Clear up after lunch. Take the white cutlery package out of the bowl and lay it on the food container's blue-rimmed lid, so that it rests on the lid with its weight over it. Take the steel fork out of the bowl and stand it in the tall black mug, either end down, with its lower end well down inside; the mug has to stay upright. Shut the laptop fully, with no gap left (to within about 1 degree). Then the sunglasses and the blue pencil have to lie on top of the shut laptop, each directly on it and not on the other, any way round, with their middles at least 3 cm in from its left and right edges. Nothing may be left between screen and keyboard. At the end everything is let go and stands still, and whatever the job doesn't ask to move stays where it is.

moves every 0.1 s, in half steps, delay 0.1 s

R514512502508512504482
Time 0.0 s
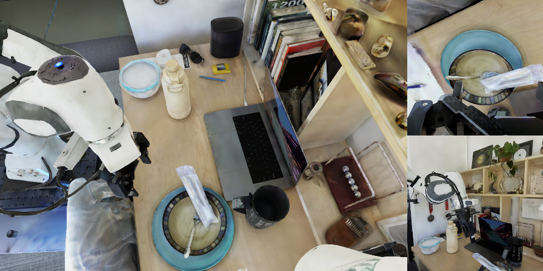C563 R458659294515597480521516596088e340555335

R527524503516522508482
R550540507530540513485
R570552508539554519500
R585562507544562522500
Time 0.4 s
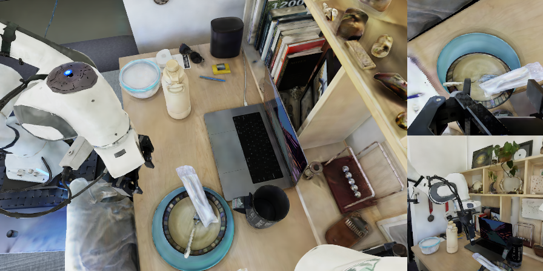C563 R460663295511598486532509594069e346554334

R595568507546566525500
R598570507547566527500
R599570506547566527500
R599568506547566527500
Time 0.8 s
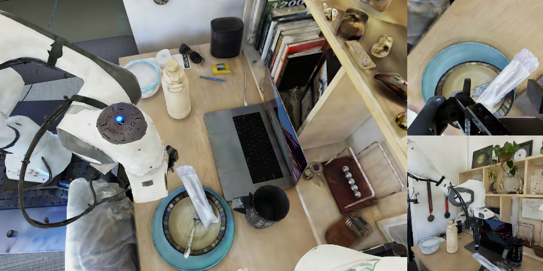C563 R471672297501600508560493580069e368554328

R600566508546566525500
R587568513542560523500
R572572516537552520500
R548562517529538516500
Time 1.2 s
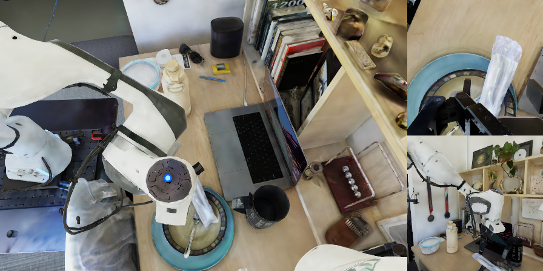C563 R482683299496595530582486556069e389559323

R530552517521528512500
R520526513513518508500
R514506509508512504500
R512490506507508502500
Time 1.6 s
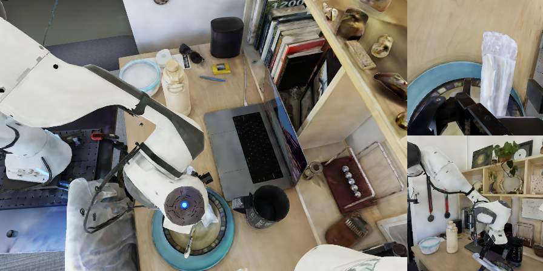C563 R485692301495592538589487544069e399564320

R511486504506506501500
R511486504506506501500
R509488506506506501500
R505490504506504501500
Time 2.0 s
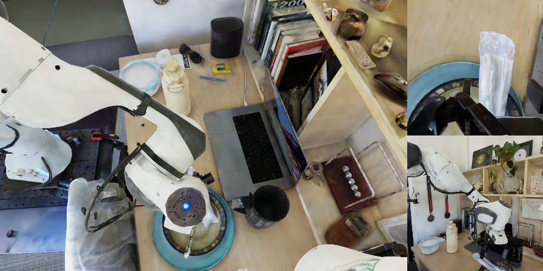C563 R486692301496592539590486542069e399564320

R504494502
hold
hold
hold
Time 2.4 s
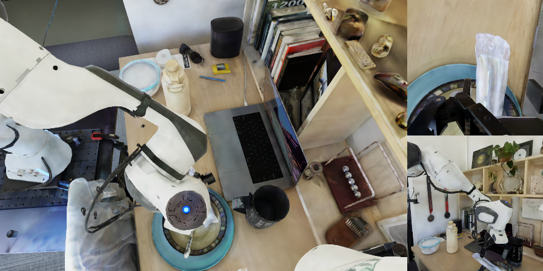C563 R487690302496591541590486540069e399564320

hold
hold
hold
hold
R499518506
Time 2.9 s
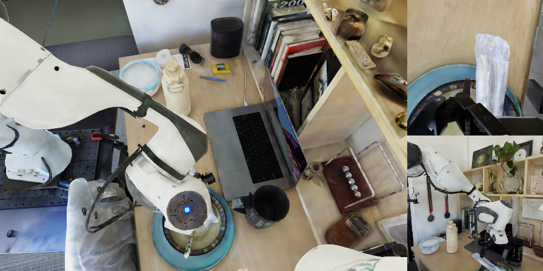C563 R487691302496591541590486541069e400565320

R500536513
R498558521
R499574526
R495574524
R494566522
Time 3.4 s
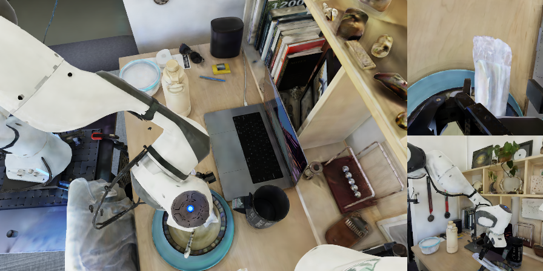C563 R487697305495590543591487539069e403567319

R494548515496498495500
R494532509495498494500
R495520504495498494500
R494512502495496494500
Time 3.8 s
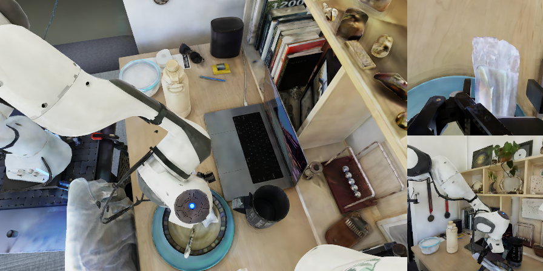C563 R487704308495590543592487538069e406569319

R494506502496496495500
R494506502496496495500
R494506499496496495500
R494506499496496495500
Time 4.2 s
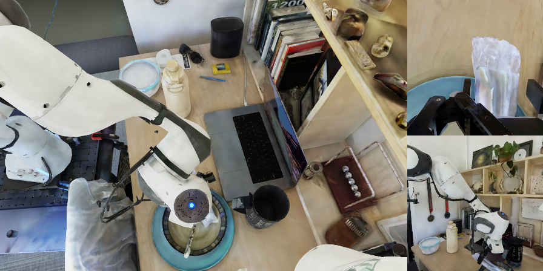C563 R487705308495590543592487538069e407569319

R493504500496496495500
R494502502
R496498501498498497460
R496494498499500498460
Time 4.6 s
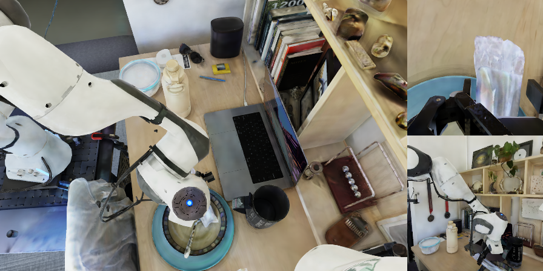C563 R487707308496591541591486540068e407569320

R496490498500500500460
R496490498500500500460
R497492500500500500460
R498496501500500500460
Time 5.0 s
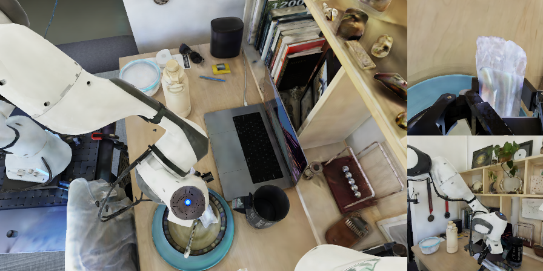C563 R487706308496591541591486540053e406569320

R498498501501500502460
R498500501
hold
hold
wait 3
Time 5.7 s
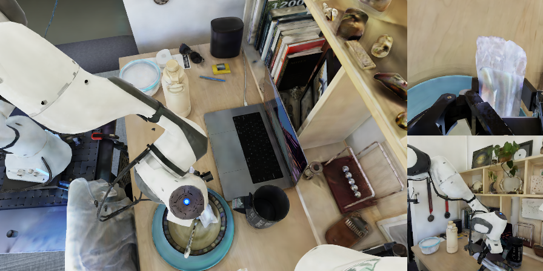C563 R486705308496591541590486540053e406568320

hold
hold
hold
hold
R504502499
R504502499
R504502499
R504502499
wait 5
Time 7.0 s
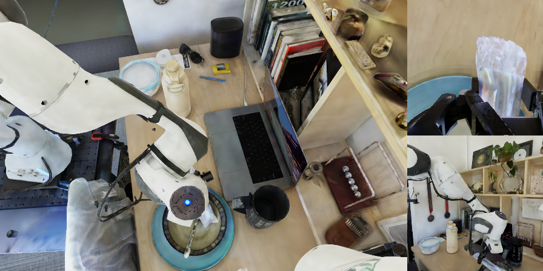C563 R486705308496591541590486540053e406568320

hold
hold
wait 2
R495468504497500500490
R490438507494502499490
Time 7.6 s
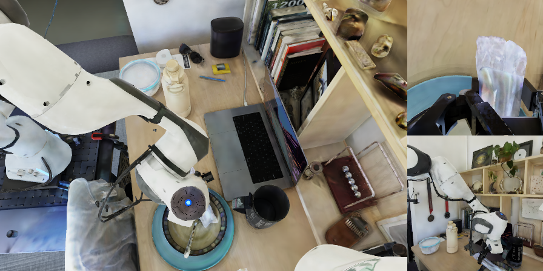C563 R487706308496591541591486540053e405568320

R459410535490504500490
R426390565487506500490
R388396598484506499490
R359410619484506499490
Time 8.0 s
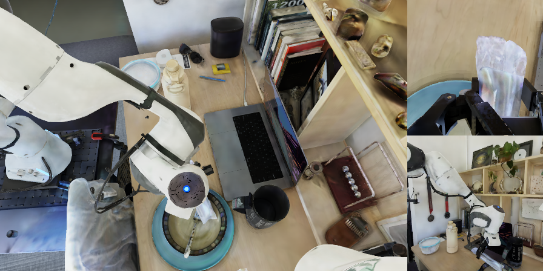C563 R485697312496592538592488538053e398564323

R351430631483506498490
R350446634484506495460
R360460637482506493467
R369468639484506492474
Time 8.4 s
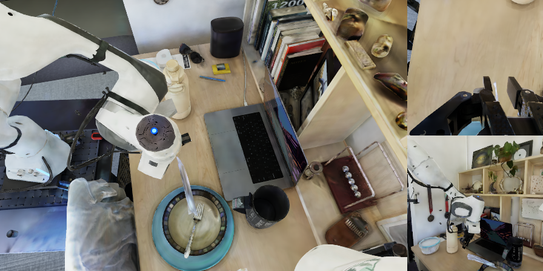C563 R468686332494594534593493536021e377555329

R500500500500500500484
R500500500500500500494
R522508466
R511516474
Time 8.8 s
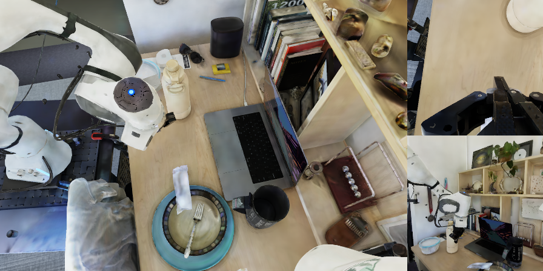C563 R461683344496595532594493534000e365553332

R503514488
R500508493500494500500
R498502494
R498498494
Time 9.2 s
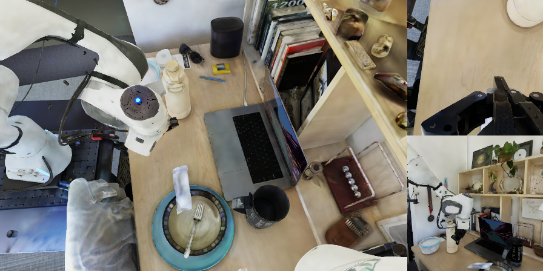C563 R462685342494595532594494534000e369553332

R498496494
R498496497
R496498498
hold
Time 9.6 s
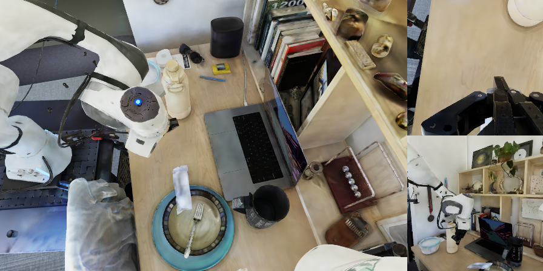C563 R462685341494595532593494535000e369554332

hold
R505504486486502495540
R513512470473506490540
R526522451455510483540
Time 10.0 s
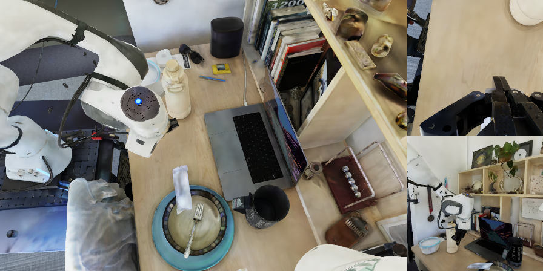C563 R462685340494595529593494536008e369554332

R533530443443516477540
R533534441438516474540
R534536442436518470539
R537538443437518469529
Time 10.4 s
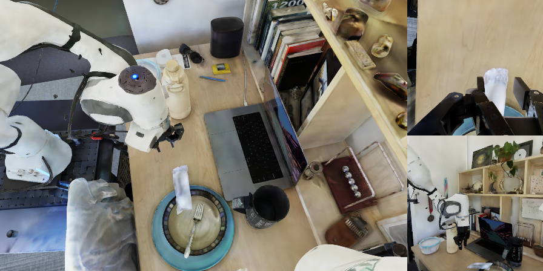C563 R467688329504600500594497534046e369554333

R538540447441516471520
R535536469461512477510
R537548475466510478500
R544558475469510478500
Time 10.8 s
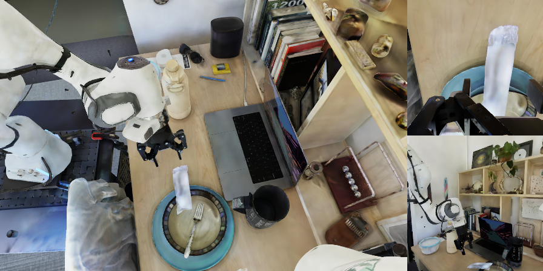C563 R470692318514594468595496529070e374554333

R541564482478508484500
R534566492487508490500
R526552508498504494500
R520536520
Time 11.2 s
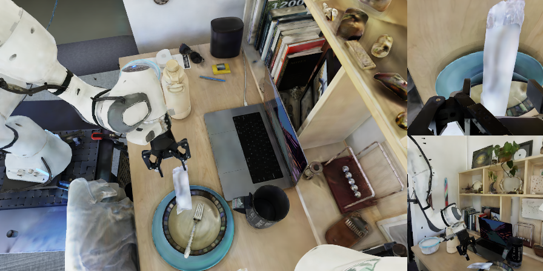C563 R474698311519587454596493527070e383556331

R513522525
R509514526
R505512526
R503512528
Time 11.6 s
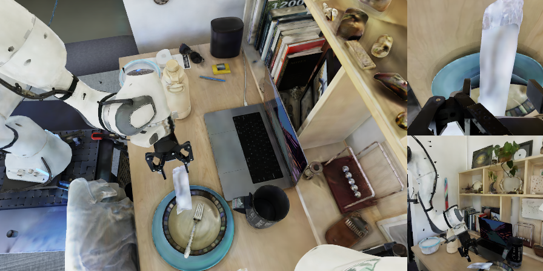C563 R476700311520586453596493526070e386558330

R502512526
R503510520
R502508513
R502504506
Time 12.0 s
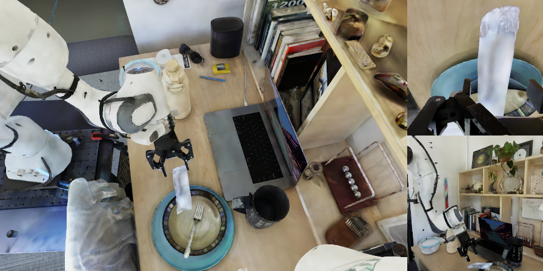C563 R476701313520587454596492526070e387558330

hold
hold
hold
hold
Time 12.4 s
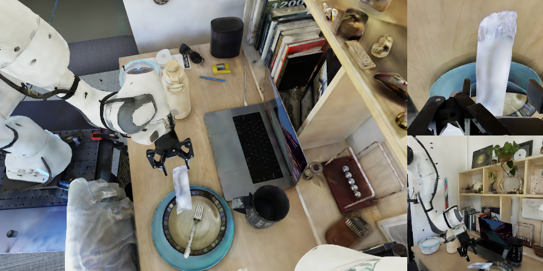C563 R476702314520587455596491526070e388558330

hold
hold
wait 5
R502514493497502500500
R505530484497504500500
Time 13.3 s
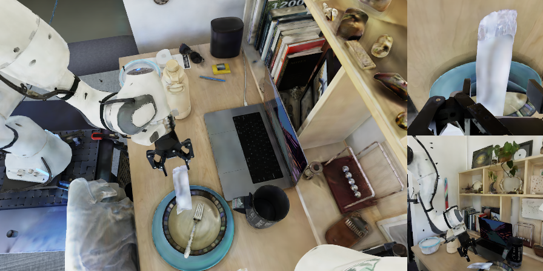C563 R476702314520587455596491526070e388558329

R509548476497506500500
R513562470498508501500
R514564472500506500500
R517560475
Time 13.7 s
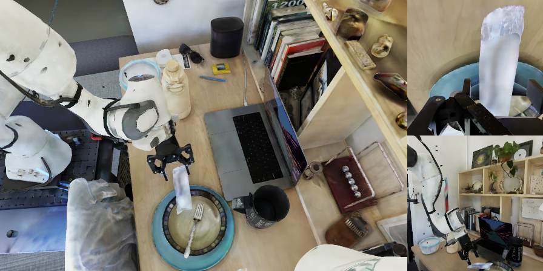C563 R476706310520586454596491525070e392560328

R515546484
R516534491
R512522496
R510514500
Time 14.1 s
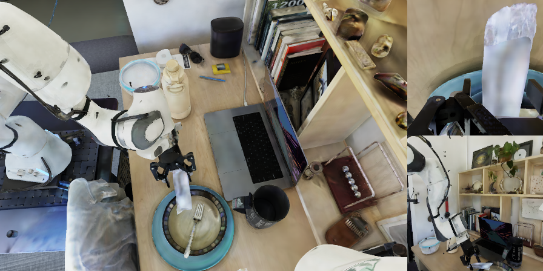C563 R477713307519586453597491524070e398563325

R507508502
R507506502
R504504502
R504504502
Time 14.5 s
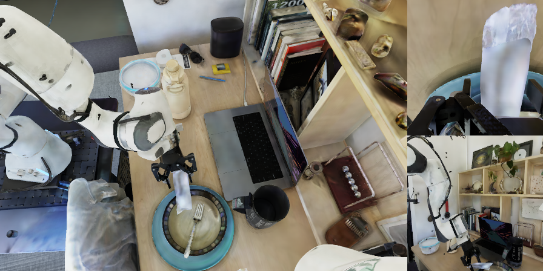C563 R478714307520586453597491524070e400564325

R504504502
R502504503
R501502502500502500460
R501500502500500500460
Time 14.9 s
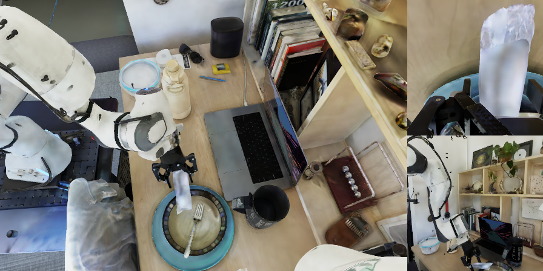C563 R478714307520586454597491524068e400564324

R500500500500500500460
R500498500498500501460
R500498500498500501460
R500498500498500501460
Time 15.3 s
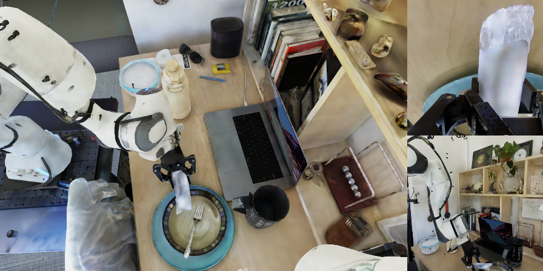C563 R478714307520586454597490523053e400564324

R500498500498500501460
hold
hold
hold
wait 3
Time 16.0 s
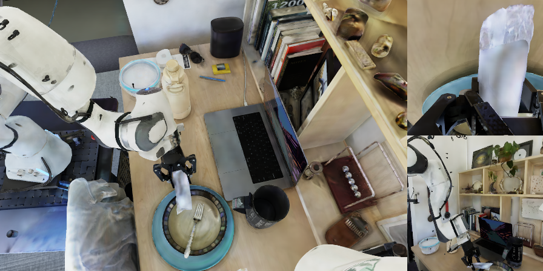C563 R479714307520586454597490523053e400564324

hold
hold
hold
hold
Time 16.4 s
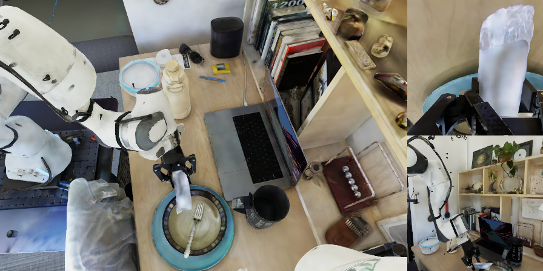C563 R479714307520586453597491523053e400564325

R495470504504500502490
R493440508
R472402536510500503490
R447370562514498502490
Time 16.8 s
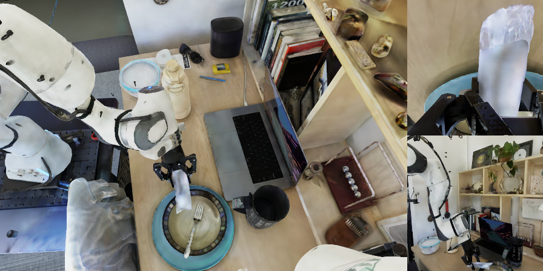C563 R479712308517587455597493522053e398563326

R411368591515496504490
R383374607514496502490
R367388616513496500490
R360400617511498502490
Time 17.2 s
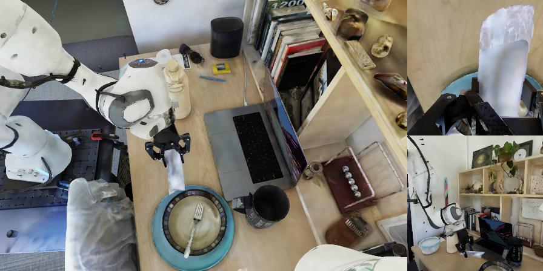C563 R471697323513592464598494521053e380556333

R364414619511498502490
R373422621511498502490
R385438627511498502490
R396452632511500502490
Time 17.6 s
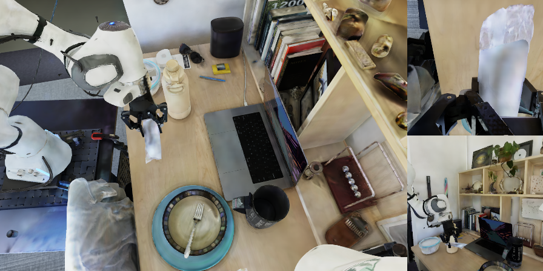C563 R453686345510595472598496522053e355553339

R408468638514500502490
R419482642514502502490
R432498647514504502490
R446508652512506503490
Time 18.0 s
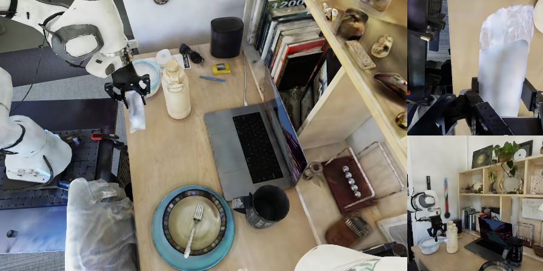C563 R440681369508598480597497525053e343555337

R461518659514508505490
R475528668515508506490
R489542673516510508490
R499554680517510510490
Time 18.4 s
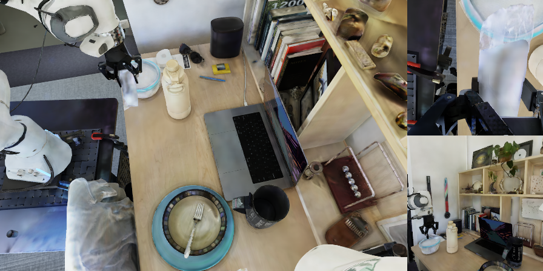C563 R431683392507599487597496525053e347554339

R504566664517510510490
R508572648516510511490
R513578608513508508490
R516578572511506504490
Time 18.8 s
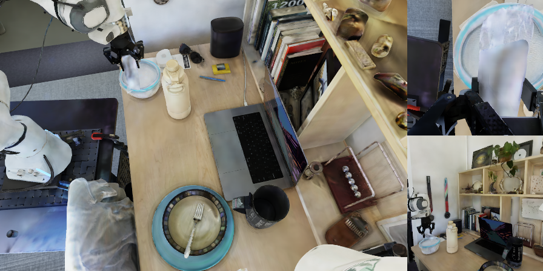C563 R429691415502600495597499524053e364554346

R518568541507506502490
R518554521506506501490
R523534511503506498490
R524520505502506496490
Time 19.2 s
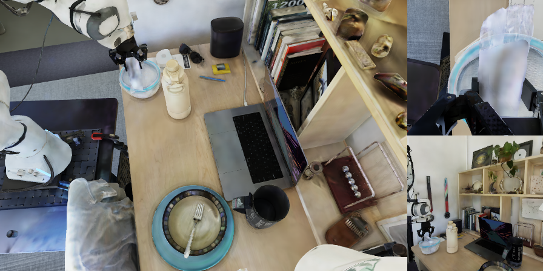C563 R428700421497600499597503524053e378557350

R524508502501506494490
R523502501502506493490
R524500499501506492490
R523500498500506493490
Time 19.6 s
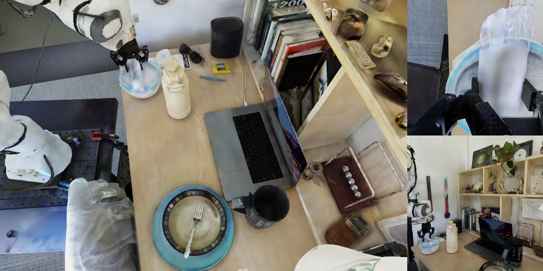C563 R428702422497600500597503523053e381558351

R518500497501504494490
R510502497
R504502499
hold
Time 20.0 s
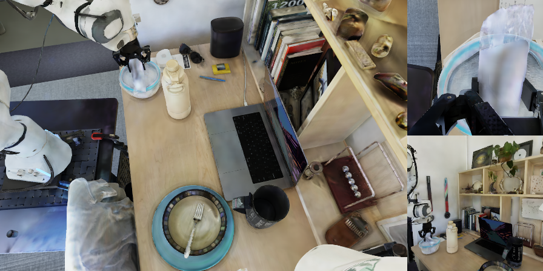C563 R431702422500600500598500521053e381558351

hold
hold
hold
hold
R497498500500500500514
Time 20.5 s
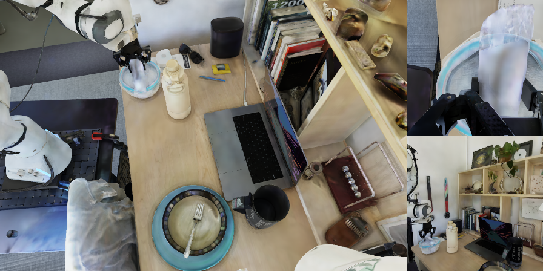C563 R431702422500600500598500521053e382558351

R497498500500500500514
R497498500500500500514
R497498500500500500508
hold
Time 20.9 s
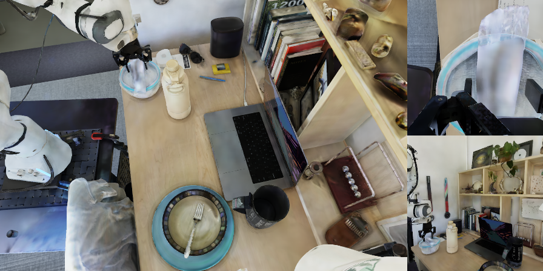C563 R431702422500600500598500521067e382558351

hold
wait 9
R500468493503504500500
R502440489507506500500
R504418442517510500484
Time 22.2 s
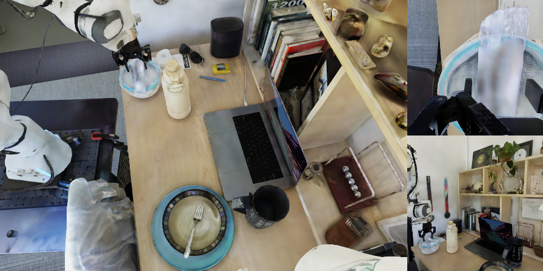C563 R431701422499600502598500519067e379557350

R507408392523510498484
R509422341525512497487
R512436312525512494500
R509452304525512494500
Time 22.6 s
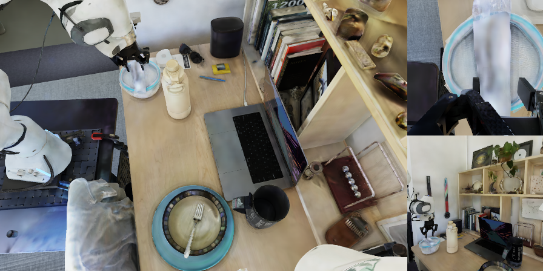C563 R433691410499599514599499511051e362554344

R505462312528512497500
R506468324526508498500
R510472333527506500500
R520478336523504501500
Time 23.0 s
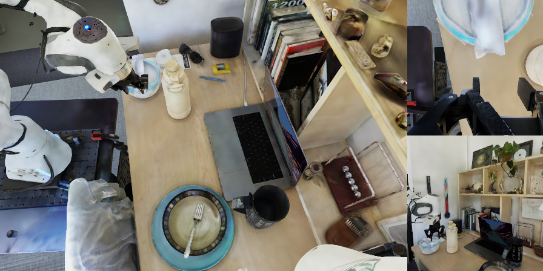C563 R437686381504597526600495501051e345554334

R531482337521504502500
R540486336518502501500
R546490334514500502500
R554494331512500503500
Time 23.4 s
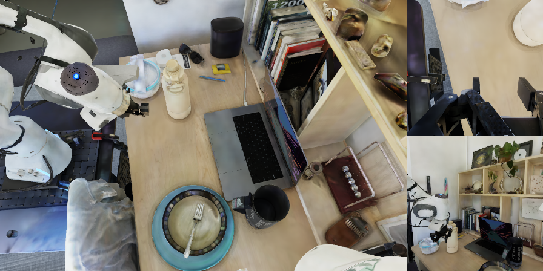C563 R442684356508593535600494495051e340555330

R560496329512500506500
R564504325510498507500
R568510320512498509500
R570516316512498509500
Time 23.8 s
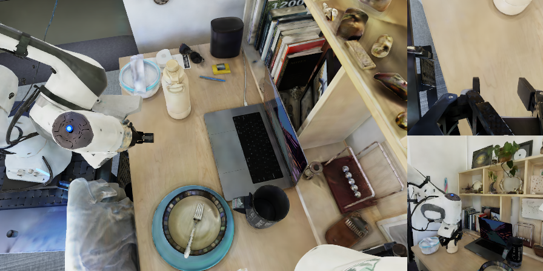C563 R449681332512590542599492491051e347554328

R572522312510498510500
R575526312513500510500
R579528314514502509500
R584532318518502507500
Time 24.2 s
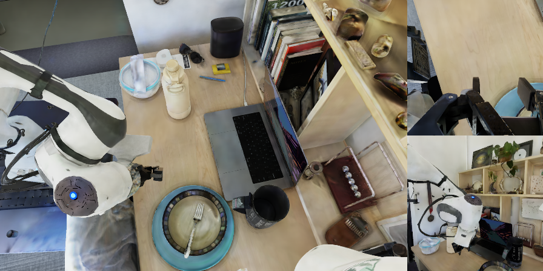C563 R458680307513588547599493487051e364554324

R587536318518502507500
R588542317519502508500
R590544316520502507500
R592546315520502507500
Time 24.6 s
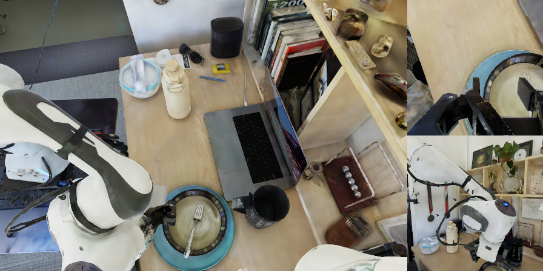C563 R469681283515583553598494481051e386559317

R590548313520502507500
R580566349520502507500
R571584385522502506500
R552590439519500506500
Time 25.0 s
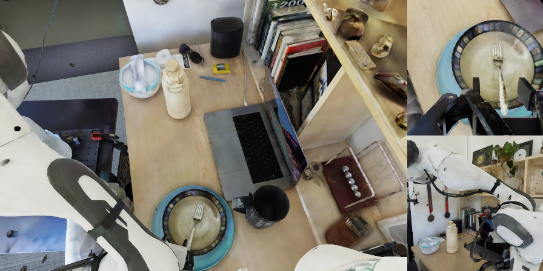C563 R480684260519578560597496475051e404573305

R537586475516498505500
R521562492511496504500
R512536496505494504500
R505518494504494502500
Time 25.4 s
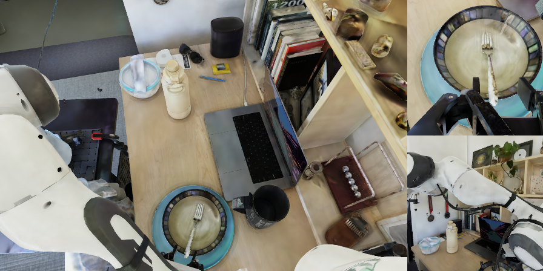C563 R485694256519574565596499473051e412584297

R501510492
R498510491
R496514491
R496516491
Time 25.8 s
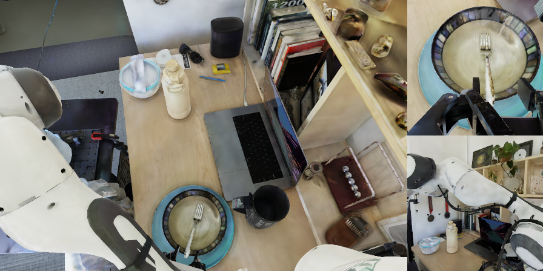C563 R486694255518573565597499474051e413585296

R497516492
R499512496
R500506500
hold
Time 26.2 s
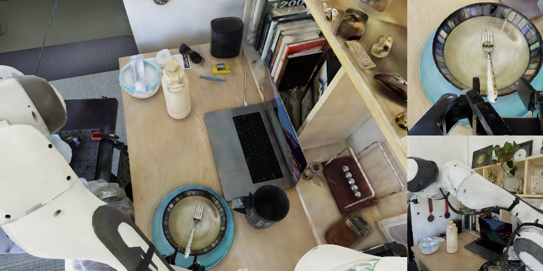C563 R485696254517573567597501475051e414587295

R500496500
R498494501
R498496501
R498514511498502501480
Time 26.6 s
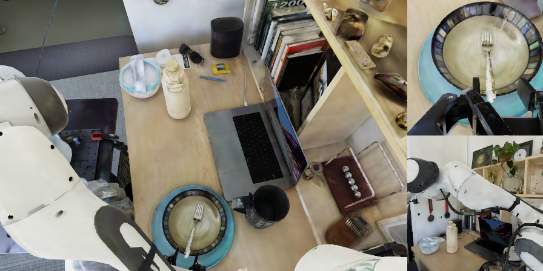C563 R486696254517573567597500476051e415588295

R500532517498502501480
R503552528498502501483
R505572534497504500493
R507574532
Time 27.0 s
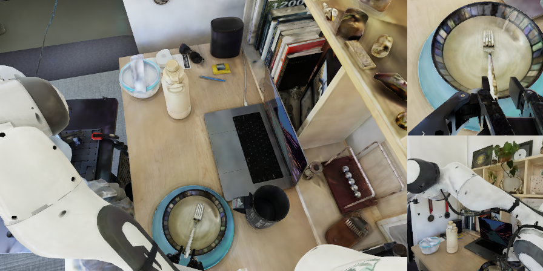C563 R486699256516572567597501476030e415588295

R507570530
R507552522
R506538515
R506524508
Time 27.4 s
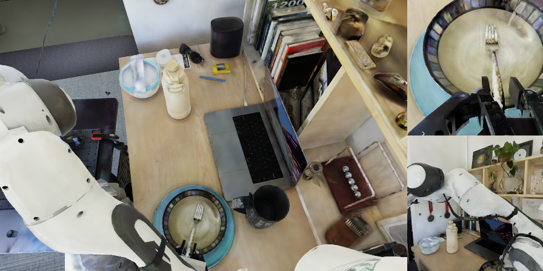C563 R487708260516572567597501476030e417591295

R504516505
R502512503
R502510503
R502510503
R502510503
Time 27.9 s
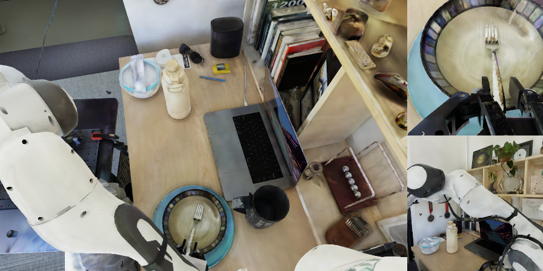C563 R487709261516572567597501475030e418591295

R501508504497502500469
R498504504499502498469
R500500503500500500472
R498496501500500500483
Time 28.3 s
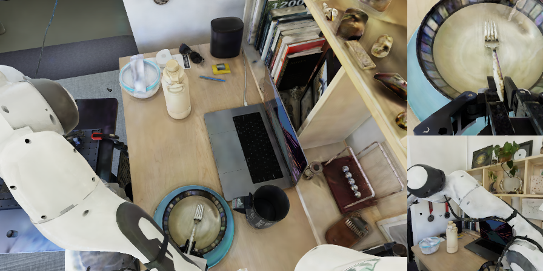C563 R487711261517573566597500474016e418591296

R498496501500500500485
R498496501500500500485
R498496501500500500485
R498496501
R500496500
hold
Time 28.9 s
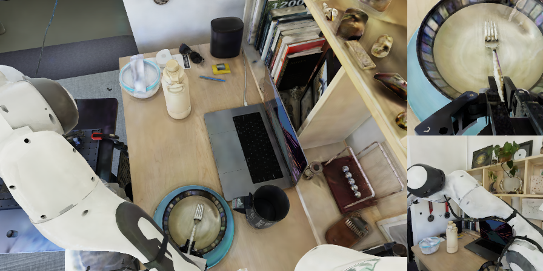C563 R487711261517573566597500474015e418591296

hold
hold
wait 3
R500470500494496499490
R500440500490492497490
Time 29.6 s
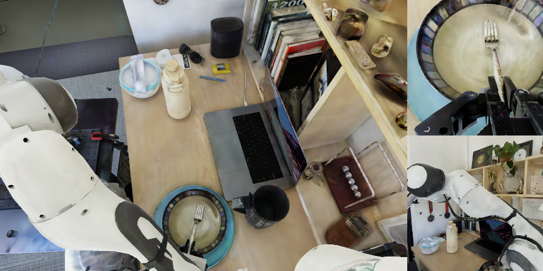C563 R487710261518573566597500474015e417590296

R511390504478482494490
R517352510467472492490
R533330518456464491490
R545324527449460488490
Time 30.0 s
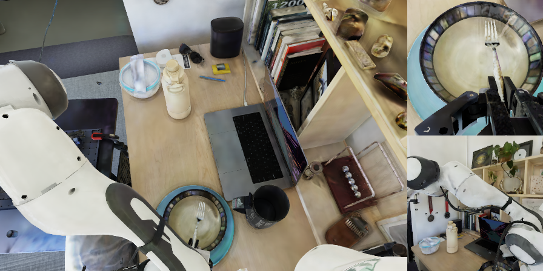C563 R491696261515579560598494483015e414583301

R551330532445458486490
R553340531443460487490
R557350530443460487490
R563356528443460487490
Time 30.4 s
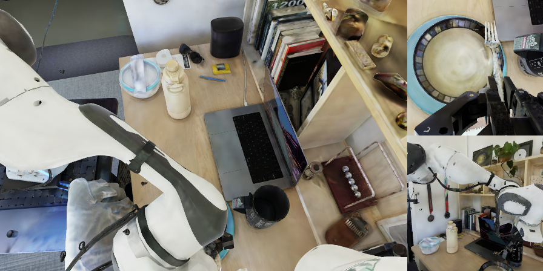C563 R501669266512591540598483509015e405570313

R575364531440458487490
R589368533439458485490
R605374537436456485490
R614380540436456485490
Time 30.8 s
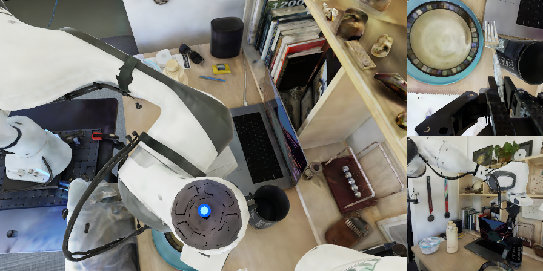C563 R512648273515598515591481537015e399564321

R630422538435456483490
R644460533434454484490
R640504521440460487490
R635534507446464488490
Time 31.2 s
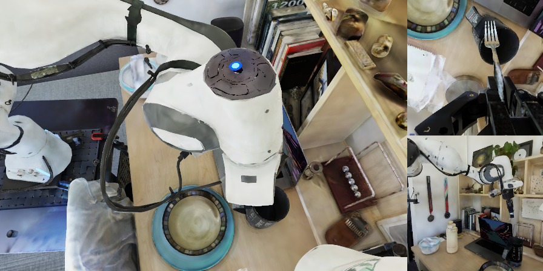C563 R529635282524596489577487563015e399563327

R613542491458474491490
R590538480466480495490
R562520476476488498490
R543504478484492499490
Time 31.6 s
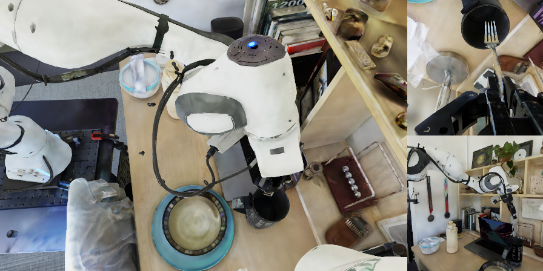C563 R543641285532592476568496574015e406567330

R530494480488494501490
R522492483491496502490
R520494483491496502490
R517498482491498502490
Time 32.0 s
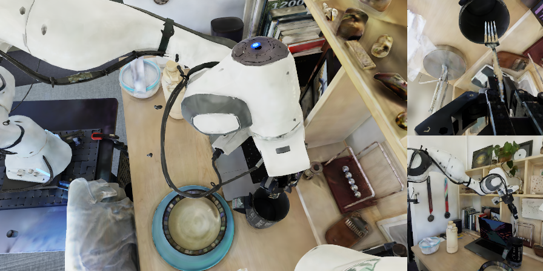C563 R545641285533591474566497575015e408569330

R515500484494498502490
R512502486
R508502491
R502500496
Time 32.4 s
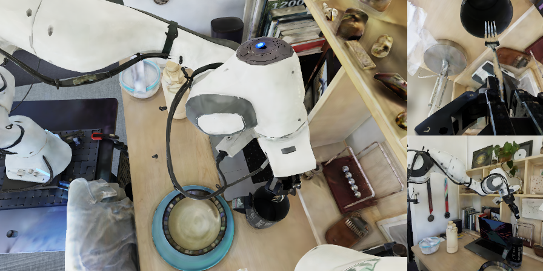C563 R547641283533590472565500576015e409570330

hold
R494498502
R494498502
R495498504
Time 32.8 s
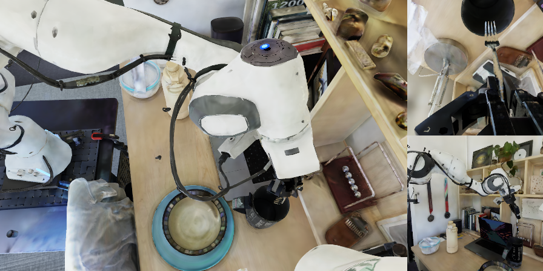C563 R548641282533590471565500576015e410571330

R495500504
R495500504
R495500504
R495500504
R495500504
R495500504
R495500504
R495500504
R495500504
R495500504
R497500502
hold
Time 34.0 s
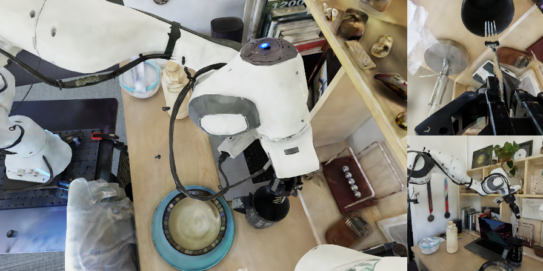C563 R547640283533590472565500576015e410570330

hold
R499524496
R500546493
R499578496
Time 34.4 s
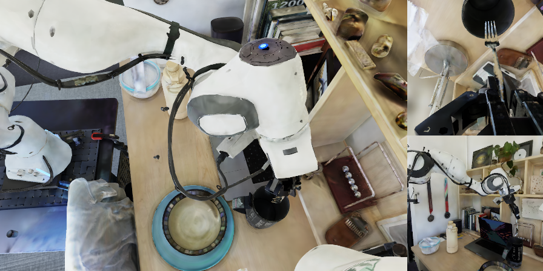C563 R547642283532591472565500576015e410570330

R503598498
R507612500
R508620501
R510620500496502495490
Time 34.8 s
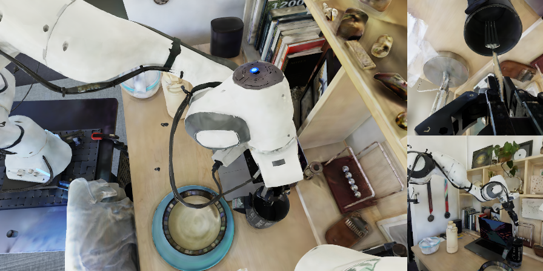C563 R544655283531591473564501577015e411571330

R510618500498504494490
R512608499498504494490
R513596498498504494490
R515574496498504494490
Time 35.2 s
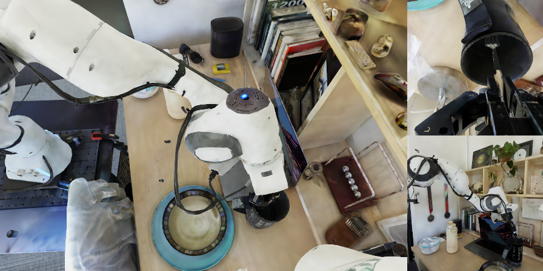C563 R543672284530591473564501577015e415574330

R515558494497504492490
R517536492497504492490
R517524492497504492490
R518512491498504494490
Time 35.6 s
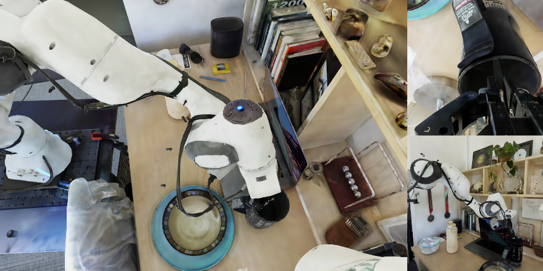C563 R542680285531591473564501577015e417577331

R518506491496504495490
R518504491496504495514
R518504491496504495513
R518504491496504495513
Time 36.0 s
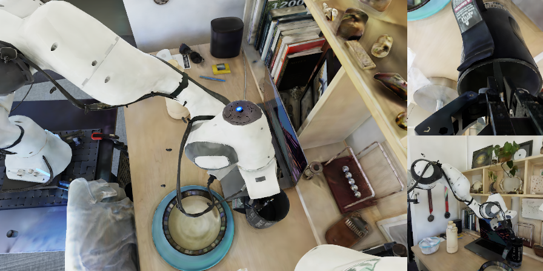C563 R542681285531591473564501577019e418577331

R517506492496502495505
R517506492
R512504493
R508500494
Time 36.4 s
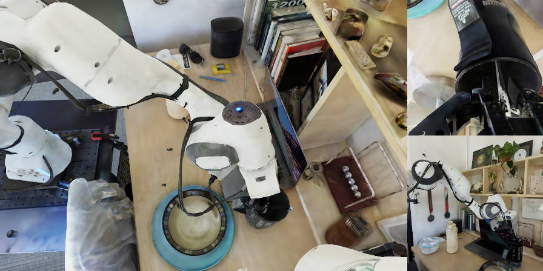C563 R544682285532590472565500576028e418578331

R504498495
R500496497
hold
hold
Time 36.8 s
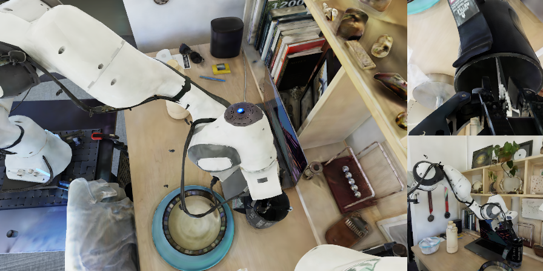C563 R545682284533590471565501576028e419579331

R497500502
R497500502
R497500502
R497500502
R497500502
R497500502
hold
R496500501
R496500501
R496500501
R496500501
R496500501
R496500501
R496500501
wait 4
R490470507
R484442515
R483408538502488499472
R484384559502476499472
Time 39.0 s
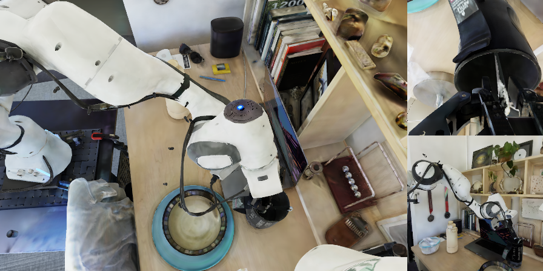C563 R545678284533590471565501576026e418577331

R495392581500454497475
R509408596500436497485
R519430603500426497495
R528442601502422496500
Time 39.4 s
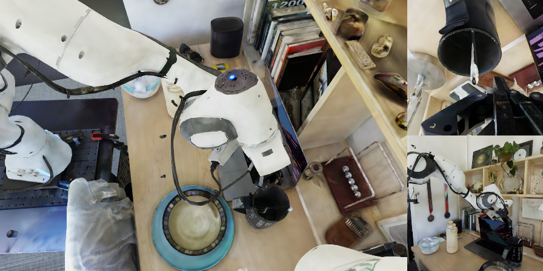C563 R546662296540589478547501588000e410570331

R542450601501422494500
R554450602501420492500
R580462608501428492500
R602474611502436493500
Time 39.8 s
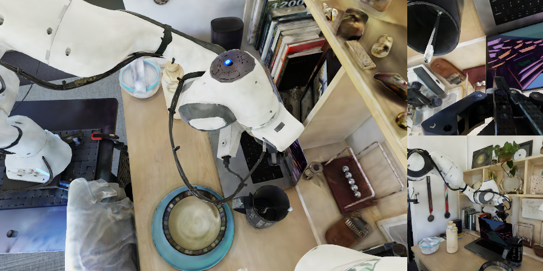C563 R550655312546588495509501600000e408569329

R612494601504450495500
R618514589504460495500
R603542558505474496500
R585560534505484496500
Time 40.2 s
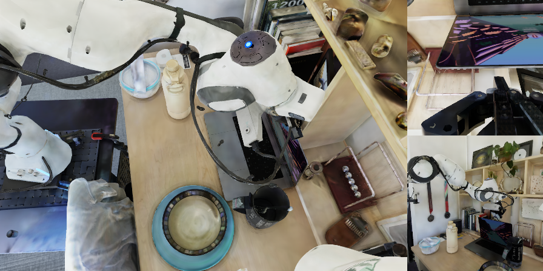C563 R560652329547588506483502599000e413573329

R565562514505492496500
R551552505506496495500
R543534501505498494500
R537520500505498494500
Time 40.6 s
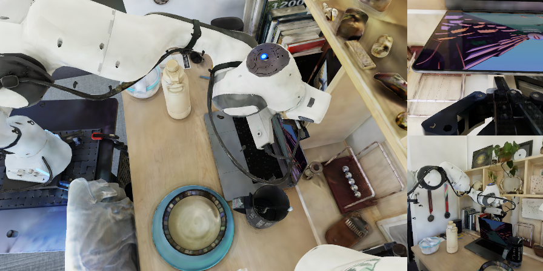C563 R566662332546588508479502598000e420580329

R532508499505498494500
R530500500505500494500
R529498499505500494500
R529498499505500494500
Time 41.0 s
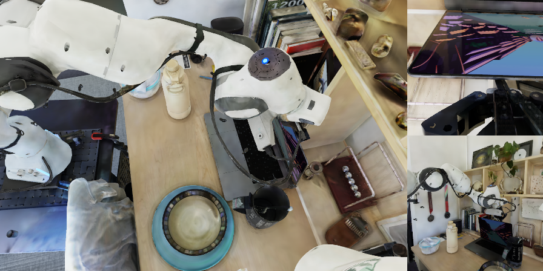C563 R567663332546588508478502598000e421581329

R526500498505500494500
R526500498505500494500
R524502499505500494500
R519502498505500496500
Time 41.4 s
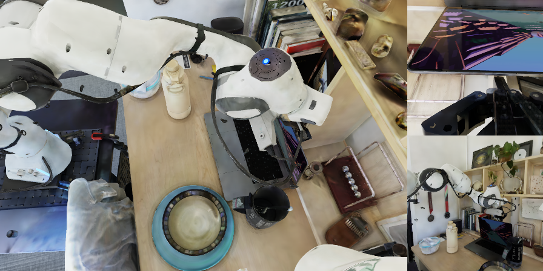C563 R568663332547588509478502598000e422582329

R510502497
R506500498
hold
R497496502
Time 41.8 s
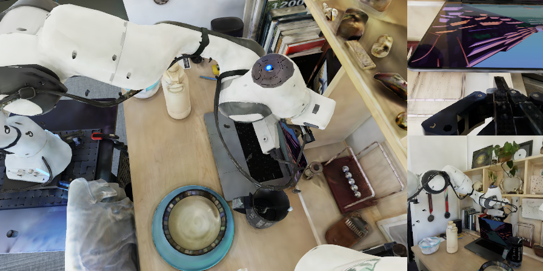C563 R570664332548587511478500598000e423584328

R495498504
R494500502
R494500499
R494500499
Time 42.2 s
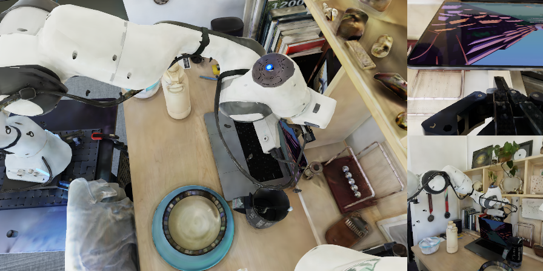C563 R571663332549587511478500598000e423584328

R494500499
R494500499
R494500499
R494500499
R494500499
R494500499
R494500499
R494500499
R494500499
R474502495
R456504491
R425510483
R403512477
R382524475498500501500
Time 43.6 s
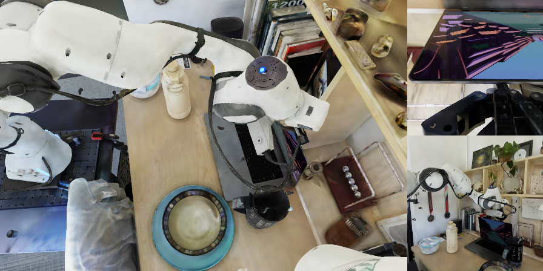C563 R566665331548587511478500598000e420580327

R363538473498498507500
R356556470496498518500
R356570470493498525500
R365584473493500530500
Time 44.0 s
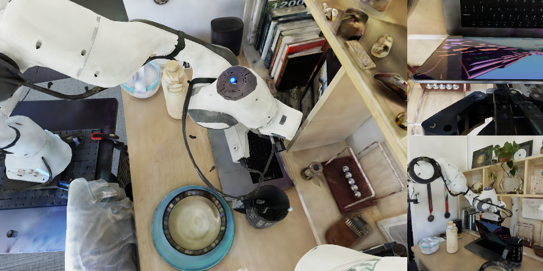C563 R550670327545589510478500598000e412573326

R375594476491498532500
R386604477491498534500
R397610479489498536500
R414618482489500536500
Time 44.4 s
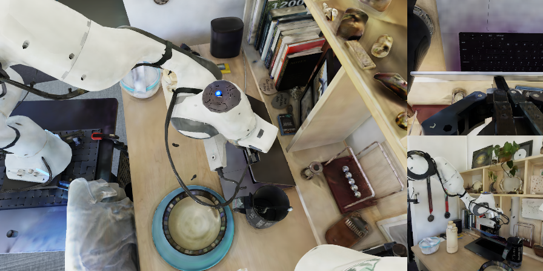C563 R533683324531595508478499598000e409570326

R431624484489500536500
R452624489489502533500
R467624489490502530500
R484610492491502524500
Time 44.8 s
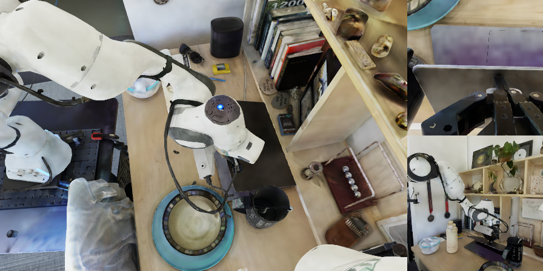C563 R521699322515599505477498597000e412572326

R500596493490502520500
R512576493491502514500
R518562494491502512500
R522548496492502509500
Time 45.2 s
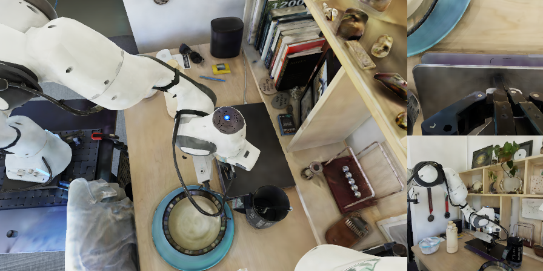C563 R516712321505600503477498597000e418577326

R524538495493502508500
R524530495494502505500
R524524495494502505500
R524522495492502503500
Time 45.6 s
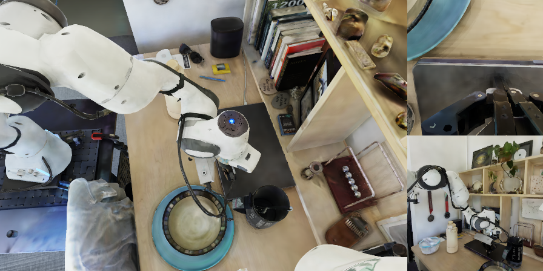C563 R516716321502600503477498597000e420580326

R522520496492502503500
R522518496494502502500
R522518496494502502500
R521518494494502502500
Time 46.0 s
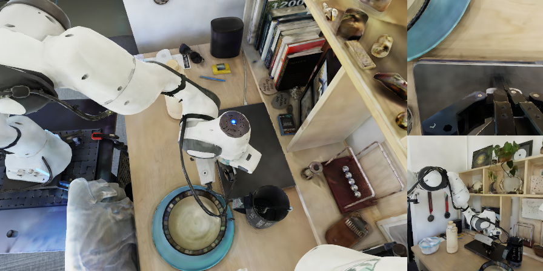C563 R516717321501600503477498597000e421581326

R521518494494502502500
R521520494494502502500
R521520494494502502500
R521518494494502502500
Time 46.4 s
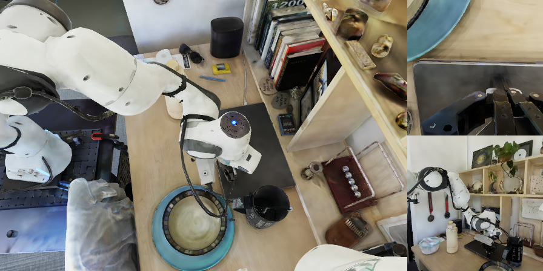C563 R516718321500600503477497597000e422582326

R521516494493502500500
R521514494493502500500
R521512494493502500500
R521512494493502500500
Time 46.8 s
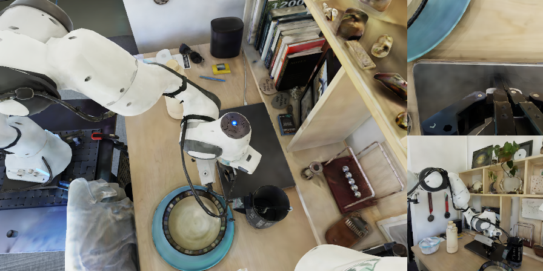C563 R516719321500600502477498597000e422582326

R520512497
R514512499
R509512498
R503512500
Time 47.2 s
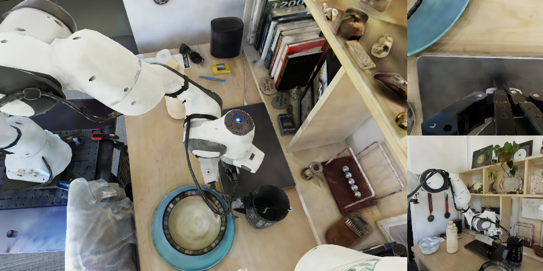C563 R519719321500600500478500597000e423583327

R500512500
R497512500
R497512500
R496480498
R496450498501502502500
R495420531501508502525
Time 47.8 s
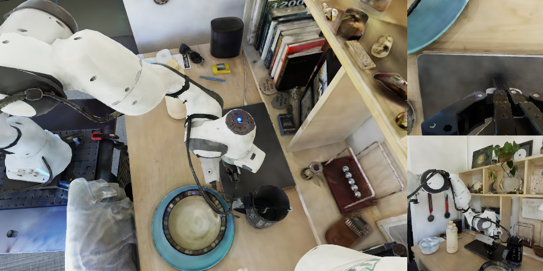C563 R519719320500600499478501598000e423583327

R494394566500512500525
R490394614502514499522
R484408649502512499513
R480426667500512500500
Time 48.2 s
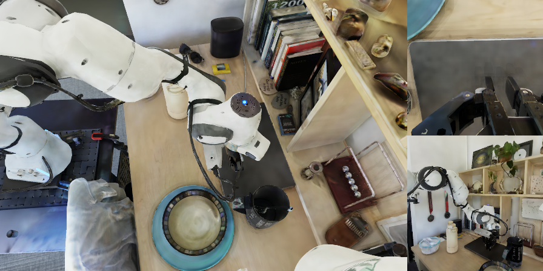C563 R522709330500600499484501599023e421580331

R476442669501514502500
R477448664501514502500
R482448658501514502500
R484448654500514500500
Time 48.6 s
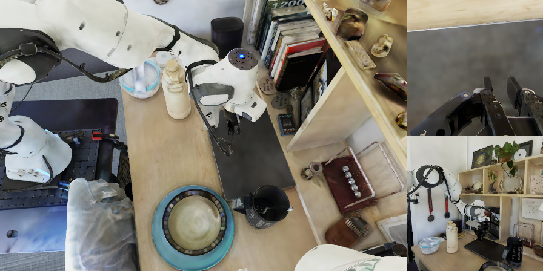C563 R520702357500600499490501600025e418578340

R484450654500516500500
R480460657500516500500
R475470658500516500500
R471484659501516502500
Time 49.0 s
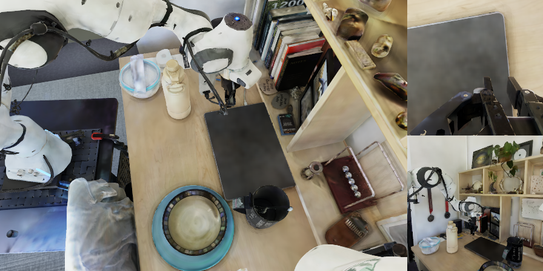C563 R518696381500600499498501600025e416578348

R469496660501516502500
R464512656501518502500
R459522653501518502500
R445544641501518502500
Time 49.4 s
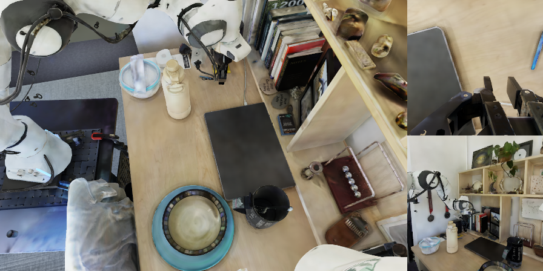C563 R513696406500600499507501600025e416580357

R434562629501518502500
R440578597502518499500
R453588575503516498500
R472582543503512498500
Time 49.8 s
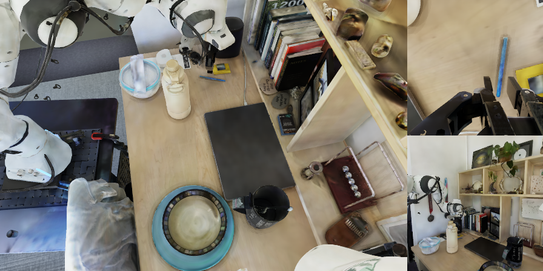C563 R503706425499600498516502599025e416585366

R487574520503508498500
R499550506503506498500
R506530501503504498500
R507508502
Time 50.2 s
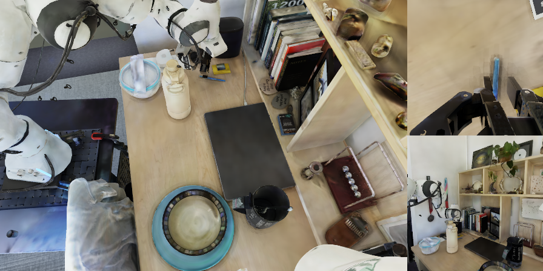C563 R499718429498600498520503598025e418591370

R506494505
R506488505
R504488505
R501490502
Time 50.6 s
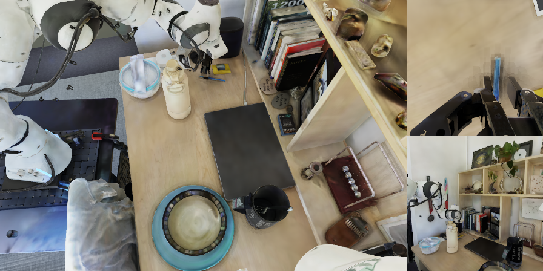C563 R500720429499600498521502598025e419592370

R497492500
R496494498
R493494498
R493494498
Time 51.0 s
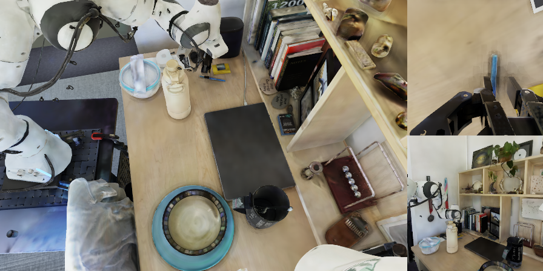C563 R501719430500600499521501598025e419592370

R492496496
R492496496
R492498496
R496500498
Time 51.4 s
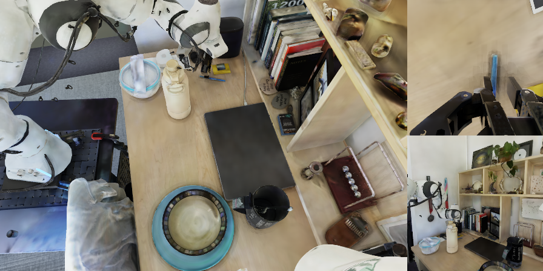C563 R501719429500600499521501598025e418591370

hold
hold
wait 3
R504508499502498499495
R509516496502496499495
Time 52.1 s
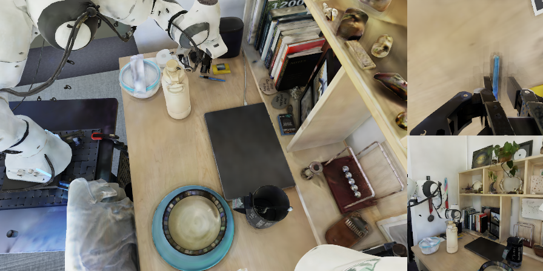C563 R500719429500600499521501598025e418591369

R511522494500494500500
R511526494500492500500
R512528499500492500500
R511530502500494500500
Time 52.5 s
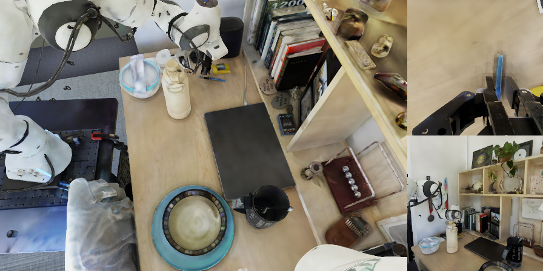C563 R501720428500600499520501598020e419591369

R510528503
R511526504
R512524506
R514520505
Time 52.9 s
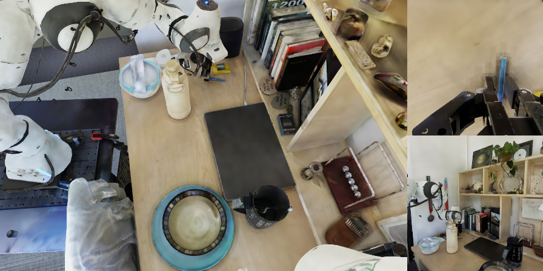C563 R501722427499600500520501598020e419592369

R514518505
R514518505
R514516505
R514516505
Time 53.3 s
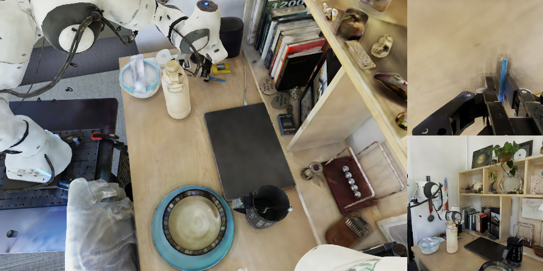C563 R501723427499600500520501598020e420593369

R514514505
R514514505
R514512505500496500479
R512510506500496500479
R508506504500498500483
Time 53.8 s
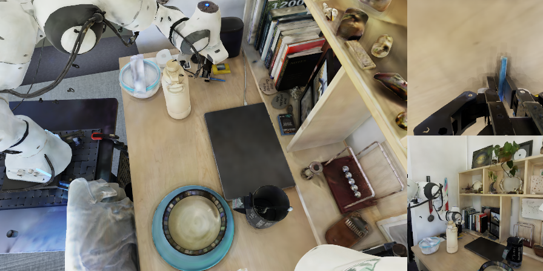C563 R502724428500600500518500598012e420594370

R503506500498500501493
R499504498498500501493
R498504497498500501493
R498504497
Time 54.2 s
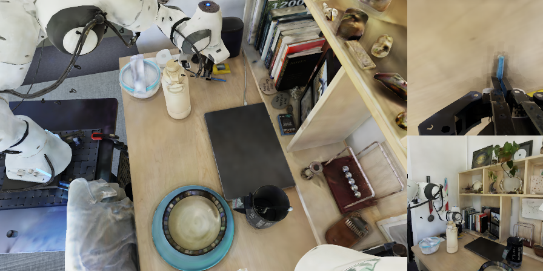C563 R503724428500600500518500598007e421594370

R498504497
R498504497
R498504497
R496504495
R496504495
R496504495
R498504497
R498504497
R498504497
R498504497
R496504495
R498474494
R500444493
R524414465
R547388440
R567390403
R579406379
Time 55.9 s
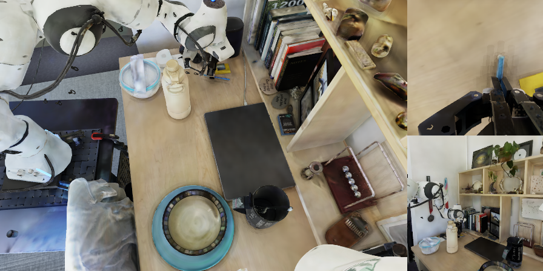C563 R508717424500600499518501598007e421593367

R575436362
R569458359
R558476360
R552484362
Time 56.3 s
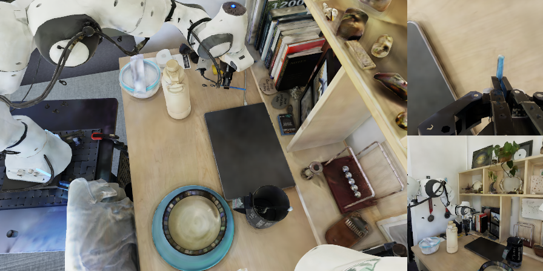C563 R521709403500600499518501598007e424590358

R546492374
R539500384
R530514416
R523528441
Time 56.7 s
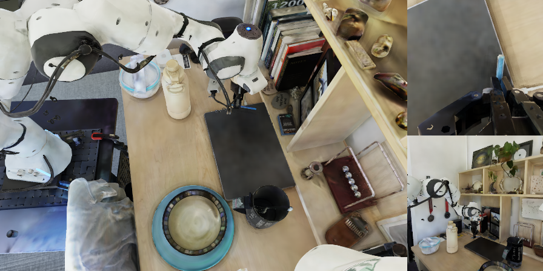C563 R529710381500600498518502598007e427591350

R514532472
R511534492
R509524506505500496493
R510516510505500496493
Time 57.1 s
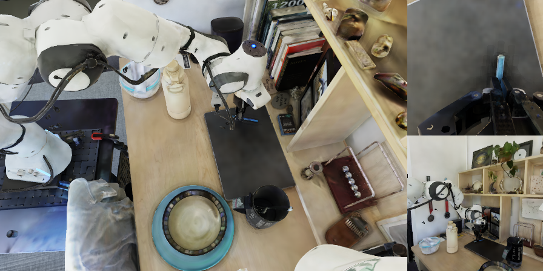C563 R530716374498600498517502598007e429594347

R510504510505500496493
R510498510505502496493
R509494508505502496493
R507496510505502496493
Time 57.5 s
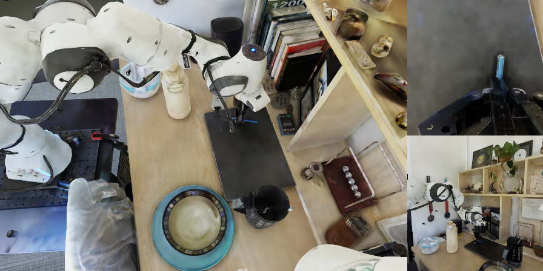C563 R531719374498600498517502599007e430596348

R506496508505502496493
R506496508505502496493
R506496508505502496516
R506496508505502496516
R505496506502502496516
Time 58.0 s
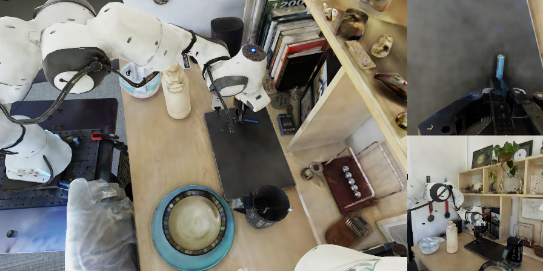C563 R531719374498600499517501599012e430596348

R504496505502500496506
R501496504
R498496501
R496496501
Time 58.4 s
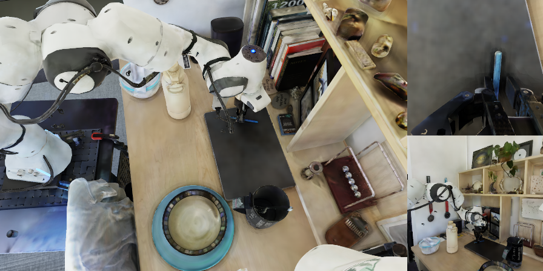C563 R532719375500600500517500598023e430596348

R494496499
R494496499
R494496499
R494496499
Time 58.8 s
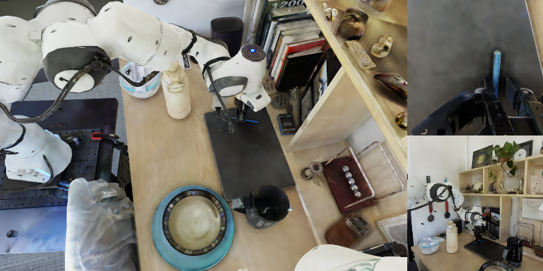C563 R532719375501600500517500599022e430596348

R494496499
R494496499
R494496499
R496496498
R497496500
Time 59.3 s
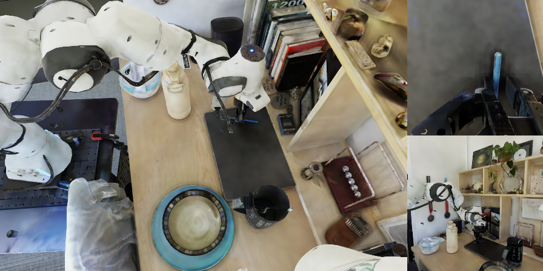C563 R532719375500600500517500599022e430596348

R500496500
R502496499
hold
hold
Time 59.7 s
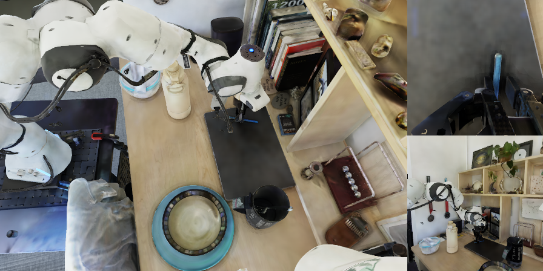C563 R531719375500600500517500599022e430595348

hold
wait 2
R498470507502506503500
R494442512504510505500
R469422553509520508540
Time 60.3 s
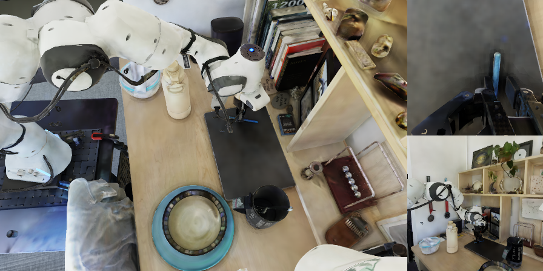C563 R532717375500600501518499598022e429594348

R446412592512528513540
R422422630515534516539
R405438650513536518530
R397456654512536519520
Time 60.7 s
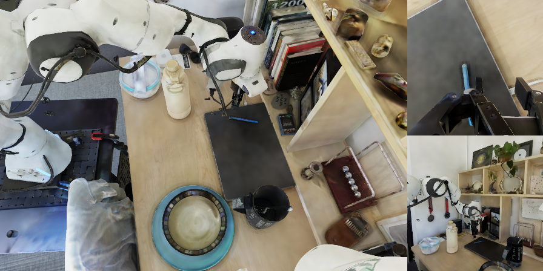C563 R526706388496600508529493595049e425589350

R394468649510536517511
R393478641509534516500
R394484639508532514500
R394486636508530511500
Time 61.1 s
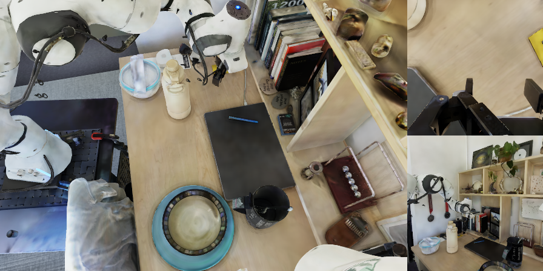C563 R511701412490598516544490589065e420584355

R397488639508528511500
R397492639509528508500
R399496640509528508500
R401508638509530508500
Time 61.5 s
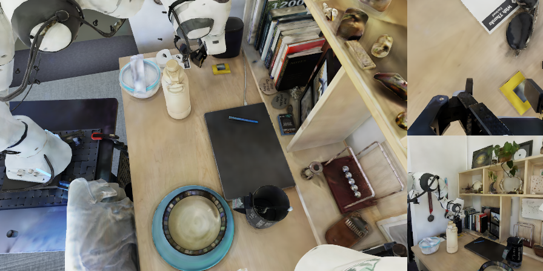C563 R495699434486597522554488583065e415581361

R401516638510532510500
R417534619510530510500
R432550603509528508500
R460562574506524508500
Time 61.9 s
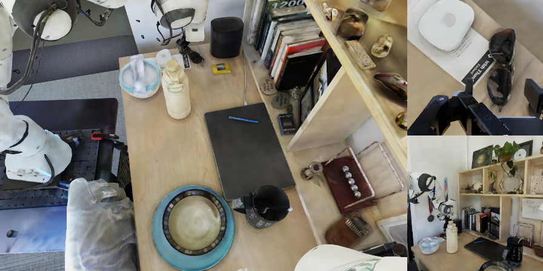C563 R479701454485595529564487575065e411581366

R481570554505520506500
R496560538504516505500
R504548529504512505500
R508528524502510503500
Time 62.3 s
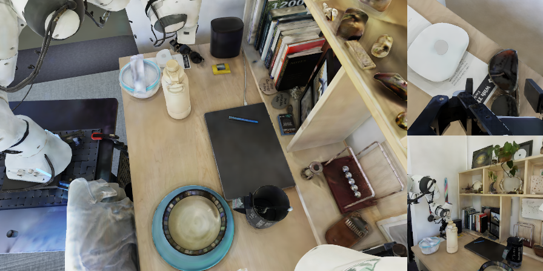C563 R474709460485594531570488571065e412584370

R511514524504508502500
R511506524504506502500
R511504524504506502500
R509504523502506503500
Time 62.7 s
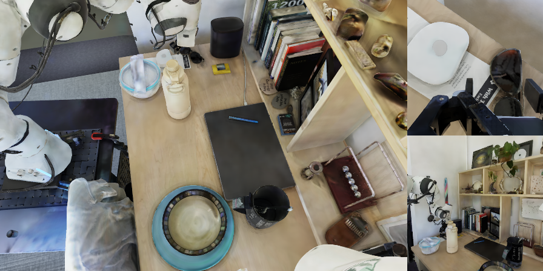C563 R474711460485594532571488570065e413585371

R509504523501506502500
R510506520
R508506514
R505506506
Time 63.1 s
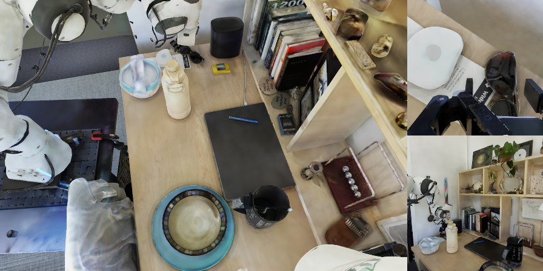C563 R475711463485593533572487568065e413586371

R503504500
hold
R499498496
R499496496
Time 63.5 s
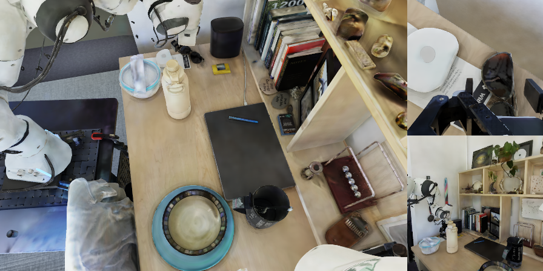C563 R475712464485593534573488567065e414588372

R499498496
R498498494
R496498495
R496498495
R496498495
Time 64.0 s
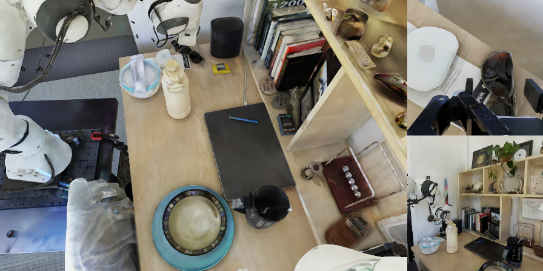C563 R475712464485593533573487568065e414588372

R496498495
R498498497
R498498497
R498498497
R498498497
R498498497
R498498497
R499504498
R500510503
R503528510500502500500
R503544518
R501554522
R503558528
R509550528
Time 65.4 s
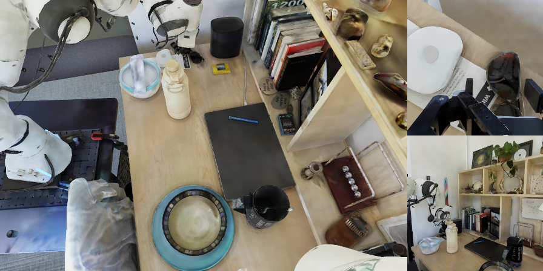C563 R474716463484593532573490568065e415589372

R513540530504504495500
R511534524
R508534521
R509534518
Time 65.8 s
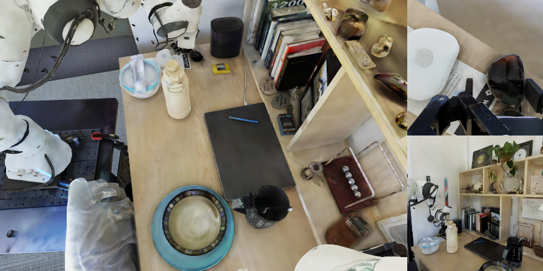C563 R474717465485593533573489567065e416591373

R508534517
R506532515
R504532512
R502530509500500500460
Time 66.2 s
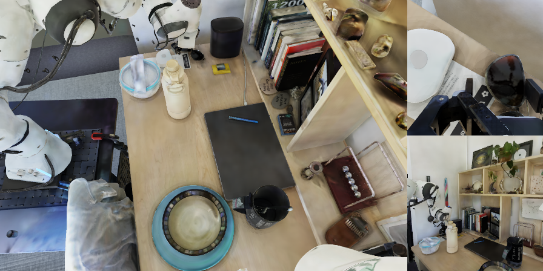C563 R475718466486593533574487567065e416592374

R500530507500500500460
R498530504500500503460
R491536502498500504460
R489540498498500504460
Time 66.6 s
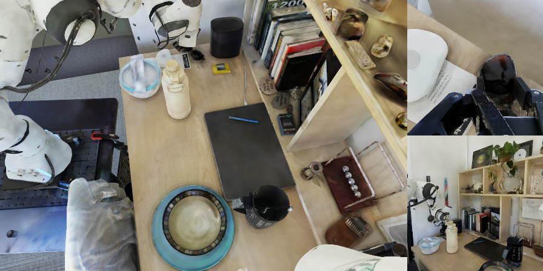C563 R477716467487593535574485566036e416592374

R486542495498500504468
R484544495496498505478
R482546493496498505488
R482546493
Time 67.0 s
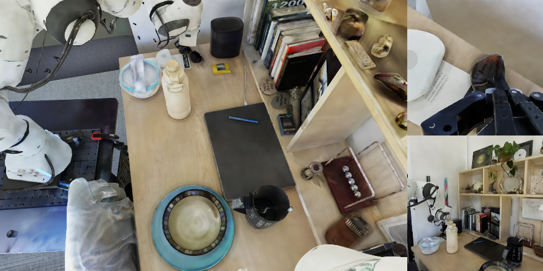C563 R477716468488593535574485566001e416592374

R482546493
R482546493
R482544493
R482544493
R482544493
R482544493
R482544493
R482544493
R482544493
R482544493
R482544493
R482544493
R482544493
R482544493
R482544493
R491516494
R498486497
R493482490497500502500
R490478487496500498500
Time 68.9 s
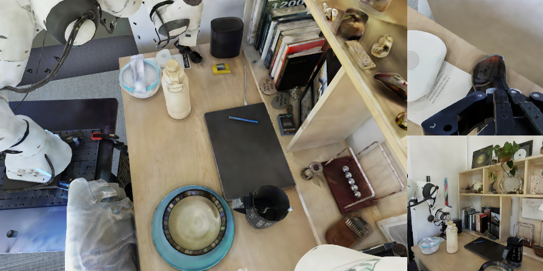C563 R477716468486593534574486566000e416592374

R491476482496500495540
R485474476497500492540
R489474478497500492540
R495474484497502492540
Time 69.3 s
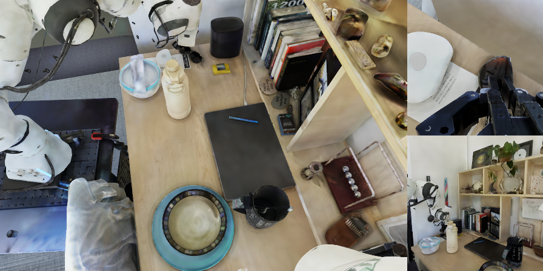C563 R475716466486593533573488567017e415591374

R502472489498502491540
R506472491500502493532
R507474492500502493522
R508474491500502493513
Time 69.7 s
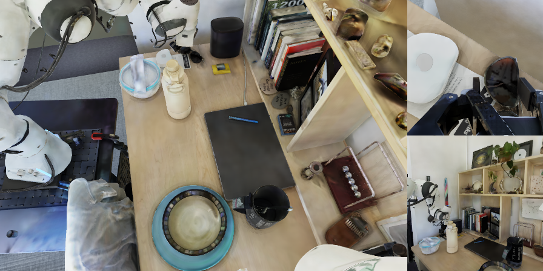C563 R474716466486594532574488567055e414589374

R505476494
R502482496
R498490497
R499500498
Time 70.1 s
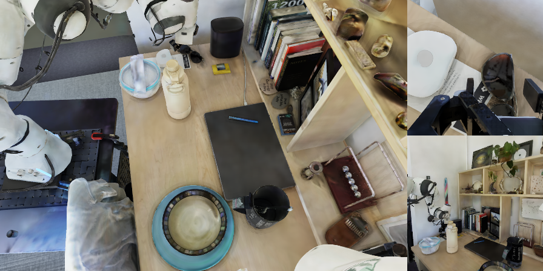C563 R475713465489594532574486566063e413587373

R500506500
R503506500
R502506503
R504504505
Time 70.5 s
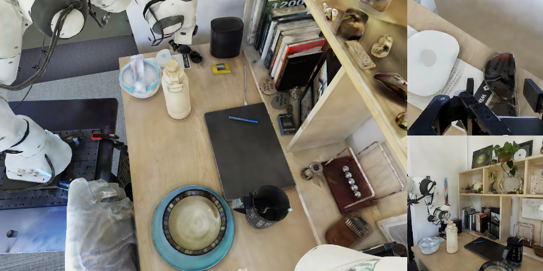C563 R474712464490594532574486566063e412586373

R504504505
R504504505
R504504505
R504504505
R504504505
R504502505
R504502505
R504500505
R502500506
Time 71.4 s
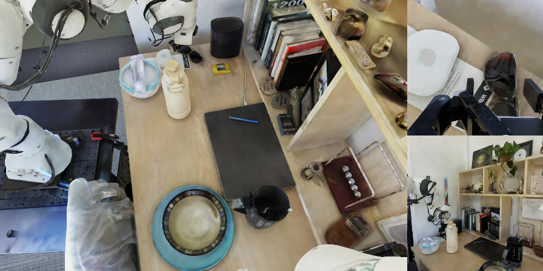C563 R474713464490594532574486566063e412587373

hold
hold
hold
hold
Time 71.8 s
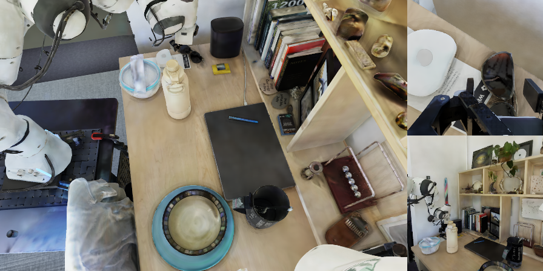C563 R475713465490594532574486566063e413587373

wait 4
R496520508501500502500
R493540518504502502500
R494546522
R497546522
R502536519
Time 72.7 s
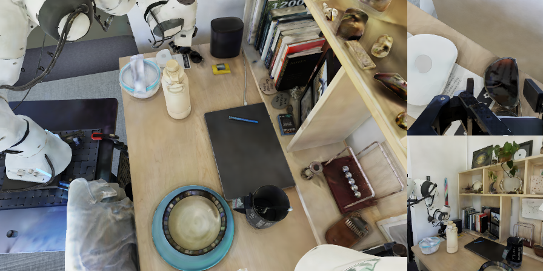C563 R473717466489594533574486566063e414589374

R502526516
R504516515
R504510512
R503508510
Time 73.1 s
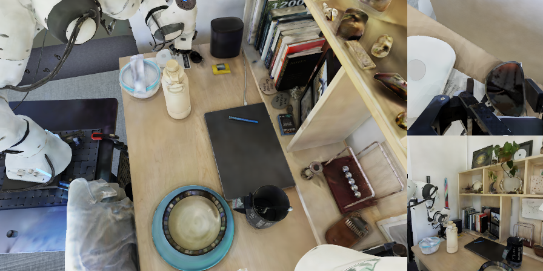C563 R473722468488594533574486566063e415593376

R503506508
R503504508
R502504506
R502502506
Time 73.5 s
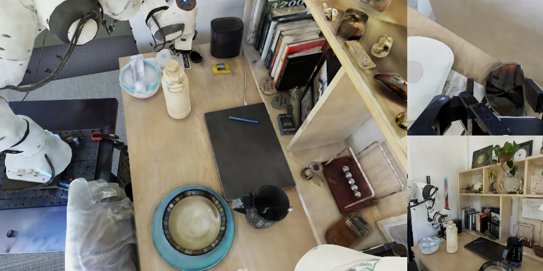C563 R473722468488594533574486566063e416594376

R502502506
R502500506
R501500504
R500500503502502499460
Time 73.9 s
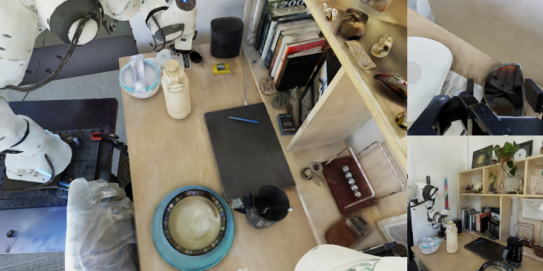C563 R473723469489594534574485566063e416594376

R501500502501502502460
R500500500501502502460
R499500498500500500460
R500502497500500500460
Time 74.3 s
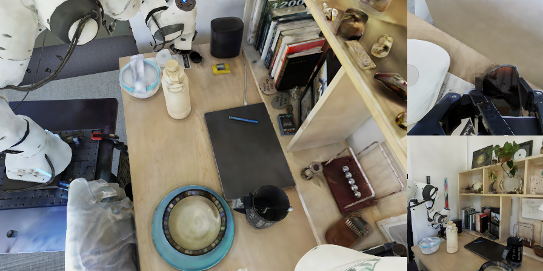C563 R473722469489593534575485565045e416594377

R500502497500500500460
R500502497500500500460
hold
hold
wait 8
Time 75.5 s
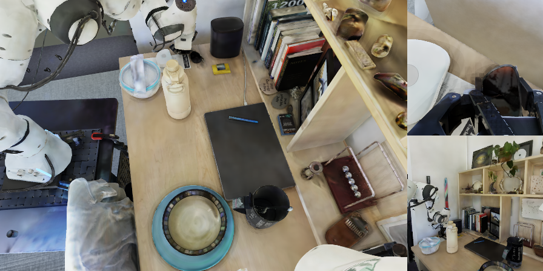C563 R473722469489593535575485565045e415594376

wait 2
R501472494
R503440490
R525412454
R545384419
R562384379
R571396350
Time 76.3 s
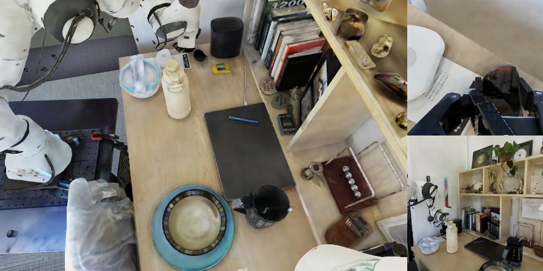C563 R480715465491593535575483564045e415590373

R571414338
R567428338
R562440342
R557446345
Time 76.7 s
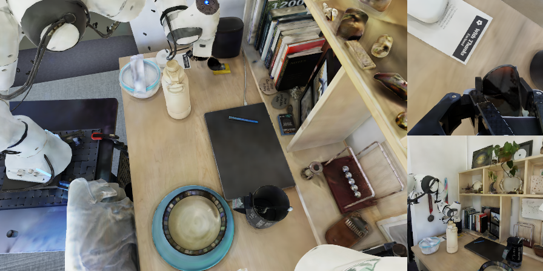C563 R495705441491593535575483564045e416583362

R554454345
R553460343
R549468341
R549474341
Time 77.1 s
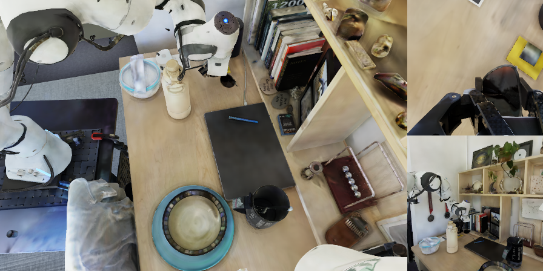C563 R506702417491594534575484564045e418581352

R544480341
R539484341
R534492341
R528498340
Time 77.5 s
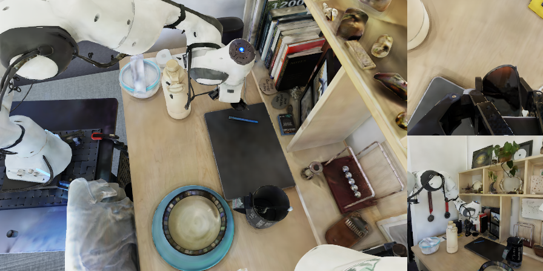C563 R514702390491594534575484564045e420581343

R522506342
R519514341
R515518356
R515520372
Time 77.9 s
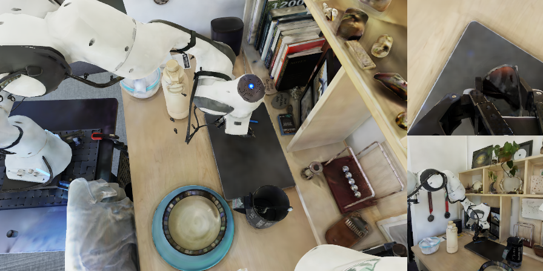C563 R518705364491594533575485564045e422581335

R514528408
R513534438
R510536470
R510534490
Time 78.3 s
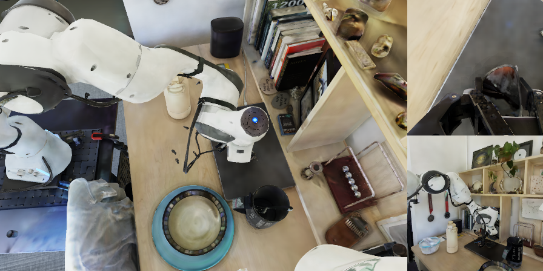C563 R519711347490594533575485564045e424584329

R510524500
R512516503
R514508502
R515502504
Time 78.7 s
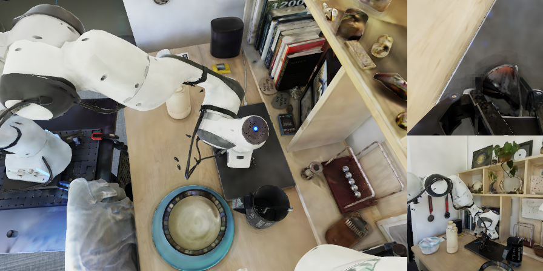C563 R518717346488593534575486565045e426588328

R515496504
R514496502
R512496503
R512496503
R512496503502500499530
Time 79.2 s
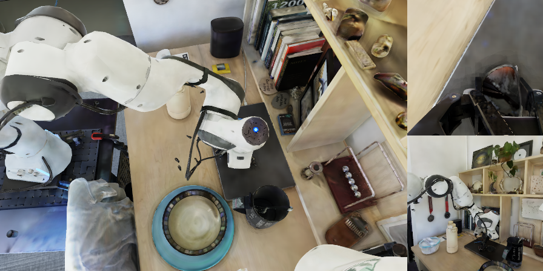C563 R518717346489593534575486565045e427588328

R512496503502500499530
R510496503502500499530
R507496502502500499523
R504496502501500502513
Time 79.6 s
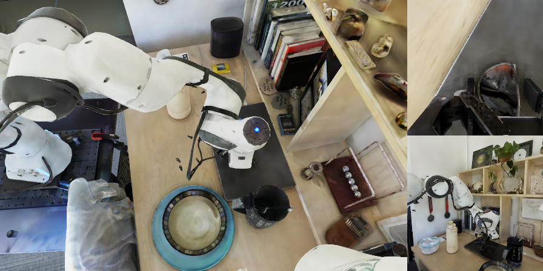C563 R520717346489593534575485565067e427589328

R501496502
hold
R494498499
R494498499
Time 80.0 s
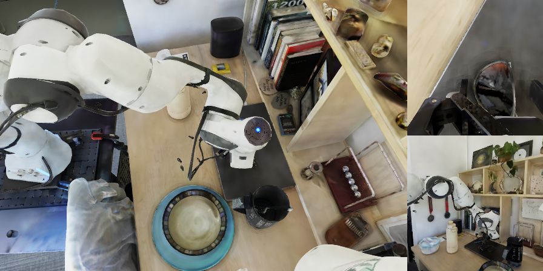C563 R521717347490593535575484565076e428589327

R494498499
R494498499
R496498498
hold
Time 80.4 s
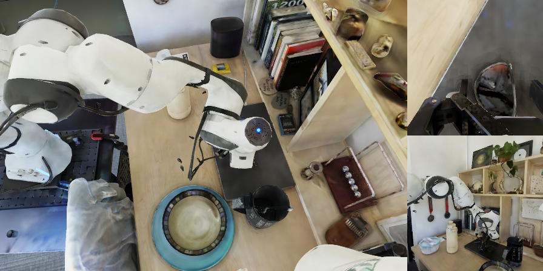C563 R520717347489593535575485565076e428589327

hold
hold
hold
hold
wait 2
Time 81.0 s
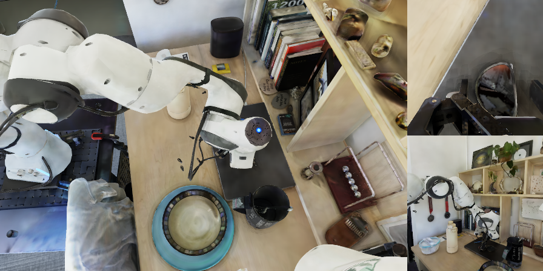C563 R520717347488593535575485565076e428589327

R500468500
R498438501
R480394500499500498512
R460360497499500498512
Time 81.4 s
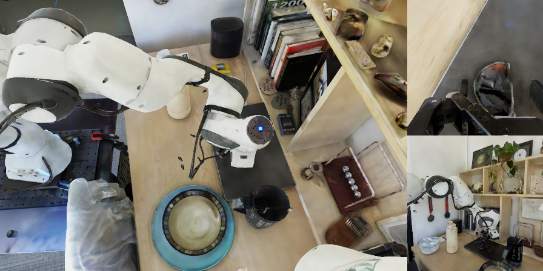C563 R521714347488593535575485565077e426588327

R438358494499500498510
R420368492
R418404494
R426434495
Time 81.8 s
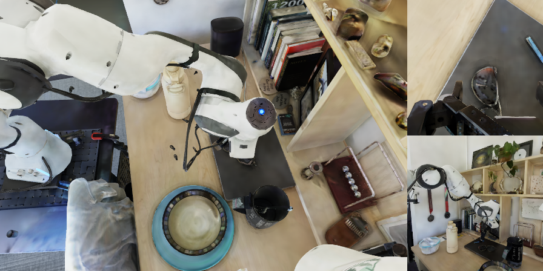C563 R517694346489593535574485565088e418578328

R444466499
R460488500
R473498500
R481502502
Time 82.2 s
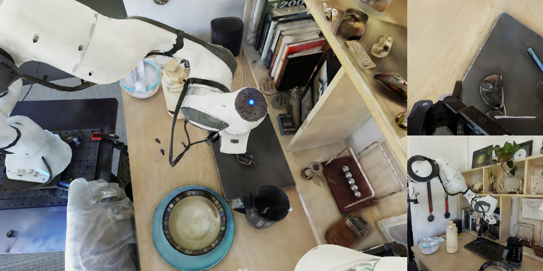C563 R511688346489593534574485565088e411571328

R486500501
R487498500
R490498500
R494496499
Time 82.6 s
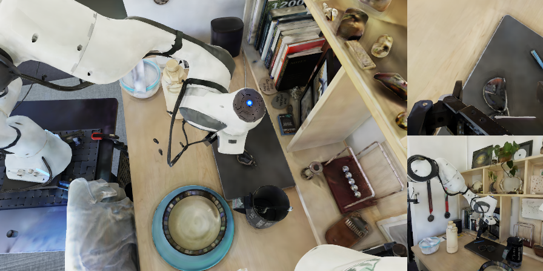C563 R509689346488593534575486565088e411571328

hold
hold
R504502502
R504502502
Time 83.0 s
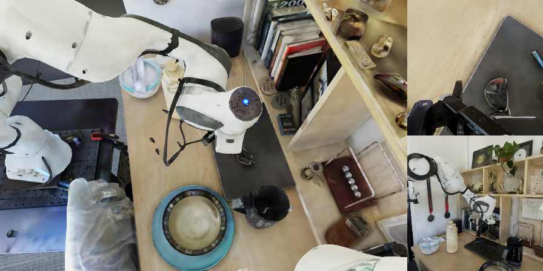C563 R508688345489594534575486565088e409570328

R504502502
R505502504
R505502504
R505502504
R504502502
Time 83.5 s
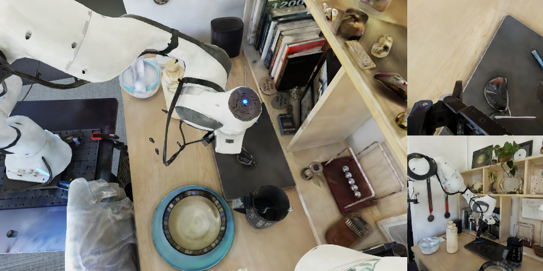C563 R508688345489594534575486565088e409570328

R504502502
R504502502
R503502500
R503502500
R503502500
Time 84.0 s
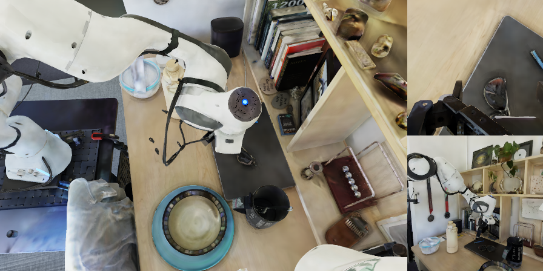C563 R508688346489593534575485565088e409570328

R503502500
R503502500
R503502500
hold
R504500499
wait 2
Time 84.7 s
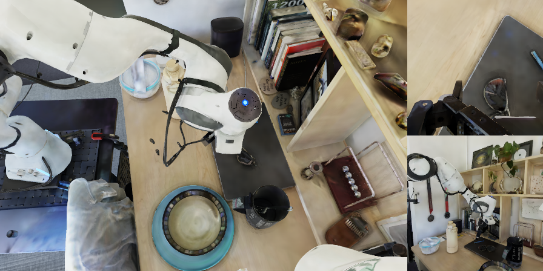C563 R509688346489593534575485565088e409570328

hold
hold
hold
hold
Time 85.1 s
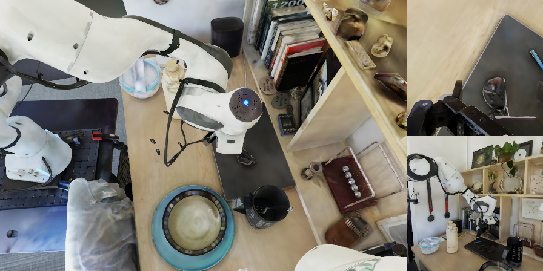C563 R509688346489593534575485565088e410570328

hold
hold
hold
hold
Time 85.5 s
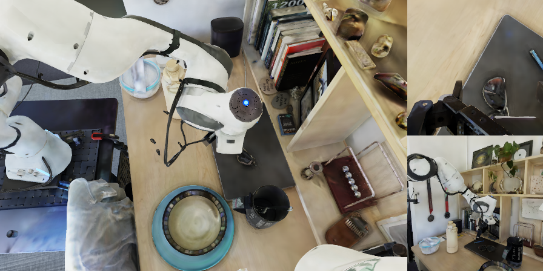C563 R509688346489593534575485565088e410570328

hold
hold
hold
hold
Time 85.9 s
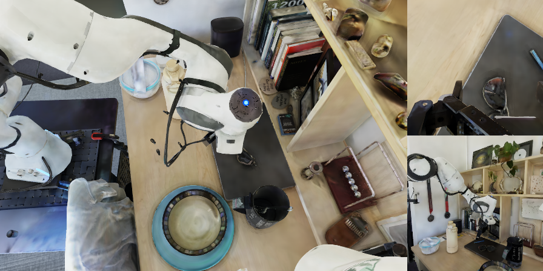C563 R509688346489593534575485565088e410570328

hold
hold
hold
hold
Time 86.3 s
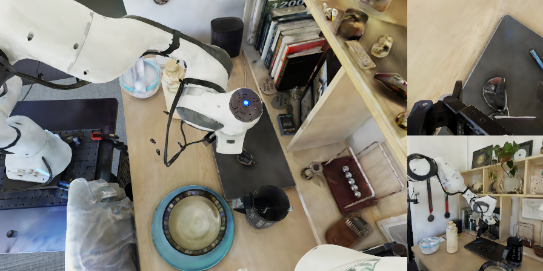C563 R509688346489593534575485565088e410570328

done
